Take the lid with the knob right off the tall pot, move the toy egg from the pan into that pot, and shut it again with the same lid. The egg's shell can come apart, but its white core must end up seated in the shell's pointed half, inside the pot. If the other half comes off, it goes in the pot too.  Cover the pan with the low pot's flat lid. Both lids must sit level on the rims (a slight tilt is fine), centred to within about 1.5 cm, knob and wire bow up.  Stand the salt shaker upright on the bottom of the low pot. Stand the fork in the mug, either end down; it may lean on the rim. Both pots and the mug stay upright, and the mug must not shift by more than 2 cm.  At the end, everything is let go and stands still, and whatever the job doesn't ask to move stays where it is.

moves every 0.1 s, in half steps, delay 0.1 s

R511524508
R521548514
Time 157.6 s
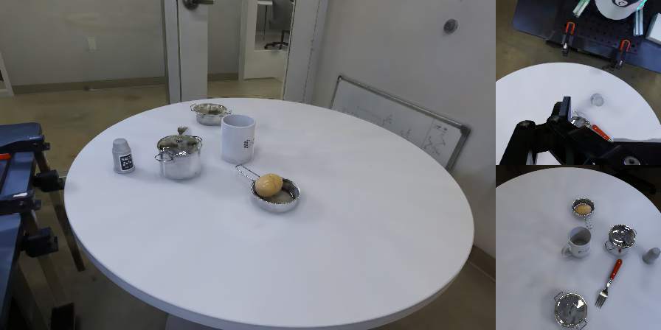C531 R432474370476596489436493577087e339415333

R540592529503500496500
R552628538503500494500
R558656546506500490500
R560668550505502488500
R559670552507502487500
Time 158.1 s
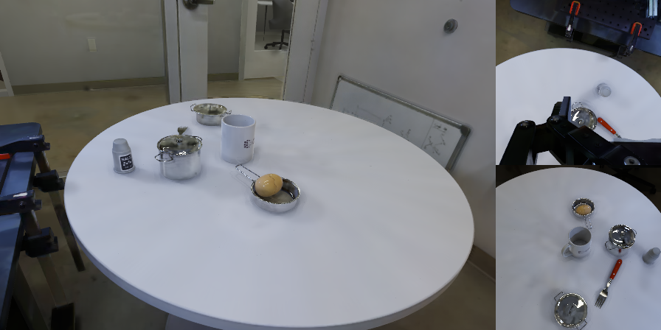C531 R441492375480597490435495576087e345413336

R559670555509504486500
R559668555509504486500
R559666555509504486500
R559666557509504486500
R559668557510504488500
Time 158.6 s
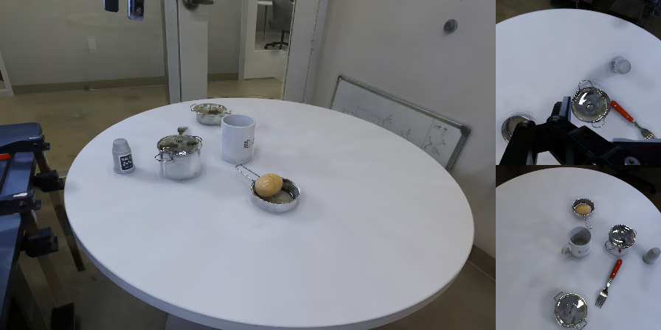C531 R454523383489599493435498576087e360410343

R559670557510504488500
R561672556508504489500
R559668552508504489500
R558666551506504490500
R550640544505504493500
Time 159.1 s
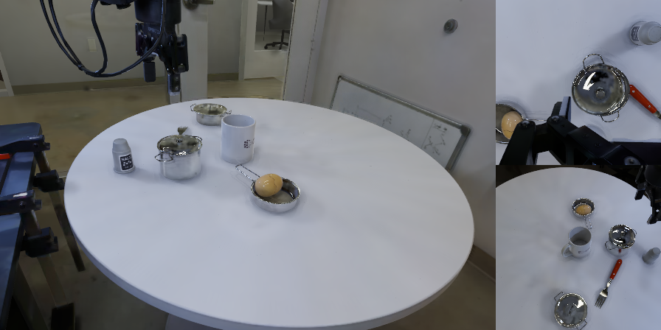C531 R465554392498600498435500576087e383413355

R543618538503504496500
R531572529
R523536522
R516510517
R510498515504504498500
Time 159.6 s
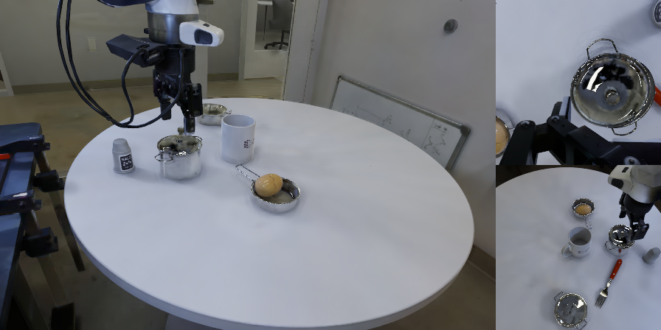C531 R470572395499600498435501576087e400421365

R505494513504504498500
R501496511
R500498509
R498498505
hold
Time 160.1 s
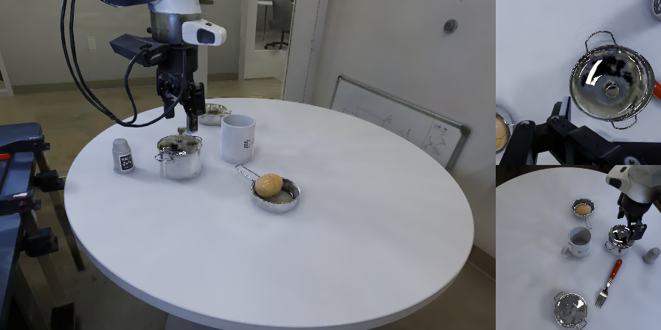C531 R471572397500600499436500577087e401421365

hold
hold
hold
R498508496500500500480
R497518495500500500480
R494526494500500500464
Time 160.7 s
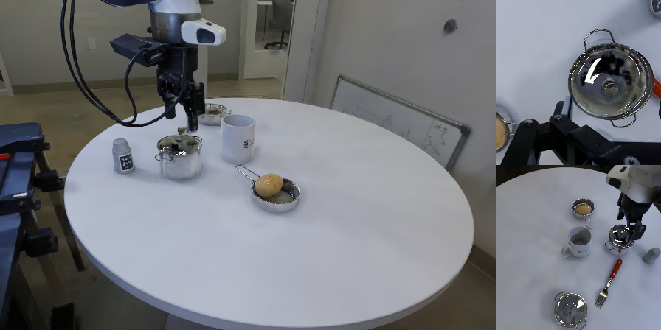C531 R471572397500600500436500577074e401421365

R494534492500500500474
R494530492500500500477
R494520494500500500487
R497512495500498500490
R497506495500498500495
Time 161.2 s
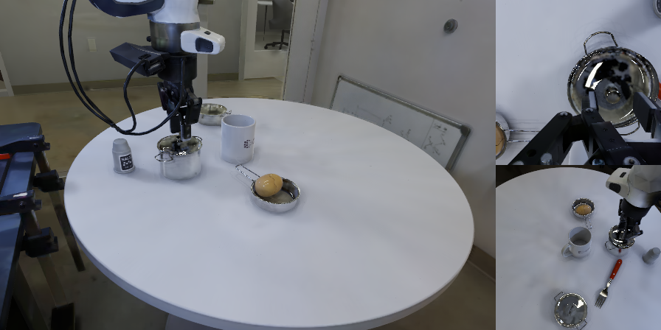C531 R471576397500600500437500577041e403422366

R497504495500498500490
R497504495500498500494
R497504495501498502465
R497504495501498502470
R498504496500498500473
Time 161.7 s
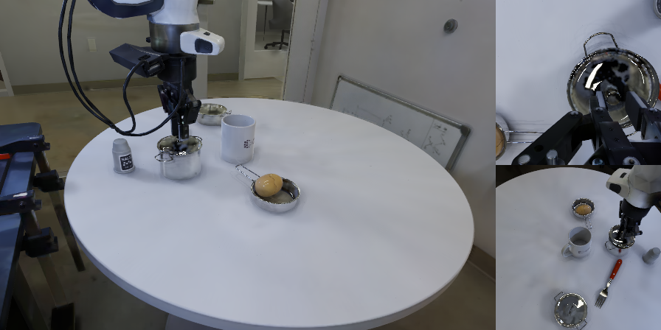C531 R470576397500600500437500577017e403422366

R501502497500498500483
R499480498500498500486
R499460498500498500486
R500432496500500500486
R501408493
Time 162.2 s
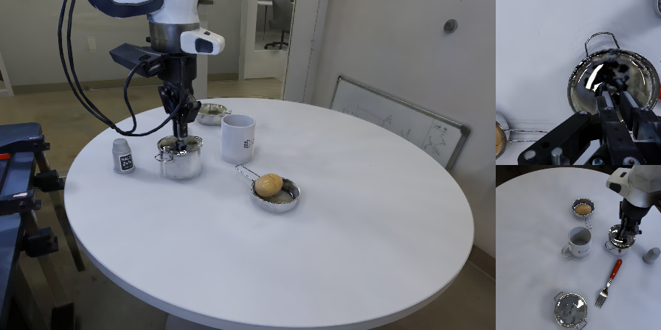C531 R471574397501600500436500577014e401421365

R514392470
R529386448
R555422412
R579460388
R584526385
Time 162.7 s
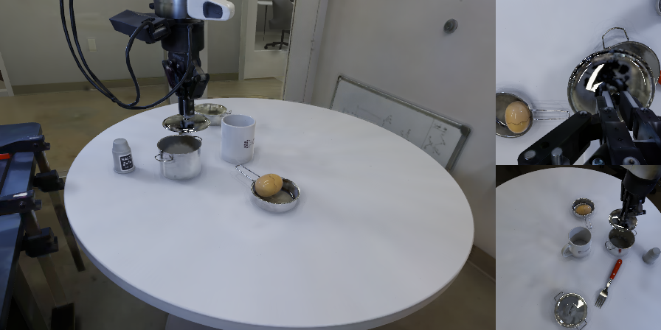C531 R478560387502600501436500577014e397418360

R583580395
R561618436
R547638469
R533634494
R527622508
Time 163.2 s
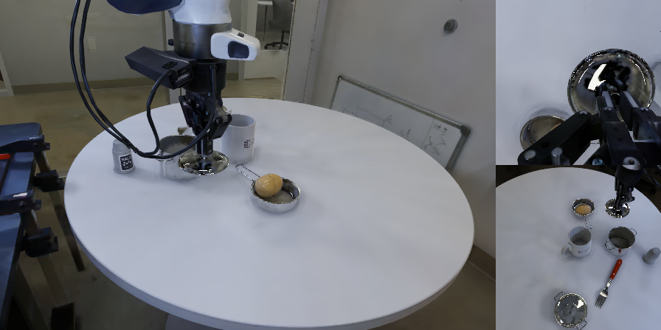C531 R486577372500600500437500577014e409425359

R524592512
R525568509
R524538507
R523516506
R521502505
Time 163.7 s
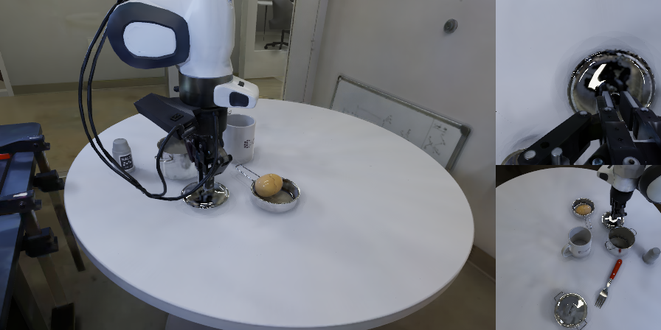C531 R487591373500600500436500577014e420434362

R517496507
R514496506
R512498505
R505500502
hold
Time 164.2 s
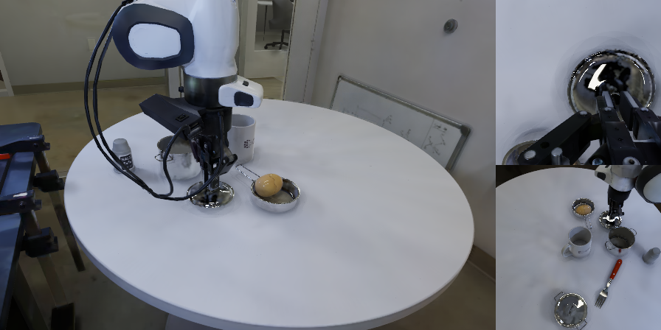C531 R489590374501600500436501577014e420435363

hold
hold
hold
hold
hold
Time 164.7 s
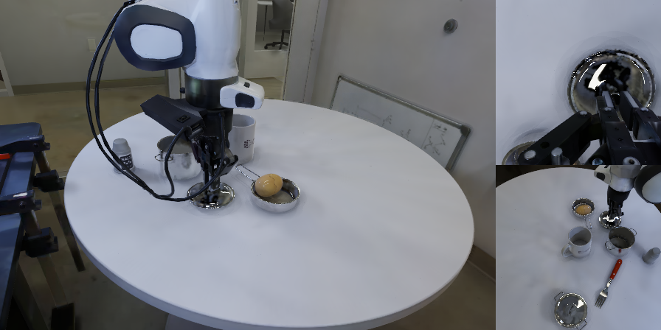C531 R489591374500600500436500577014e421435363

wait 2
R504502503
R509508504
R509510504
R506512503
R504510503500500500522
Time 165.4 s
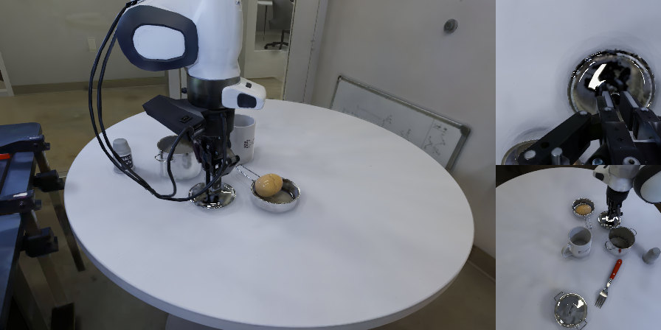C531 R490591374500600500436500577014e421435363

R503508501500500500522
R503504501500500500521
R503502501500500500513
R501482502
R501464502
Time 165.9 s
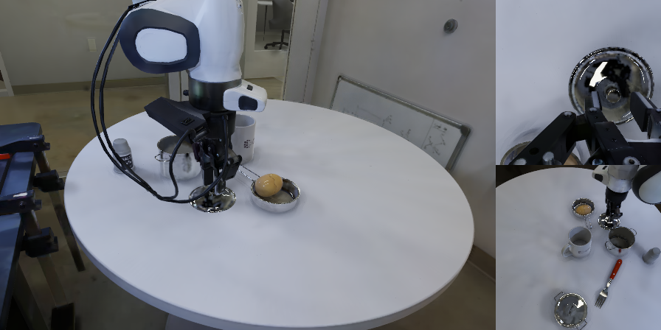C531 R490592374500600500436500577036e421436363

R519446501500504500500
R537432501500508500500
R577432500500518500533
R607440498498526501533
R630464497498530501540
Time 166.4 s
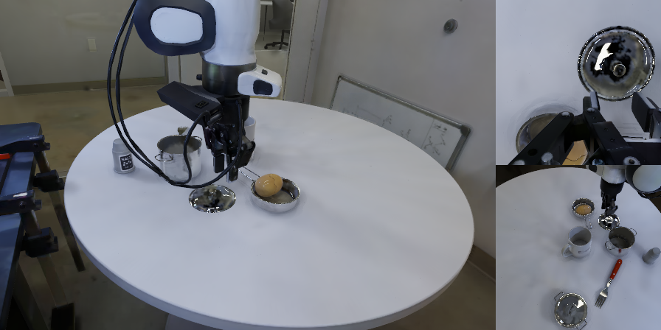C531 R498584375500600501439499579044e421435362

R640490499497532499539
R617526499496526500530
R592552499496520500521
R555550498496514502512
R532536497496510502500
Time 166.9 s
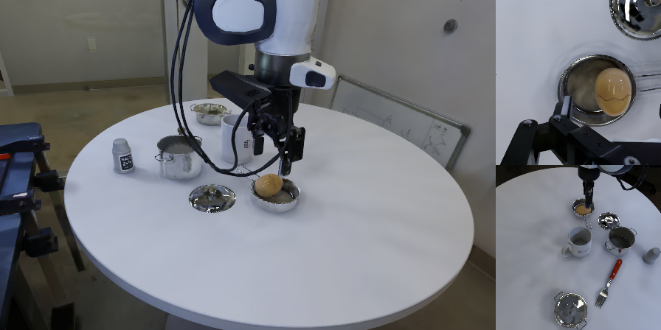C531 R519583376500600502451499587088e427442363

R516518496496506500500
R509504495496506500500
R504498495496506500500
R503498496496506500500
R502498495
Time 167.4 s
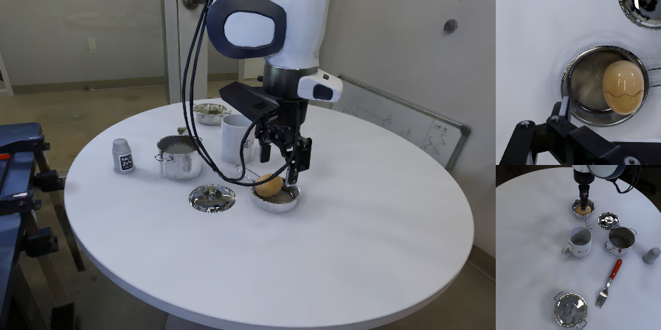C531 R521585376500600502453498588088e430446364

R500500496
hold
hold
hold
hold
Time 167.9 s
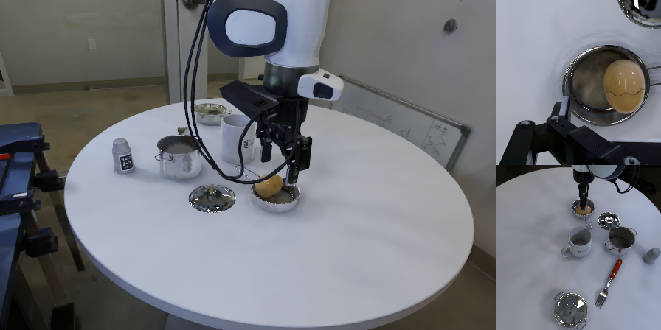C531 R521585376500600500454500589088e429446365

R500500496
hold
hold
hold
hold
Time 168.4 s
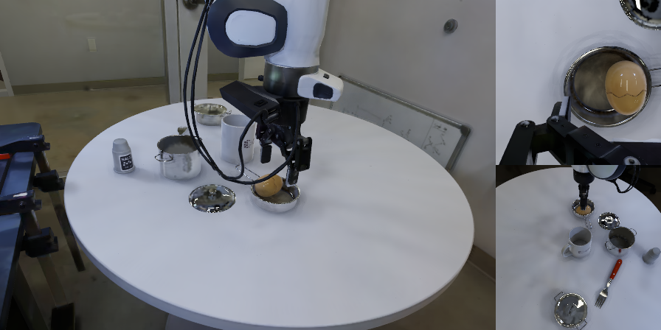C531 R521585375500600499454500589088e430446365

R500512500502490499500
R500526500502480499500
R502538499502472499500
R505546502504468498500
R508534502504476498500
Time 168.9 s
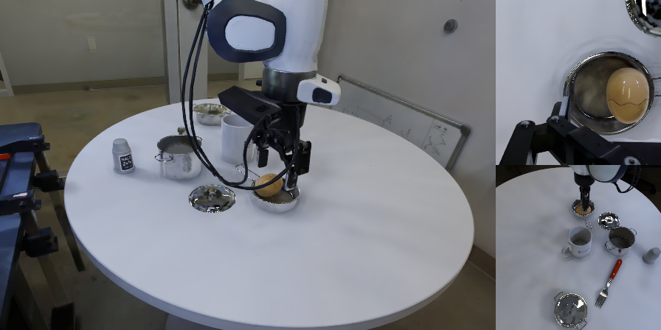C531 R520589374499600498445501584088e431448365

R511522503505484497500
R512508505505490497484
R510502506504494495484
R508500507504494495473
R506500506504496495484
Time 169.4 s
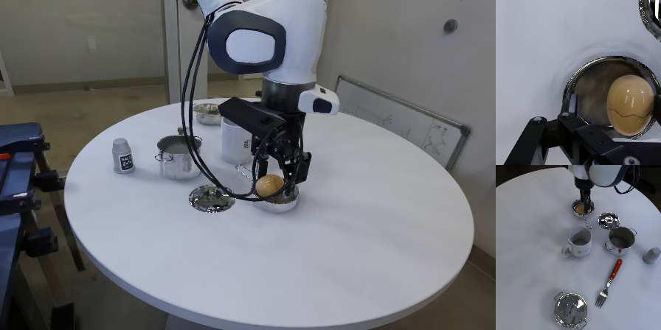C531 R520591374499600498441501581073e432450364

R505504504504496498479
R501508502502498499487
R500508500502498499493
R501508502
R503506501502498499460
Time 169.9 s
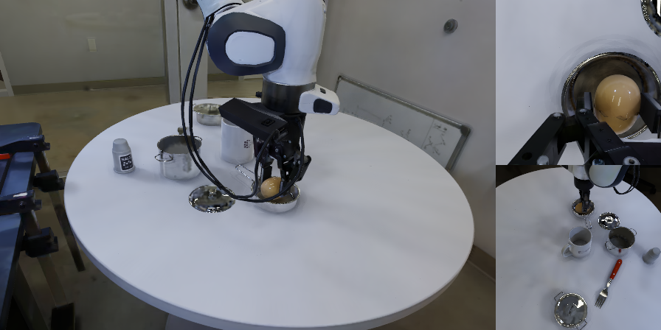C531 R520592375499600499440500580049e432450364

R503504501502500499460
R503502501502500499460
R503502501502500499460
R503482501502500499460
R501460502
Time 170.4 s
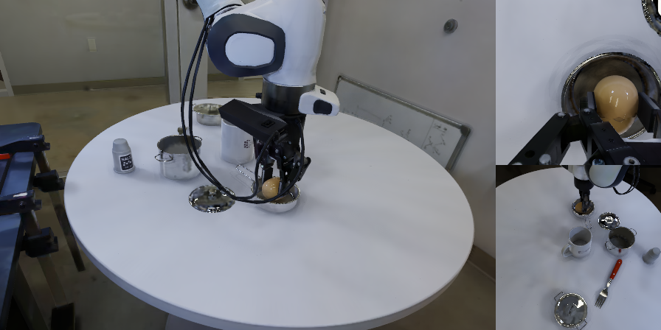C531 R521592375500600500440500580044e432449364

R491434505
R480412509
R433398524499506503490
R386392538500510504490
R341400555498516505490
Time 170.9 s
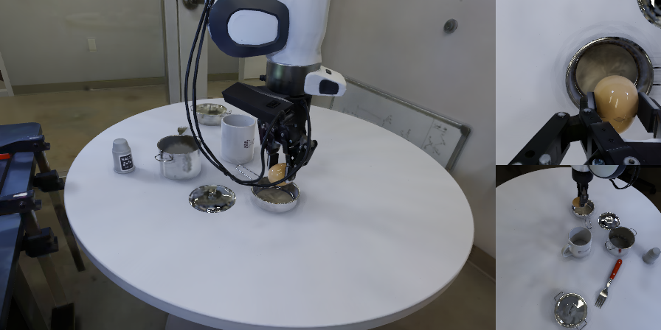C531 R520581378502600501441500581044e426443364

R313408561498520505490
R297422562497522504490
R295434557496524502490
R299456552497524499490
R308472547497524499490
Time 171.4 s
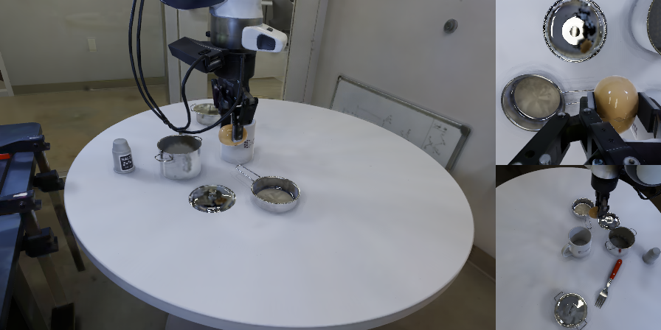C531 R494570392499600501448499586044e412428366

R346502530499520498490
R383526514499514498490
R428536497499510498490
R460540489499508498490
R481526490499508498490
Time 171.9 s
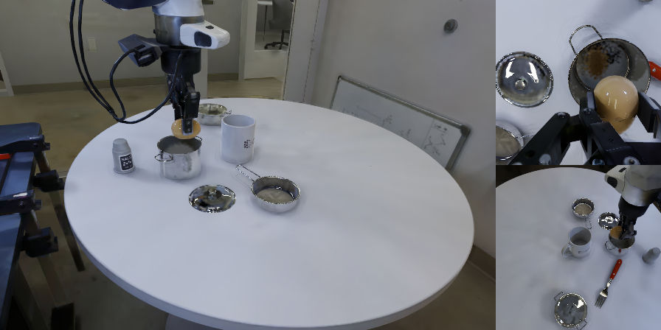C531 R471574399500600500454500589044e402422368

R490514494500508500490
R491504496500508500490
R492498498500508500490
R492496498500508500490
R492496498500506500490
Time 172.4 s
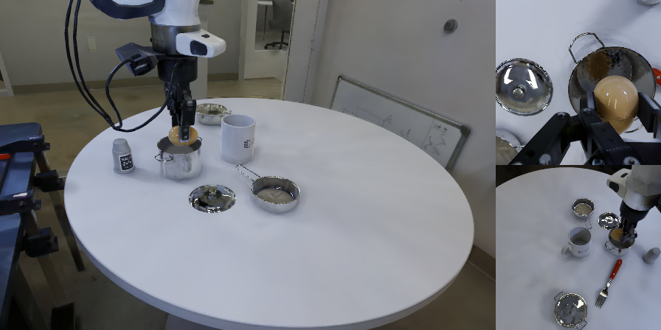C531 R471577398500600500455500589044e403423369

R492496498
R492496498
R492496498
R495496498
R496494497
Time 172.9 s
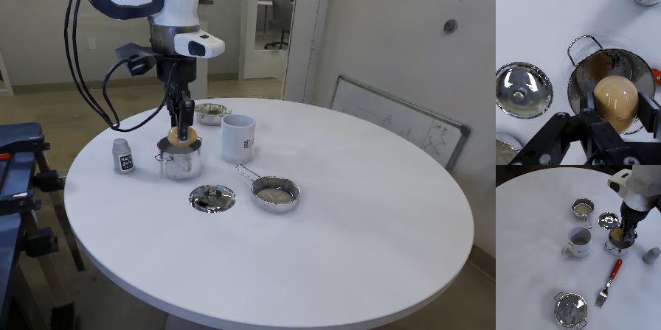C531 R470577398500600500456500590044e403423369

R497494499
R499494498
hold
hold
hold
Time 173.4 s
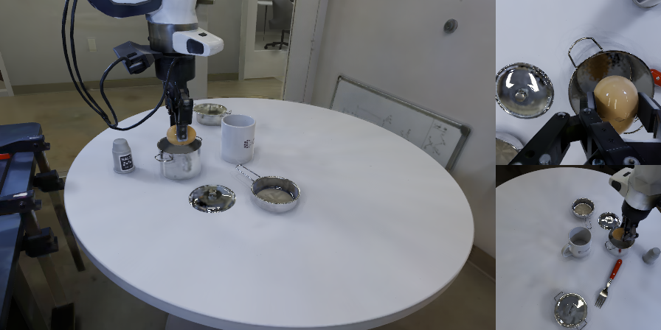C531 R470576398500600500457500590044e402423368

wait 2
R502518504
R505536504
R505558504
R506578506
R506580506
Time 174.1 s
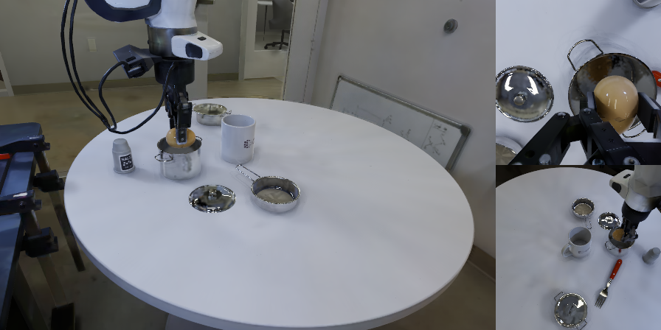C531 R469579398500600500458500591044e404424369

R509572509
R515550510
R517532511
R516520509503498501514
R514514509503498501509
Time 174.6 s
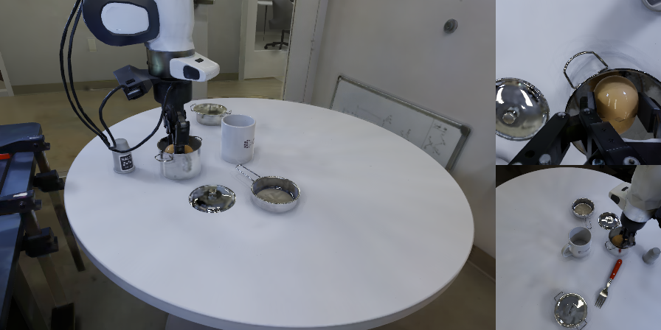C531 R468587397500600499458501591044e409428373

R511514508503498501509
R511514508
R508494507
R506474506
R504448503
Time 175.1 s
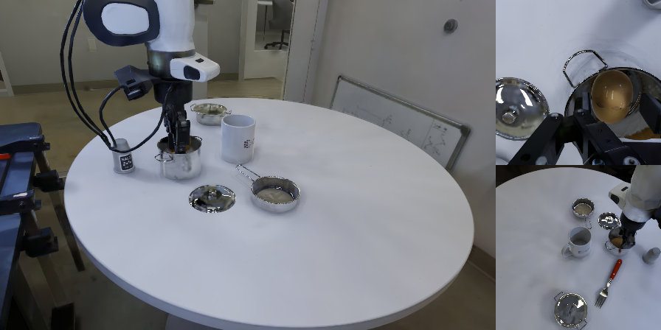C531 R469587397500600499458501591053e408428373

R498426501
R503402480
R511386460
R537402428
R559426403496494502500
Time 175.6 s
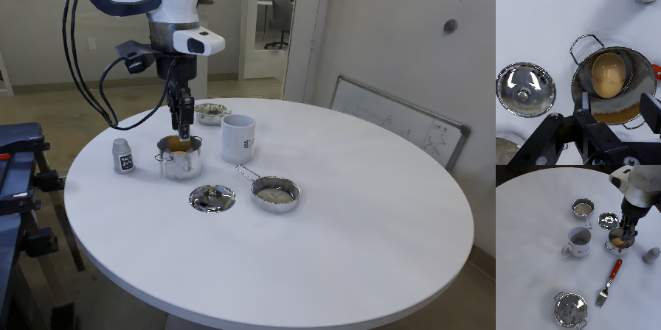C531 R472573397501600501459499591053e402422367

R577486385496494502495
R590538380495494503495
R583592404495494503500
R573632432496494505500
R555640467497494504500
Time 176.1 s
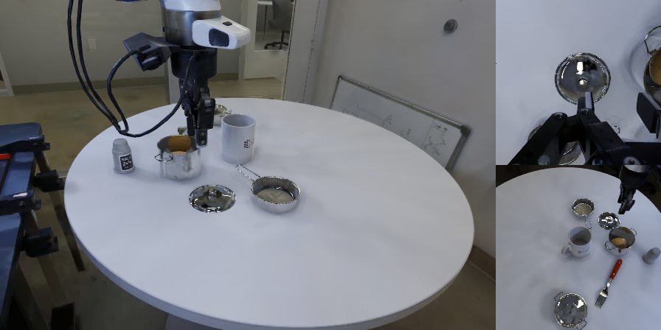C531 R483570377501600501459500591048e403422361

R540636490
R532596506
R528560510
R525530509
R523514508
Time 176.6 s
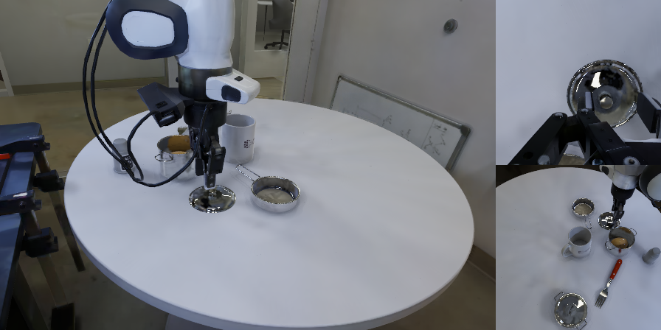C531 R486588373500600499458501591048e417432365

R519510506
R514512504
R510514502
R507514501
R503510501
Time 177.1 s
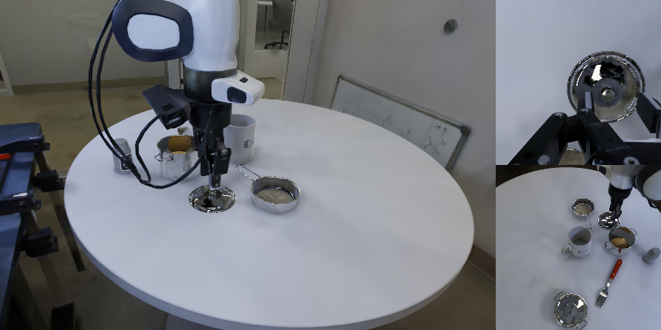C531 R489588374500600500457500590048e418433364

R501506502
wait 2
R500496500
R500496500
R497496499
R497496499
R497496499
R497496499
R497496499
R499506498
R502516499
R504524498
R505534497
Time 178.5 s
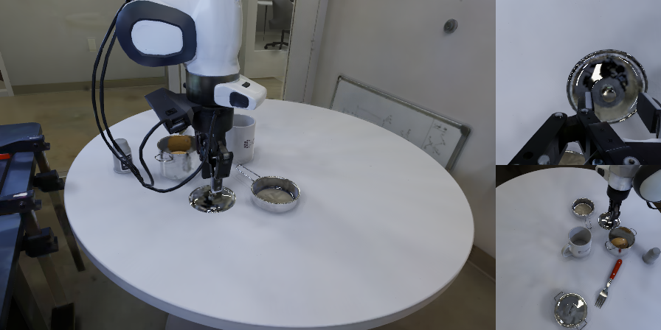C531 R489590374499600500457500590048e420435364

R506532499500500500494
R509526500501500497494
R510518502501500497490
R510512502501500497494
R510510502502500499489
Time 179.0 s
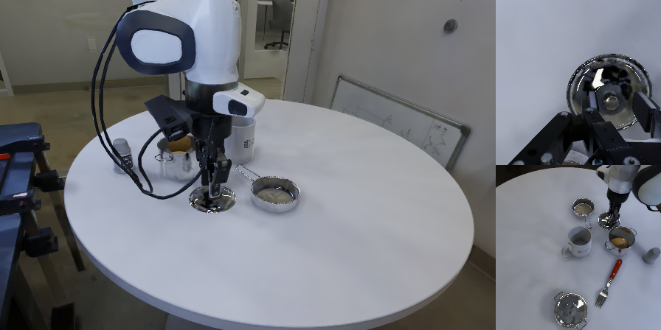C531 R489593373499600500457500590038e422436365

R508508502502500499494
R507510501500500500466
R504508500500500500471
R503506501500500500473
R500502500500500500483
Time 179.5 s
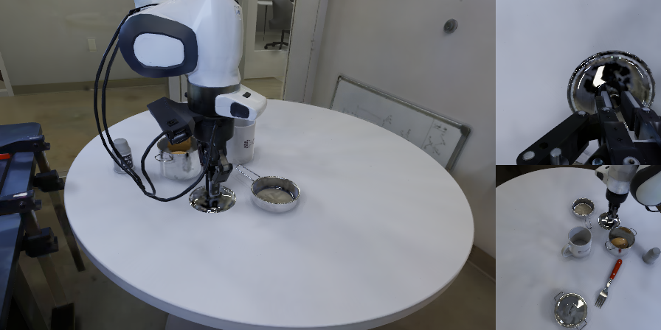C531 R490594374500600500457500590014e422437364

R497478499500500500486
R493454499498500501486
R489406501498500501486
R484360504
R467322515
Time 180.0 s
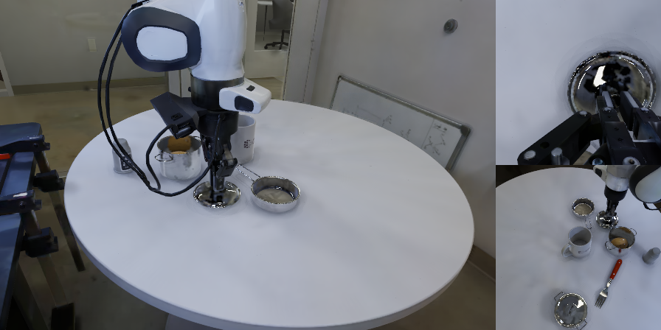C531 R493587375501600501457500590014e418433363

R447300524
R417326544
R393360559
R374436574496502505490
R366496580495502503490
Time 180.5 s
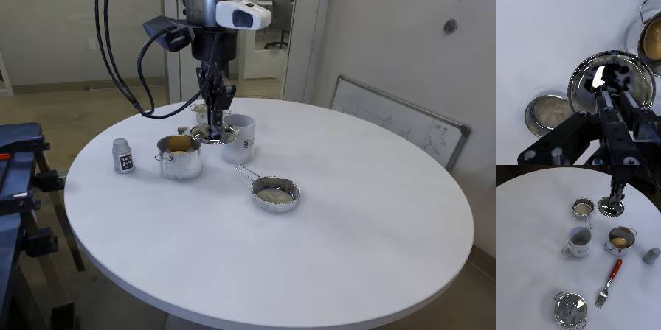C531 R486559386501600502456498590014e401420361

R382550564495502503490
R410576548494502501490
R445572520496502500490
R471562502495504498490
R487538493496504500490
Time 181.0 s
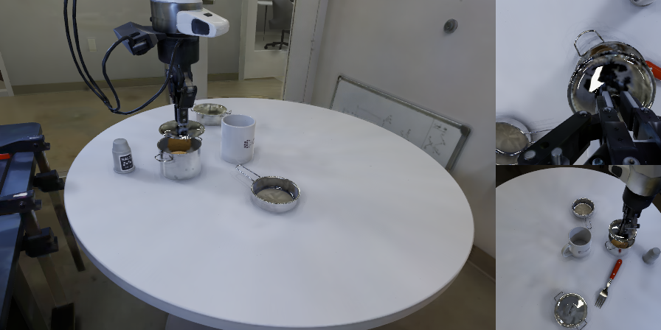C531 R471570397499600501455499589014e398420365

R492518493
R493502495
R496494497
R496492497
R496492497
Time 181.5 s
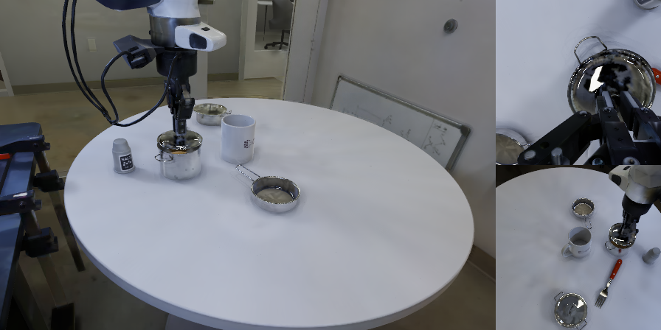C531 R471573396499600501456499590014e401421366

R496492497
R496492497
R496494497
R495496496
R494498494
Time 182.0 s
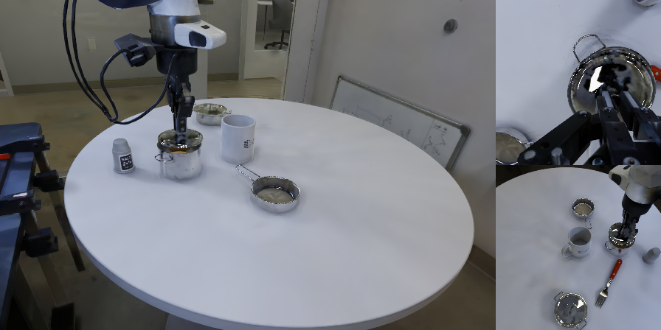C531 R471572397500600500457500590014e401421366

R493500495
R493500495
R494500497
R495498498
hold
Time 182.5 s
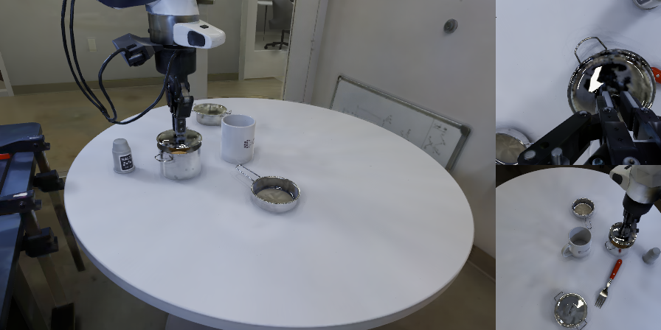C531 R470572396500600500457500590014e400421366

hold
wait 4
R505512502
R509522504
R509528504
R511532503
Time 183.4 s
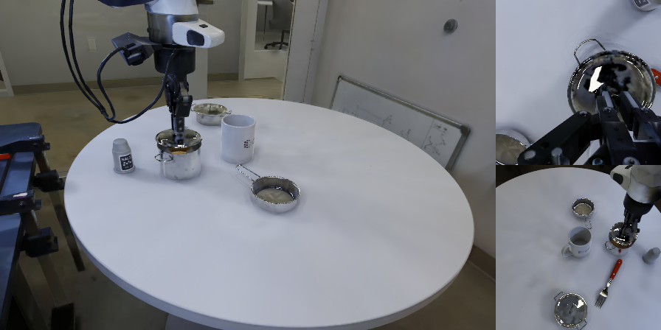C531 R470572396499600500457500590014e400421366

R512530505
R514524506
R515518508
R518516509
R518514509503500496522
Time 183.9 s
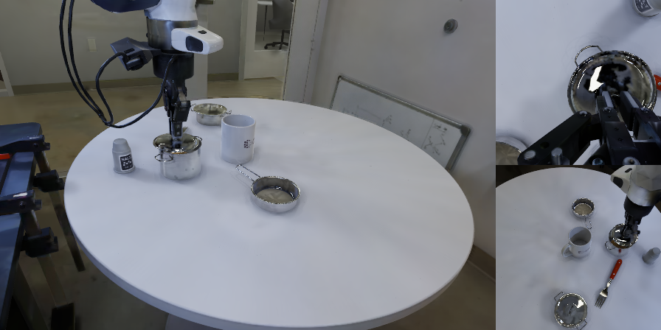C531 R469574395498600499457500590014e401422367

R518514509503500496522
R515514508503500496521
R511512508502500499512
R506486506
R503458505
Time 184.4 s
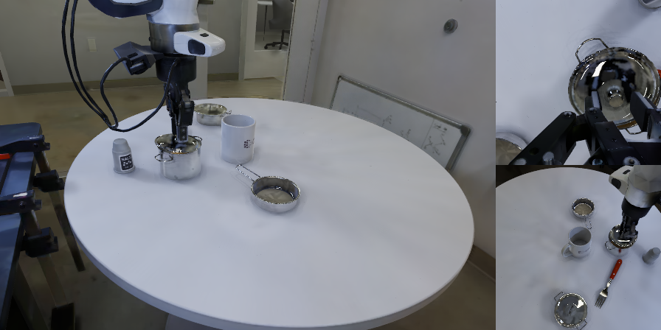C531 R471576396500600499457501590036e402422368

R502434529502492499500
R499418550501484502500
R499426596499458503500
R501440631499434503500
R504470654496418502500
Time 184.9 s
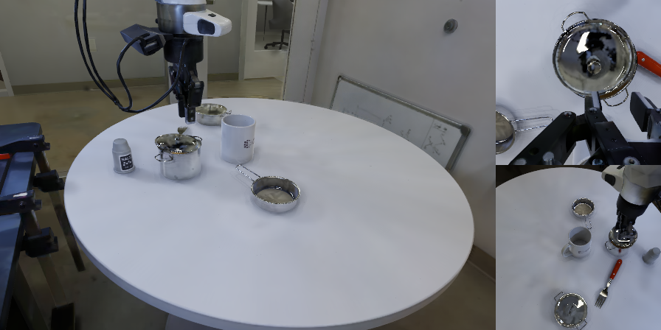C531 R474566409501600502443499582036e400422369

R509494663496412502500
R516520663495408503500
R524536661494408501500
R531548660494408501500
R531554662494408501500
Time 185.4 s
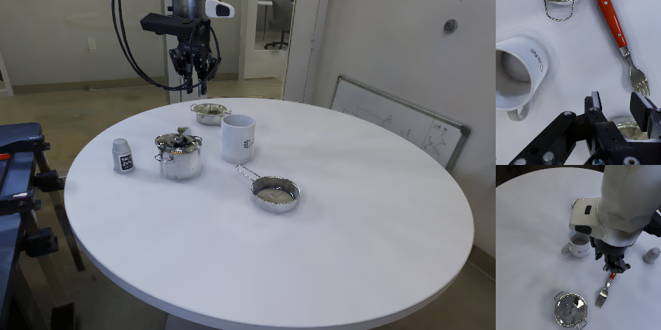C531 R474566439501600503410500544036e404427377

R533560657494412501500
R534564654494418501500
R531564624494440501500
R529564598494460501500
R525544555493478499500
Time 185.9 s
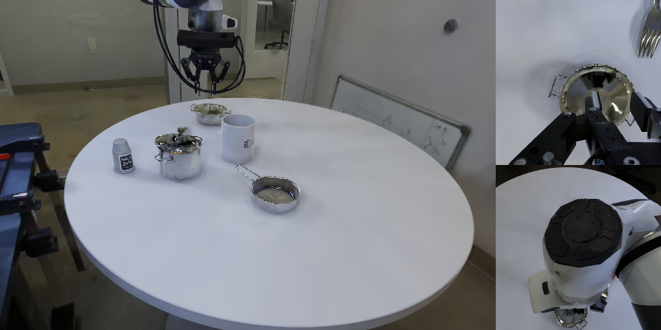C531 R478578469500600502400500495036e415444391

R520524525495488498500
R514504506495492498500
R510492497495494498500
R505488493495494498500
R504490491495494498500
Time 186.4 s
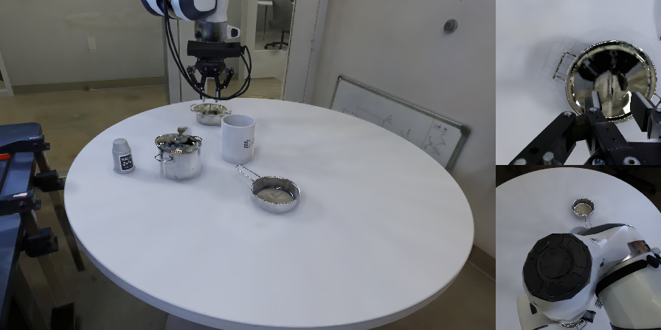C531 R480582473500600502400500491036e418452395

R501492493496496500500
R499494494
R497496495
R498496496
R498498496
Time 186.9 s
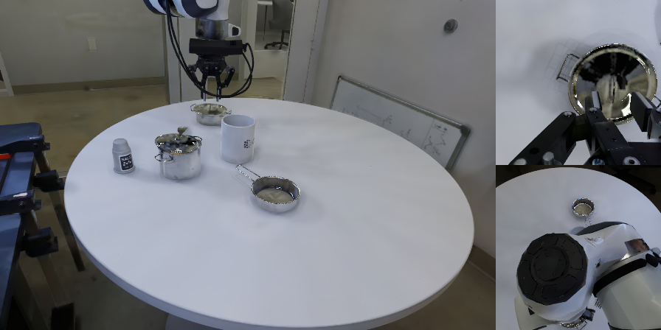C531 R480581473500600500401500489036e418452395

R498496496
R499496498
R499496498
R499498498
R496498497
R496500497
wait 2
R496510497500496500500
R498518496500494500500
R498526496500492500500
R502532499500490500500
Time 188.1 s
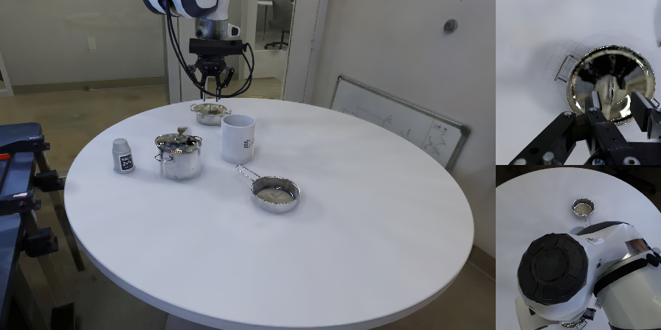C531 R480581472499600500401499487036e417452395

R503530501502492499500
R506524503
R508520507504498498489
R509516509504500498489
R509514509504500498486
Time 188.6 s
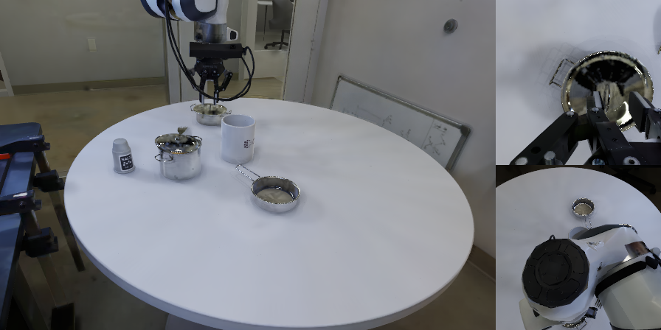C531 R479584471499600498401499484028e418452395

R509514509504500498494
R509512509504500498477
R508510507502500499481
R507506505502500499485
R507502505502500499495
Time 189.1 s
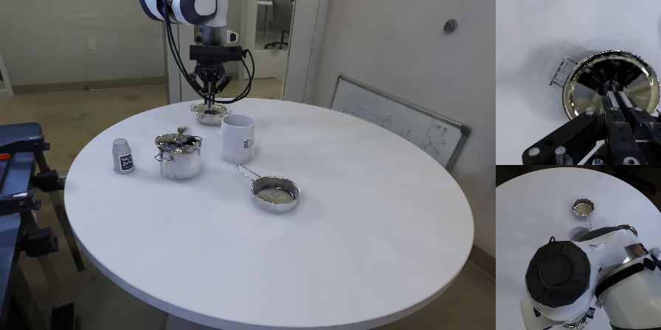C531 R479585471500600500401500484002e418453395

R505480504
R502458504
R507424487
R506392469
R517376425
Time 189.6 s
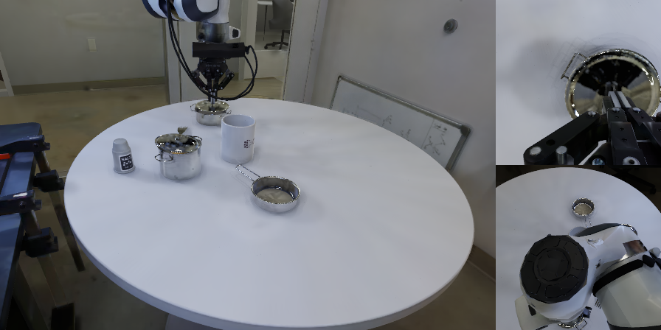C531 R482581473501600501401502484002e418452394

R523372386
R527392350497500506498
R524414331498502508498
R521438326498502508498
R516452329500502509498
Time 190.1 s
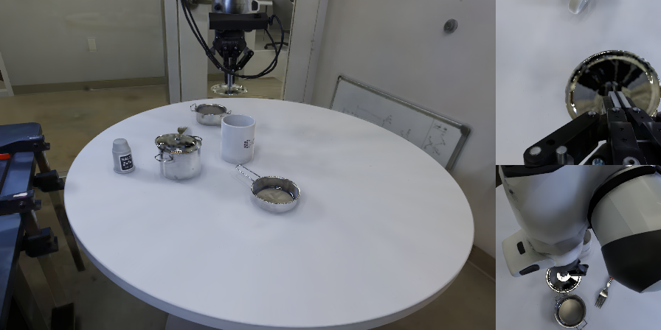C531 R495563452503600500401503483002e417440382

R516466333500500509498
R519474336502500508498
R523484338503502505498
R529492340
R531504345
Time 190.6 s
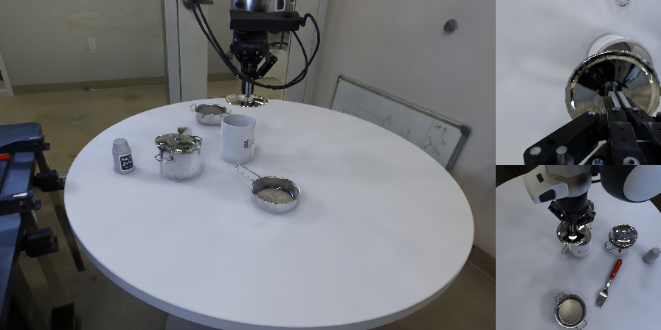C531 R508560416501600498401501483002e418434368

R533512349
R534526355
R537538360
R536562375505502502498
R538584387506502503498
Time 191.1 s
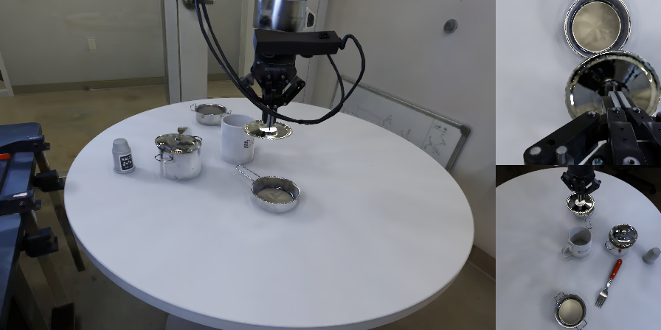C531 R517566385501600497401501483002e423436358

R528594424506500503498
R524596456505500502498
R517578489
R511558508
R507530514
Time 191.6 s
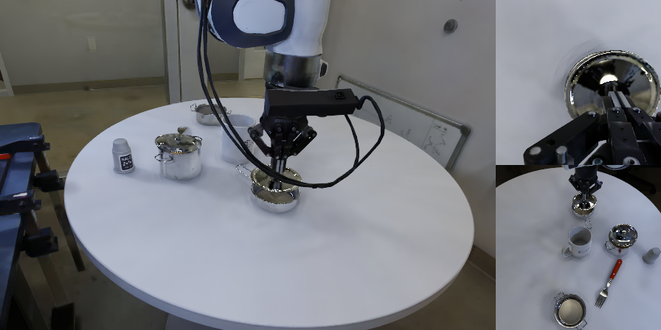C531 R520582373500600498402500483002e430443354

R507508512
R506496511
R504492512
R501492511
R498494510
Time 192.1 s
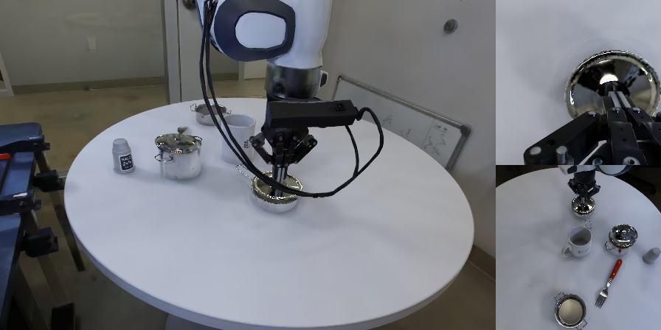C531 R522585374501600499402500483002e432446354

R496496505
R496498500
R496498497
R496498497
R496496497
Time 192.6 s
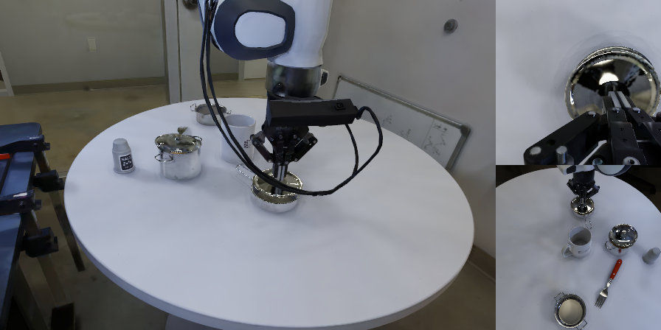C531 R522585375501600500401501483002e431446355

R496496497
R497496499
R497496499
R496496500
R497496499
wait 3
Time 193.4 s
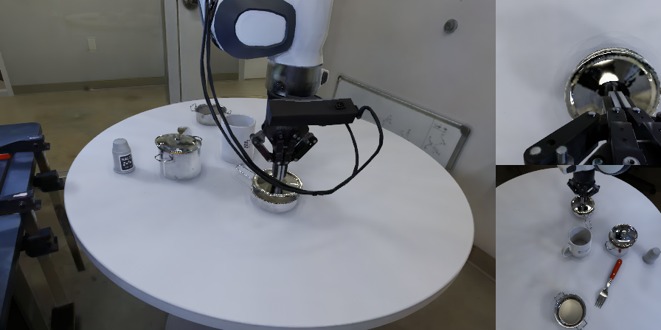C531 R522584374500600500401500483002e431446355

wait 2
R503508501
R505514502
R505518502
R505522502
R505522502
R504520500
R507516501500500500526
R507514501502500499526
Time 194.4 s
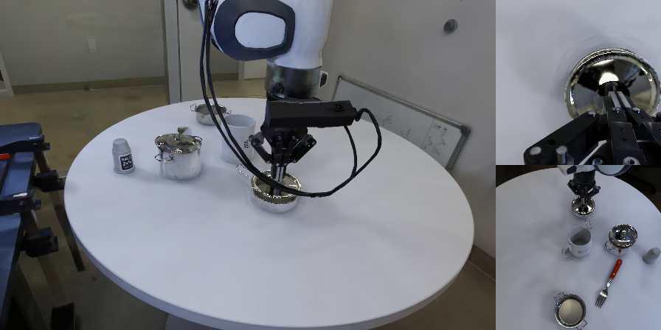C531 R521585374499600500401499483005e431446355

R507492501502500499523
R507472501502502499514
R487444509
R462418518
R417404535
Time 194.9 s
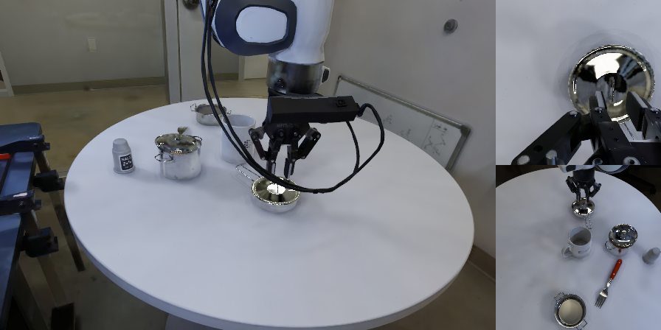C531 R522581375500600500401500484028e428443355

R374400549
R340410557498502501513
R321420559498502501513
R314438560499504498517
R315452557500504496507
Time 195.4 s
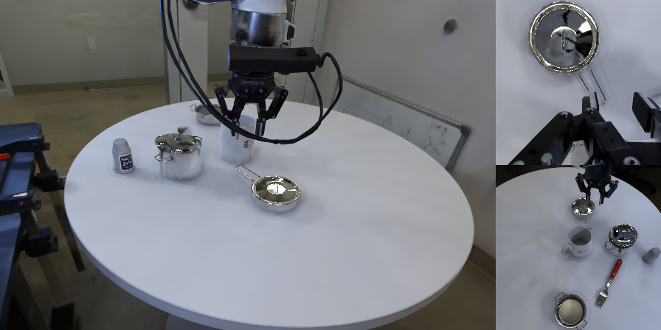C531 R502567385498600500402498482041e415429357

R324480552500506496507
R336504549502506495500
R377530533502504495500
R418550521502504495500
R459538508502504495500
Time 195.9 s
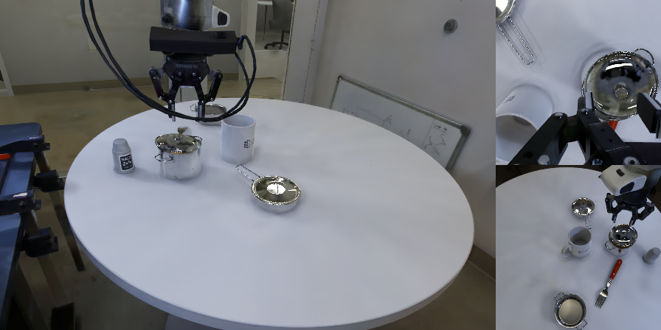C531 R473567395497600500402497482048e400419359

R487524505501504493500
R502510504501504493500
R507504505499502494500
R509502504499502494500
R509502504
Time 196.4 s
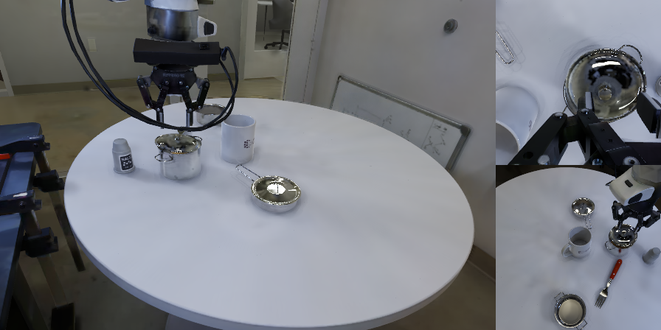C531 R469570395498600500401498483048e400420360

R506504503
R502504504
R501504502
hold
hold
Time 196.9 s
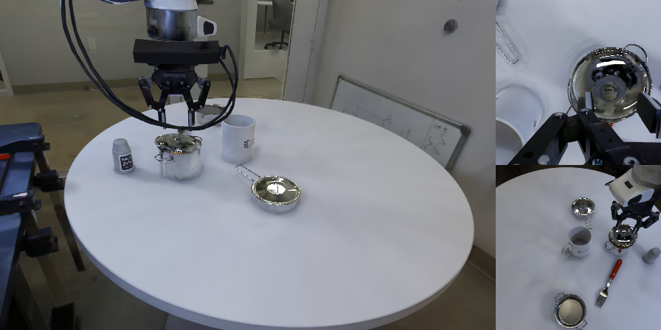C531 R469570396500600500401500484048e401420360

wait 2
R500508500
R502516499
R502526499
R504532498
R504524498501500502494
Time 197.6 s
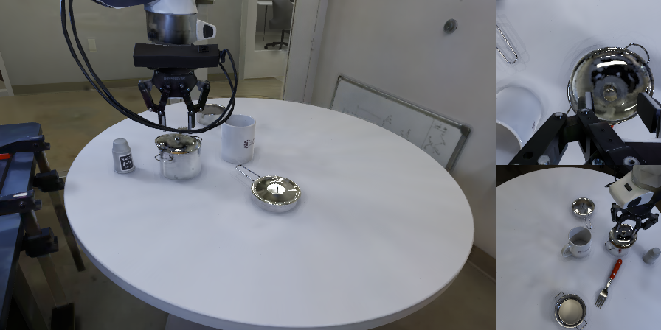C531 R469572396500600500401500484048e402421360

R505514497500500500494
R508506498500500500490
R509500500500500500494
R508500498500500500489
R508500498500500500494
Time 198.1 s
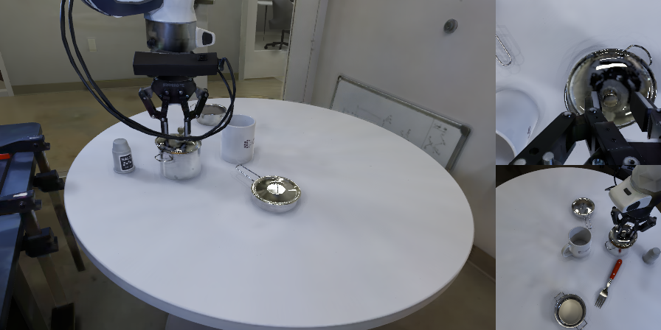C531 R469575396500600500401500484035e404422361

R508500498500500500466
R507500501500500500471
R505500502500500500473
R503502501500500500483
R501490502500500500486
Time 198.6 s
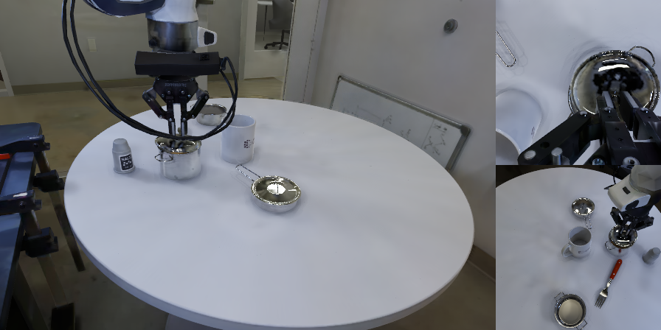C531 R470575396500600500401500484014e404422361

R502476504498500501486
R501476502498500501486
R498478501
R493482499
R490484498
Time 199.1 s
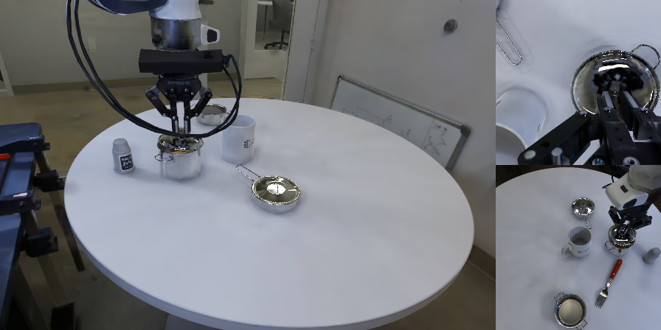C531 R472574397501600500401501484014e404422361

R489484497
R492486498
R493488499
R493494499
R493500499
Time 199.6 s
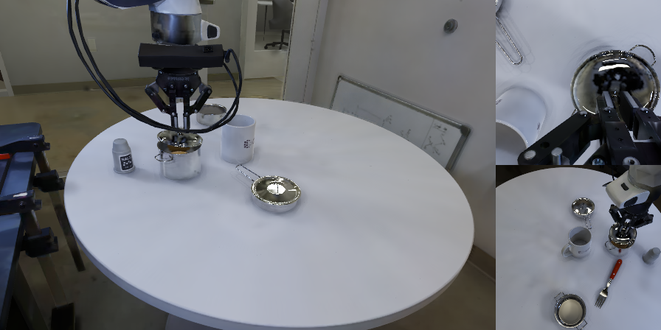C531 R471572396500600499401500484014e403421360

R493502499
R493504499
R496502500
hold
hold
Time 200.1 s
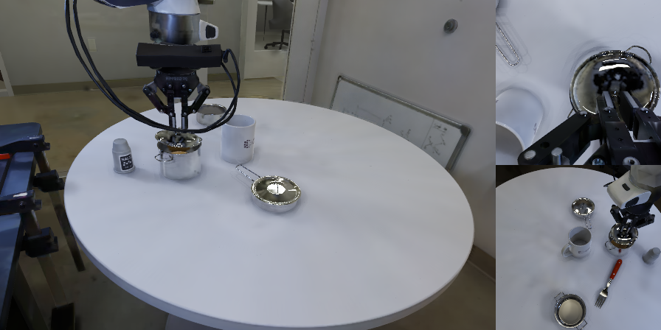C531 R470572396500600499401499484014e402421360

hold
hold
hold
hold
hold
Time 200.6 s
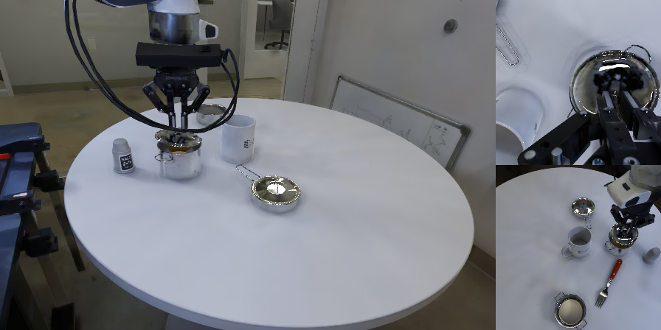C531 R470572396500600499401500484014e402421360

hold
hold
R501500502503500494490
R502500504505500488490
R501502502508500485490
R499502498507498483490
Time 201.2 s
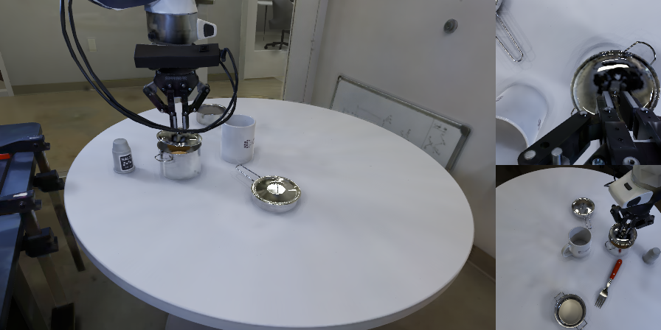C531 R471572397504600502401504484014e402421360

R499504494502498487490
R500504491498498492490
R502508492
R504510495
R504514495
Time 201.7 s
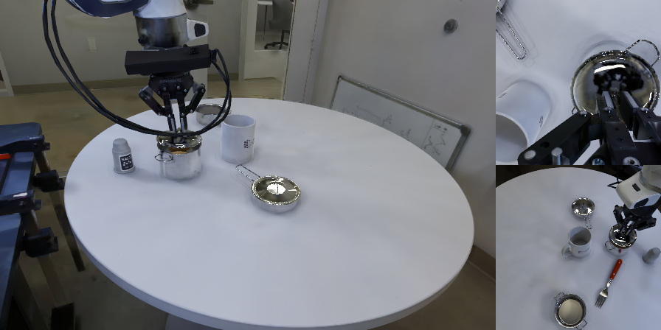C531 R470573397510599505402510485014e402420360

R504518495
R504520495
R504524495
R504522495
R505520497
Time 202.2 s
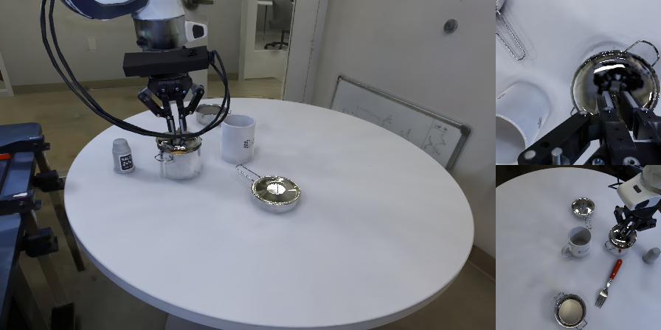C531 R470574397510599504402511485014e402421361

R507516496
R507514496
R508512498
R508512498
R508512498
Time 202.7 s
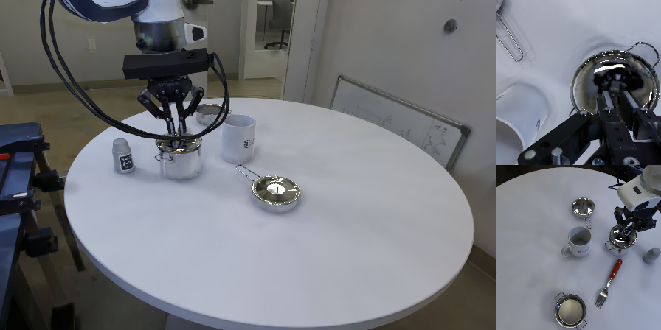C531 R470575397510599504402511485014e403421361

R507508501
R507506501
R506504503
R505500502
hold
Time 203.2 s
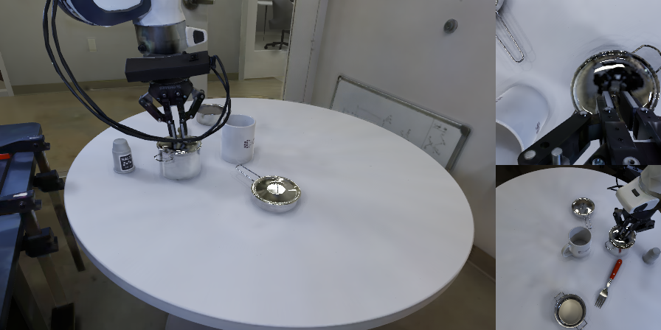C531 R470576397511599503402511484014e404422362

hold
hold
hold
hold
hold
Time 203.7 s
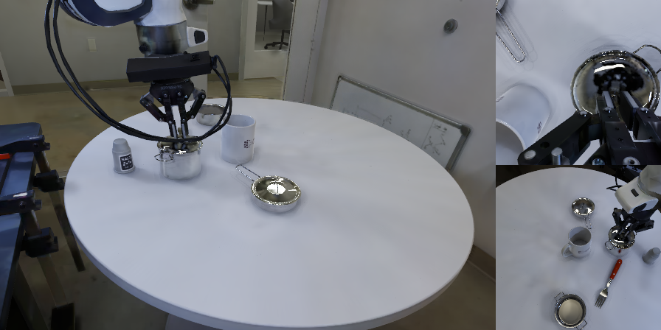C531 R471576397511599503402511484014e404422362

hold
R499502498500500500522
R499502498500500500522
R499502498500500500522
R500502500500500500513
R500480500
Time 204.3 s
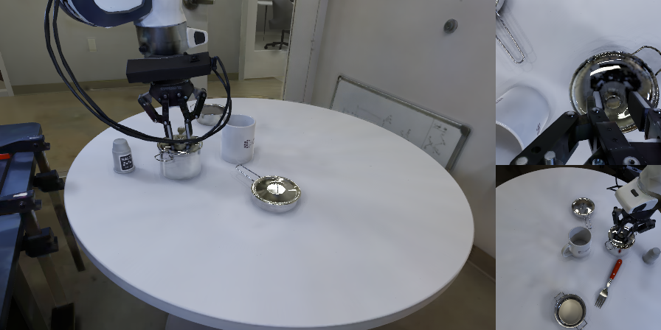C531 R470576397510599503402511484036e404422362

R498458501
R476444501501500502500
R448434500500500504500
R398446500498500510523
R355462495498500513523
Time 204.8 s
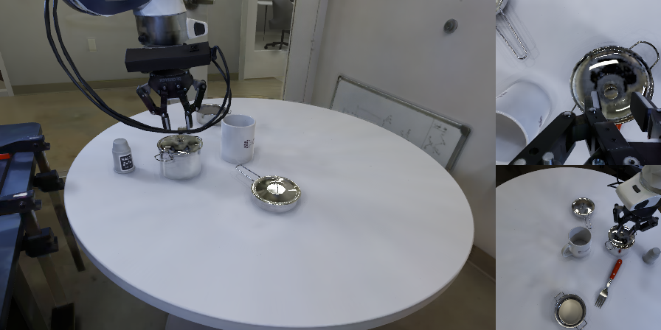C531 R467571398509600502402509484039e399419361

R335494492498500513535
R329518489498500513525
R366538490498502510516
R409550494501504506507
R451534497
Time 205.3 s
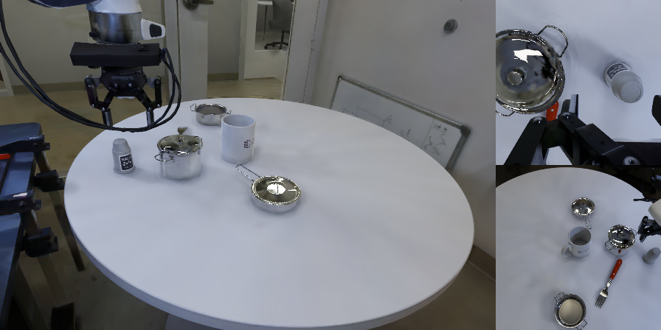C531 R442575397499600499401499483074e392416360

R479522500
R493510499
hold
hold
R499498503
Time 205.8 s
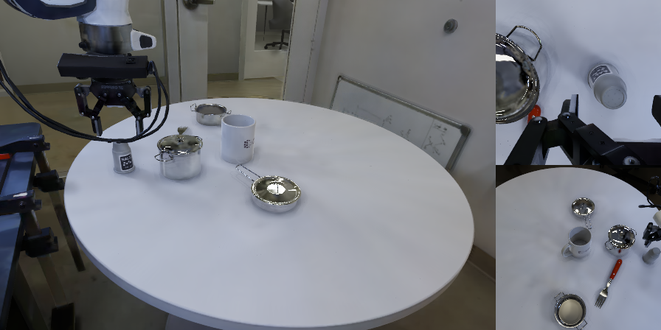C531 R439578397499600499401498484074e394417361

R496498502
R496498500
R495498498
hold
hold
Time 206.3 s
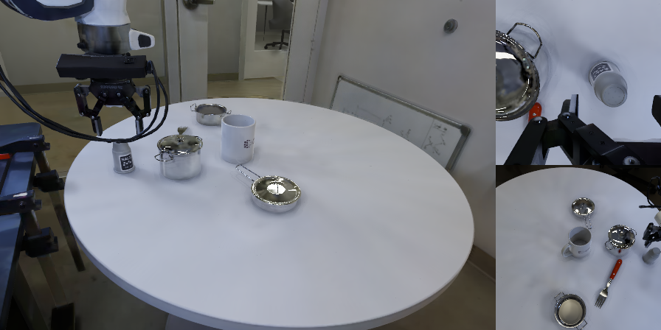C531 R439578397499600500401499484074e394417362

hold
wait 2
R500518500
R500542500
R498556501
R496566502
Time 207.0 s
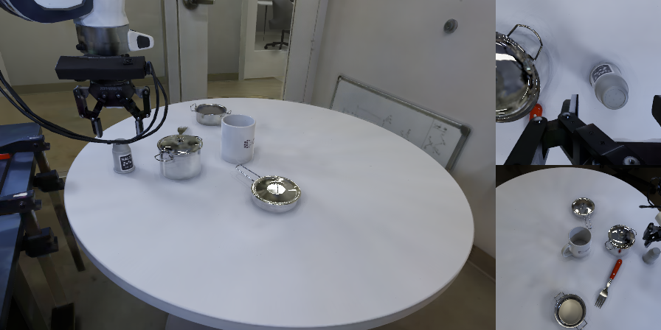C531 R439580396501600500401501484074e395418363

R499554503499500503494
R505540504499500503494
R510526506498500501489
R513516507498500501494
R513514507498500501490
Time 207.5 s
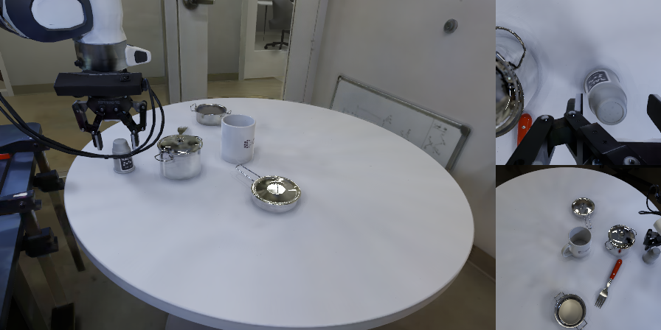C531 R437585396500600500401500484064e401421366

R510512506498500501494
R508512502498500501460
R504512500499500503460
R502508499499500503460
R500504500500500500460
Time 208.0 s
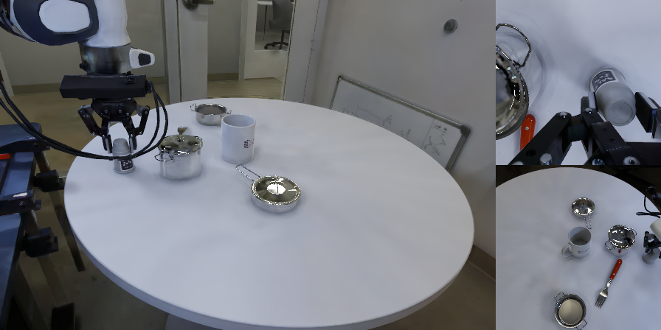C531 R439587397500600500401500484038e402422367

R501478502500500500461
R502454504500500500461
R519424535500500500461
R535396563
R557390599
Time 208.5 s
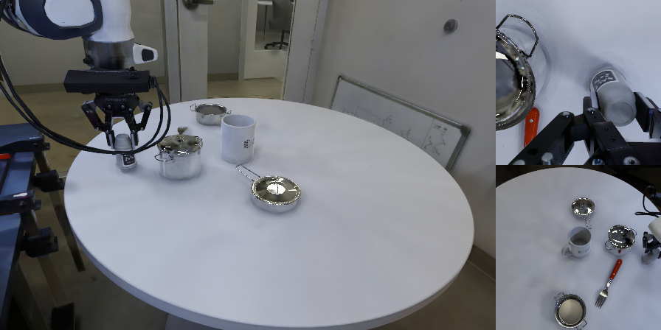C531 R440583400500600500401500485038e400421366

R566394621
R572414636
R575434646
R575456655
R575472664501502506490
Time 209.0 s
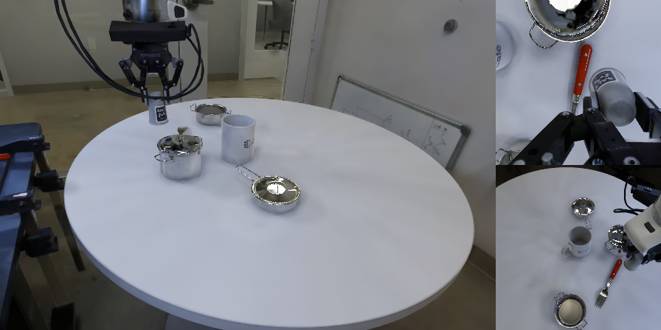C531 R457565426503600500401503483038e397420368

R577490667502502508490
R579500671500502509490
R584516671499502507490
R585526673
R580552655
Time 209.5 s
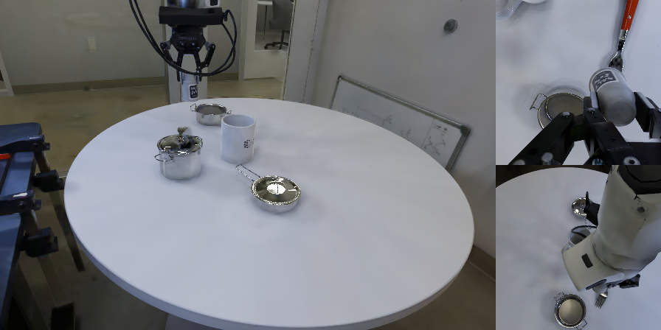C531 R471563455501600500401501484038e408431379

R572572636
R553592592
R534600556
R518584529
R509562518
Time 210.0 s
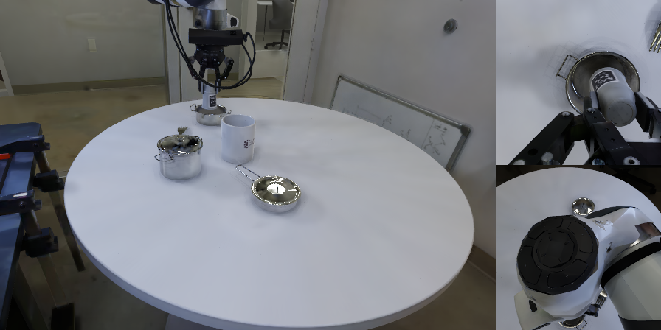C531 R479577471500600499401499484038e418448391

R508528516
R506504515
R503492514
R502488512
R498488510
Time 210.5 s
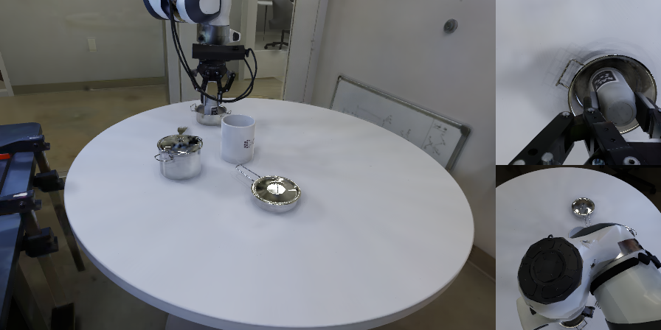C531 R481584472499600499401499485038e420454393

R498490508
R497492506
R497494504
R498494501
R499494498
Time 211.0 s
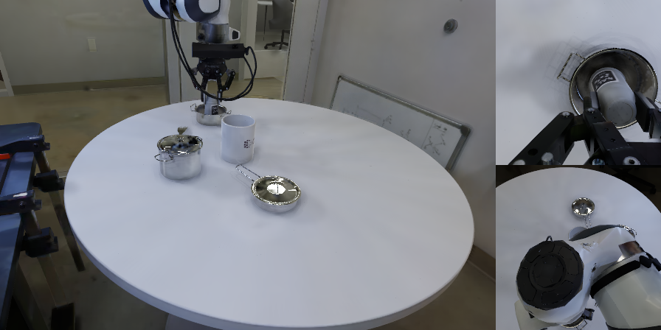C531 R481584473500600499401500484038e420454394

R498494496
R498496496
R496496497
R496498497
R496500497
R494500497
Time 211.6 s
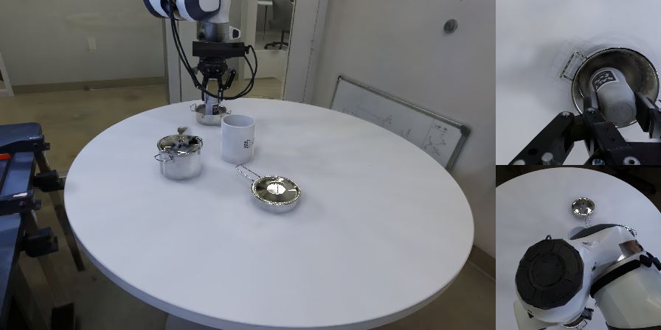C531 R481583473500600499401500484038e420454394

R494500497
R497506499
R500510504
R501512506
R501514506
R500514504
R499514503
R499514503501500502523
R500514504501500502523
R500514504503500501523
R501512506503500501517
R501492506503500501508
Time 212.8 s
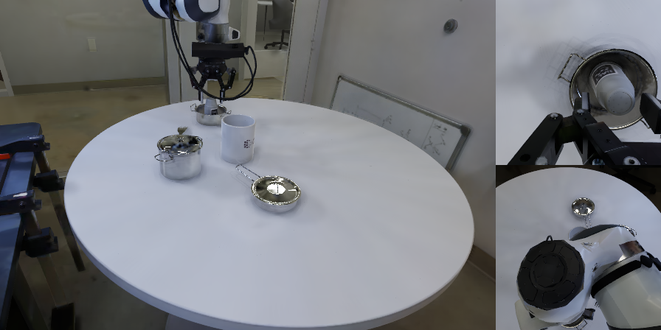C531 R481584473500600499401500484058e420454394

R503472505
R497450495
R492432481
R473434440499506503500
R456444399499508503500
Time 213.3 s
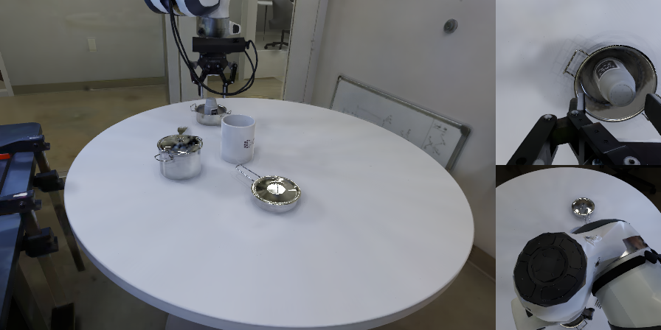C531 R481578472502600501401502485062e418449391

R438470361497514504494
R428488339499516503494
R423508328501518502488
R420520327501518502494
R422534340503518501494
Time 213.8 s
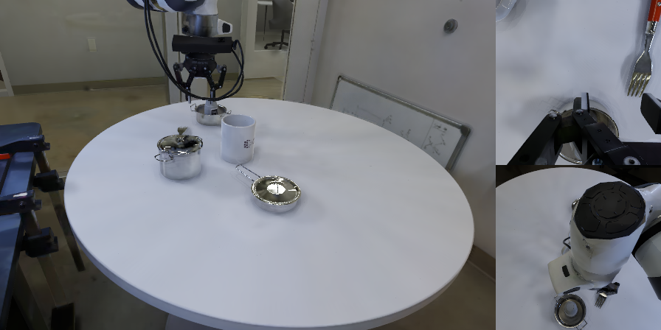C531 R474578449500600499400500493052e414438383

R426542356503518501500
R442548395503512501500
R458550429502508499500
R476530467
R491512491
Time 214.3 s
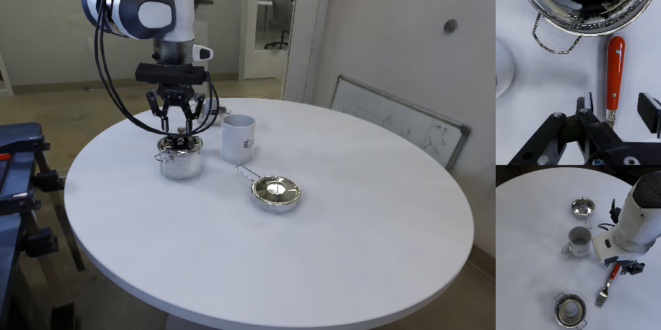C531 R462589424499600499400499503050e413433376

R499502507
R504498512
R504498512
R504498512
R503498510
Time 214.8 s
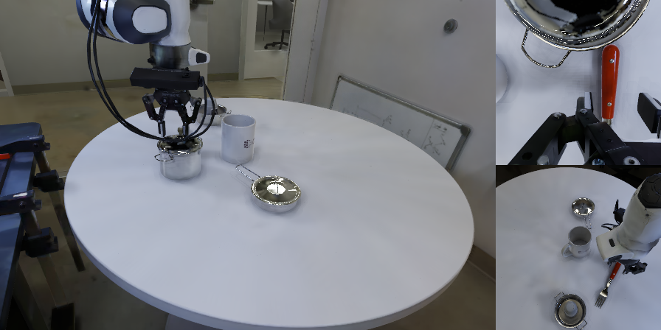C531 R462589424499600500400499504050e413433376

R504498507
R505500504
R506500503
R505500502
hold
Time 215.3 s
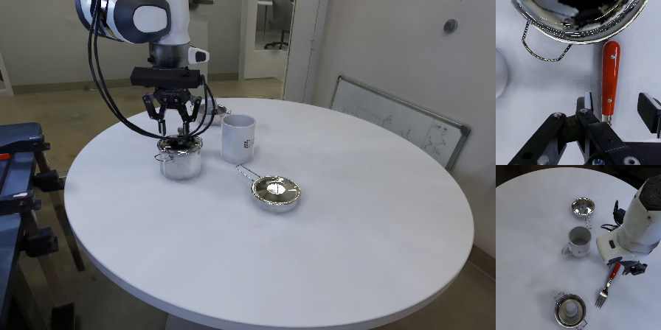C531 R462589425500600500400500502050e413433377

hold
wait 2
R499518498
R497532499
R498544501500498500500
R501552502
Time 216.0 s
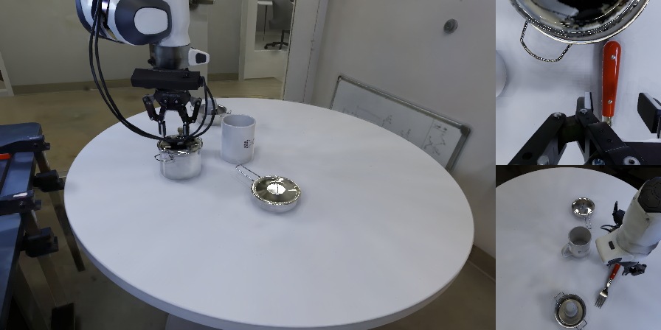C531 R462591425500600500400500502050e414434377

R504540503500498500495
R504526503500498500495
R506512503502498499491
R506504503501498497494
R506500503501498497491
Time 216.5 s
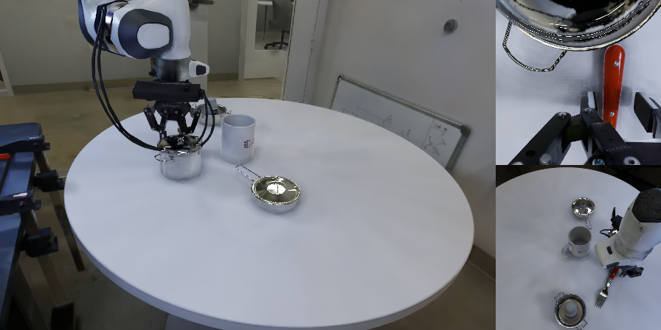C531 R461596425499600500400499502041e417438379

R504500503501498497495
R503502501501500497462
R500502500500500500466
R499502498500500500469
R497502499500500500479
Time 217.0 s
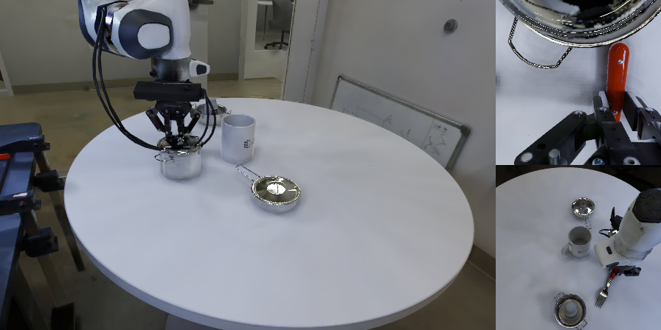C531 R462596425500600500400500501017e416438379

R500502500500500500483
R499502498500500500483
R496480505500500500483
R491460509
R491422516491494500490
R490386519482490500490
R498350517459478499490
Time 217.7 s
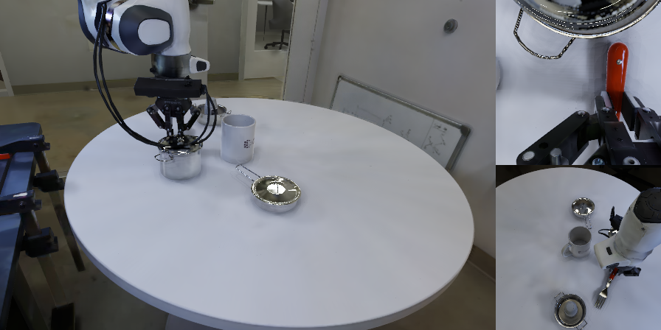C531 R462593426500600498400500499017e414436380

R510328511442468497490
R531324499431462489490
R551330489426460485490
R571346476426460480490
R585360469427460478490
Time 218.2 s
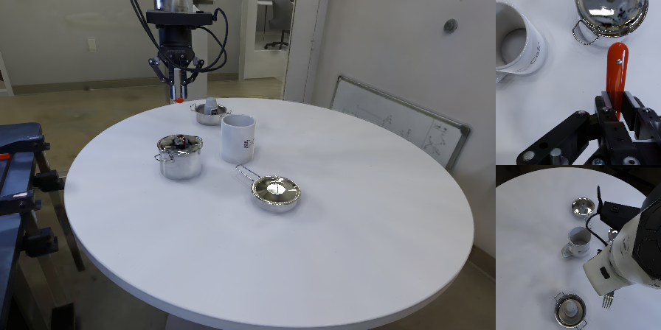C531 R466564428510592463403501475017e401427382

R599374461428460475490
R606384457429460472490
R616398454429460468490
R621406452429458465490
R625422450437462466490
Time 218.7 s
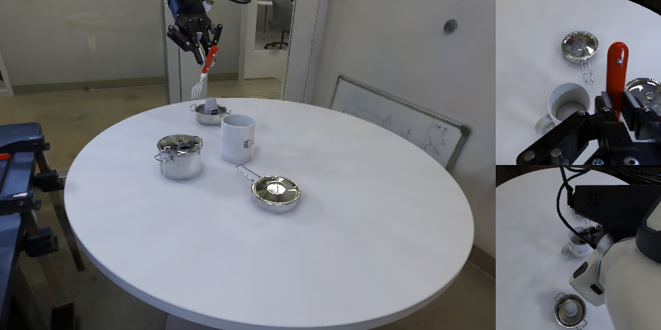C531 R488540420545558433416503446017e398430388

R626434447444466466490
R605468454460478476490
R581496461474488485490
R545504478486496491490
R524502494493498495490
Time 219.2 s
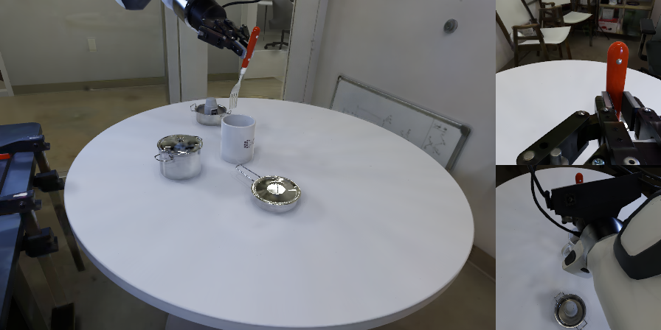C531 R505535412563533430426500433017e400434392

R512496501
R508492502
R505490502
R504492500
R504492498
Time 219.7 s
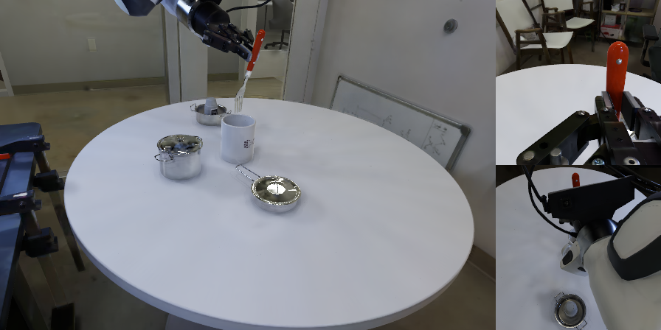C531 R507535412565531430427500432017e401435393

R501494497
R500496496
R499498494
R500500496
hold
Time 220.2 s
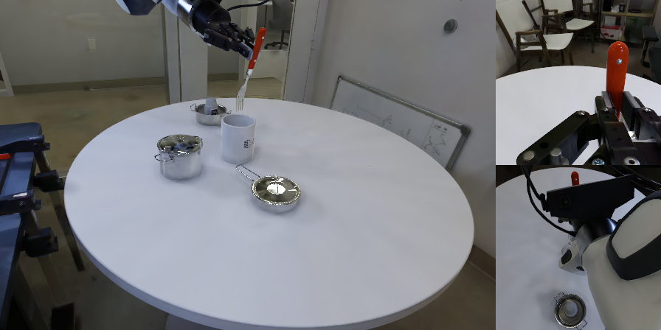C531 R508535412565531430427500432017e401435393

hold
hold
hold
hold
hold
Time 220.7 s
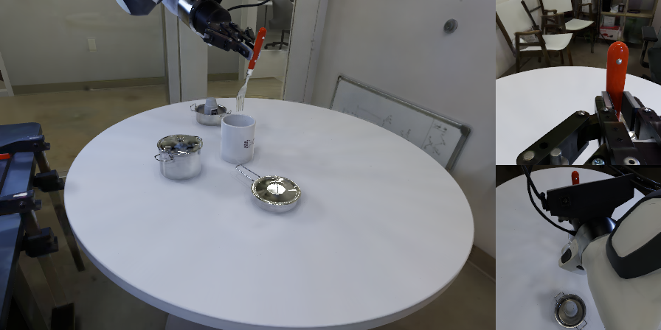C531 R508535412564531430426500432017e402435393

hold
hold
R500524500
R501550502
R503582501
R505604504
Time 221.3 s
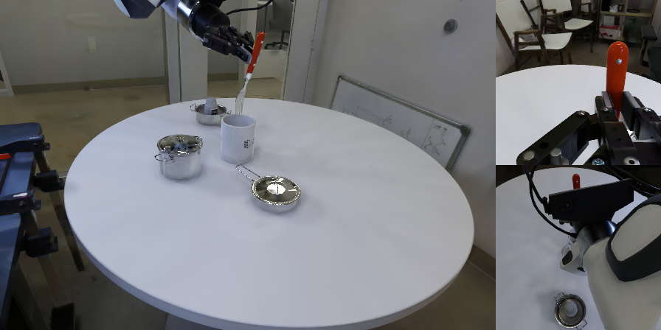C531 R507539411564530429426500433017e403438395

R508616507
R511618508
R512598510
R512578510
R513548511
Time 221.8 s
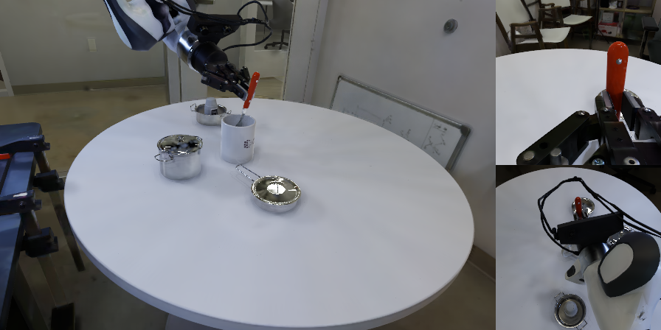C531 R506559410564529429426499433017e408448401

R512524510
R510510511505498502528
R508504507505498502528
R506502506505498502528
R505504504504498503519
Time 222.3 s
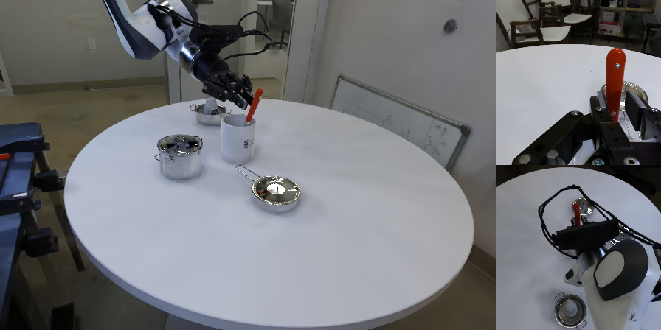C531 R508561411564530429426500433035e409451402

R489494517504500503511
R474482532
R451460553501500502525
R431440566498502501524
R426432562498504501539
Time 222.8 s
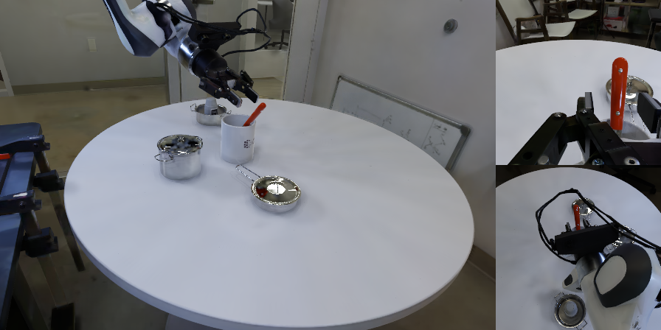C531 R506560417566531431427501431054e408450403

R428434552497504504529
R448454525496504505520
R465472503497506506511
R477486487497506506500
R481492481495508507500
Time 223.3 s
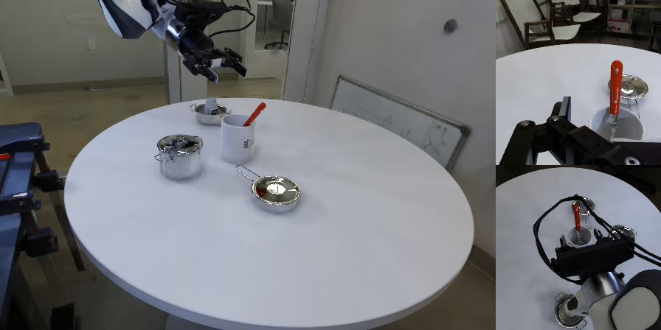C531 R498552427567531432428503430088e403447404

R481494481495506507500
R482494483495506507500
R485494488496504505500
R488492490
R491494496
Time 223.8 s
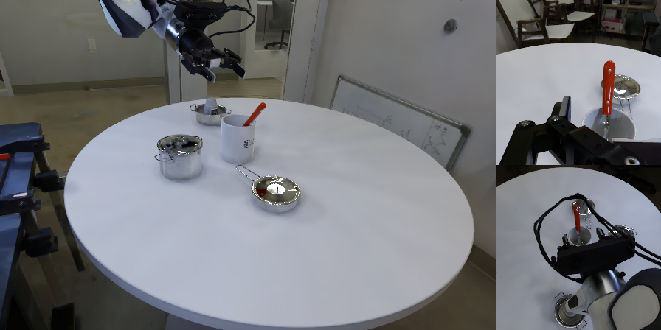C531 R497551425564531430426500432088e403446403

R494496497
R496496500
hold
hold
hold
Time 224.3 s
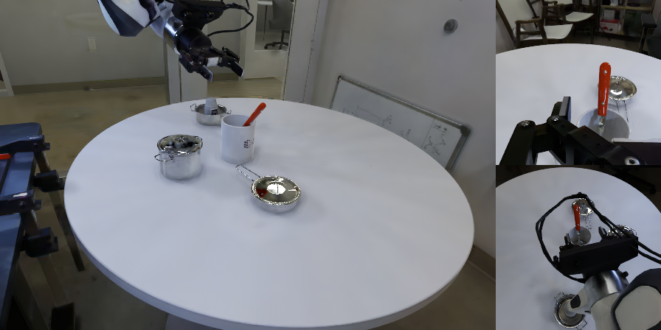C531 R496551425564531430426499432088e402446403

hold
hold
hold
hold
hold
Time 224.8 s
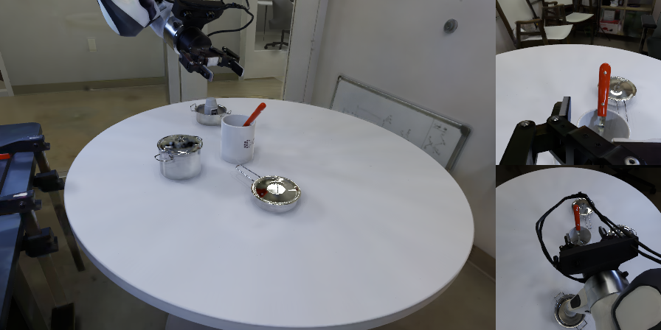C531 R496551425564531430426499432088e402446403

hold
hold
hold
hold
hold
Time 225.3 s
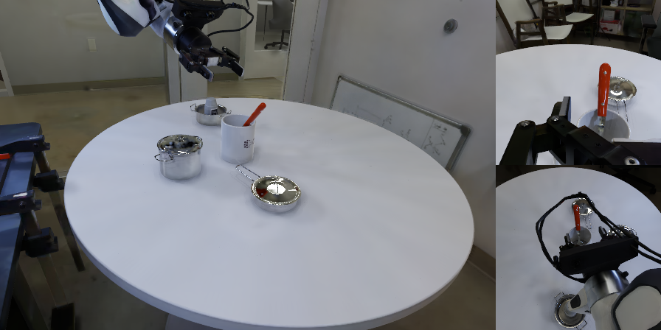C531 R496551425564531430426499432088e402446403

hold
hold
hold
hold
hold
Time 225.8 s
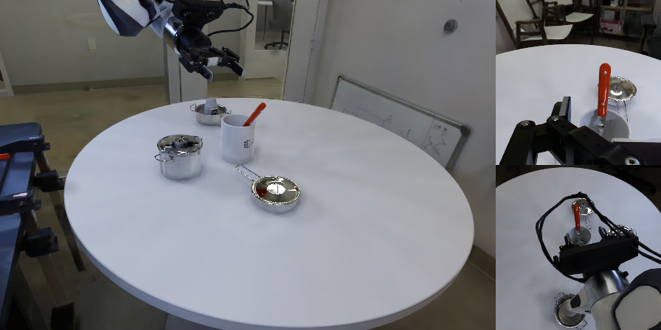C531 R496551425564531430426499432088e402446403

done
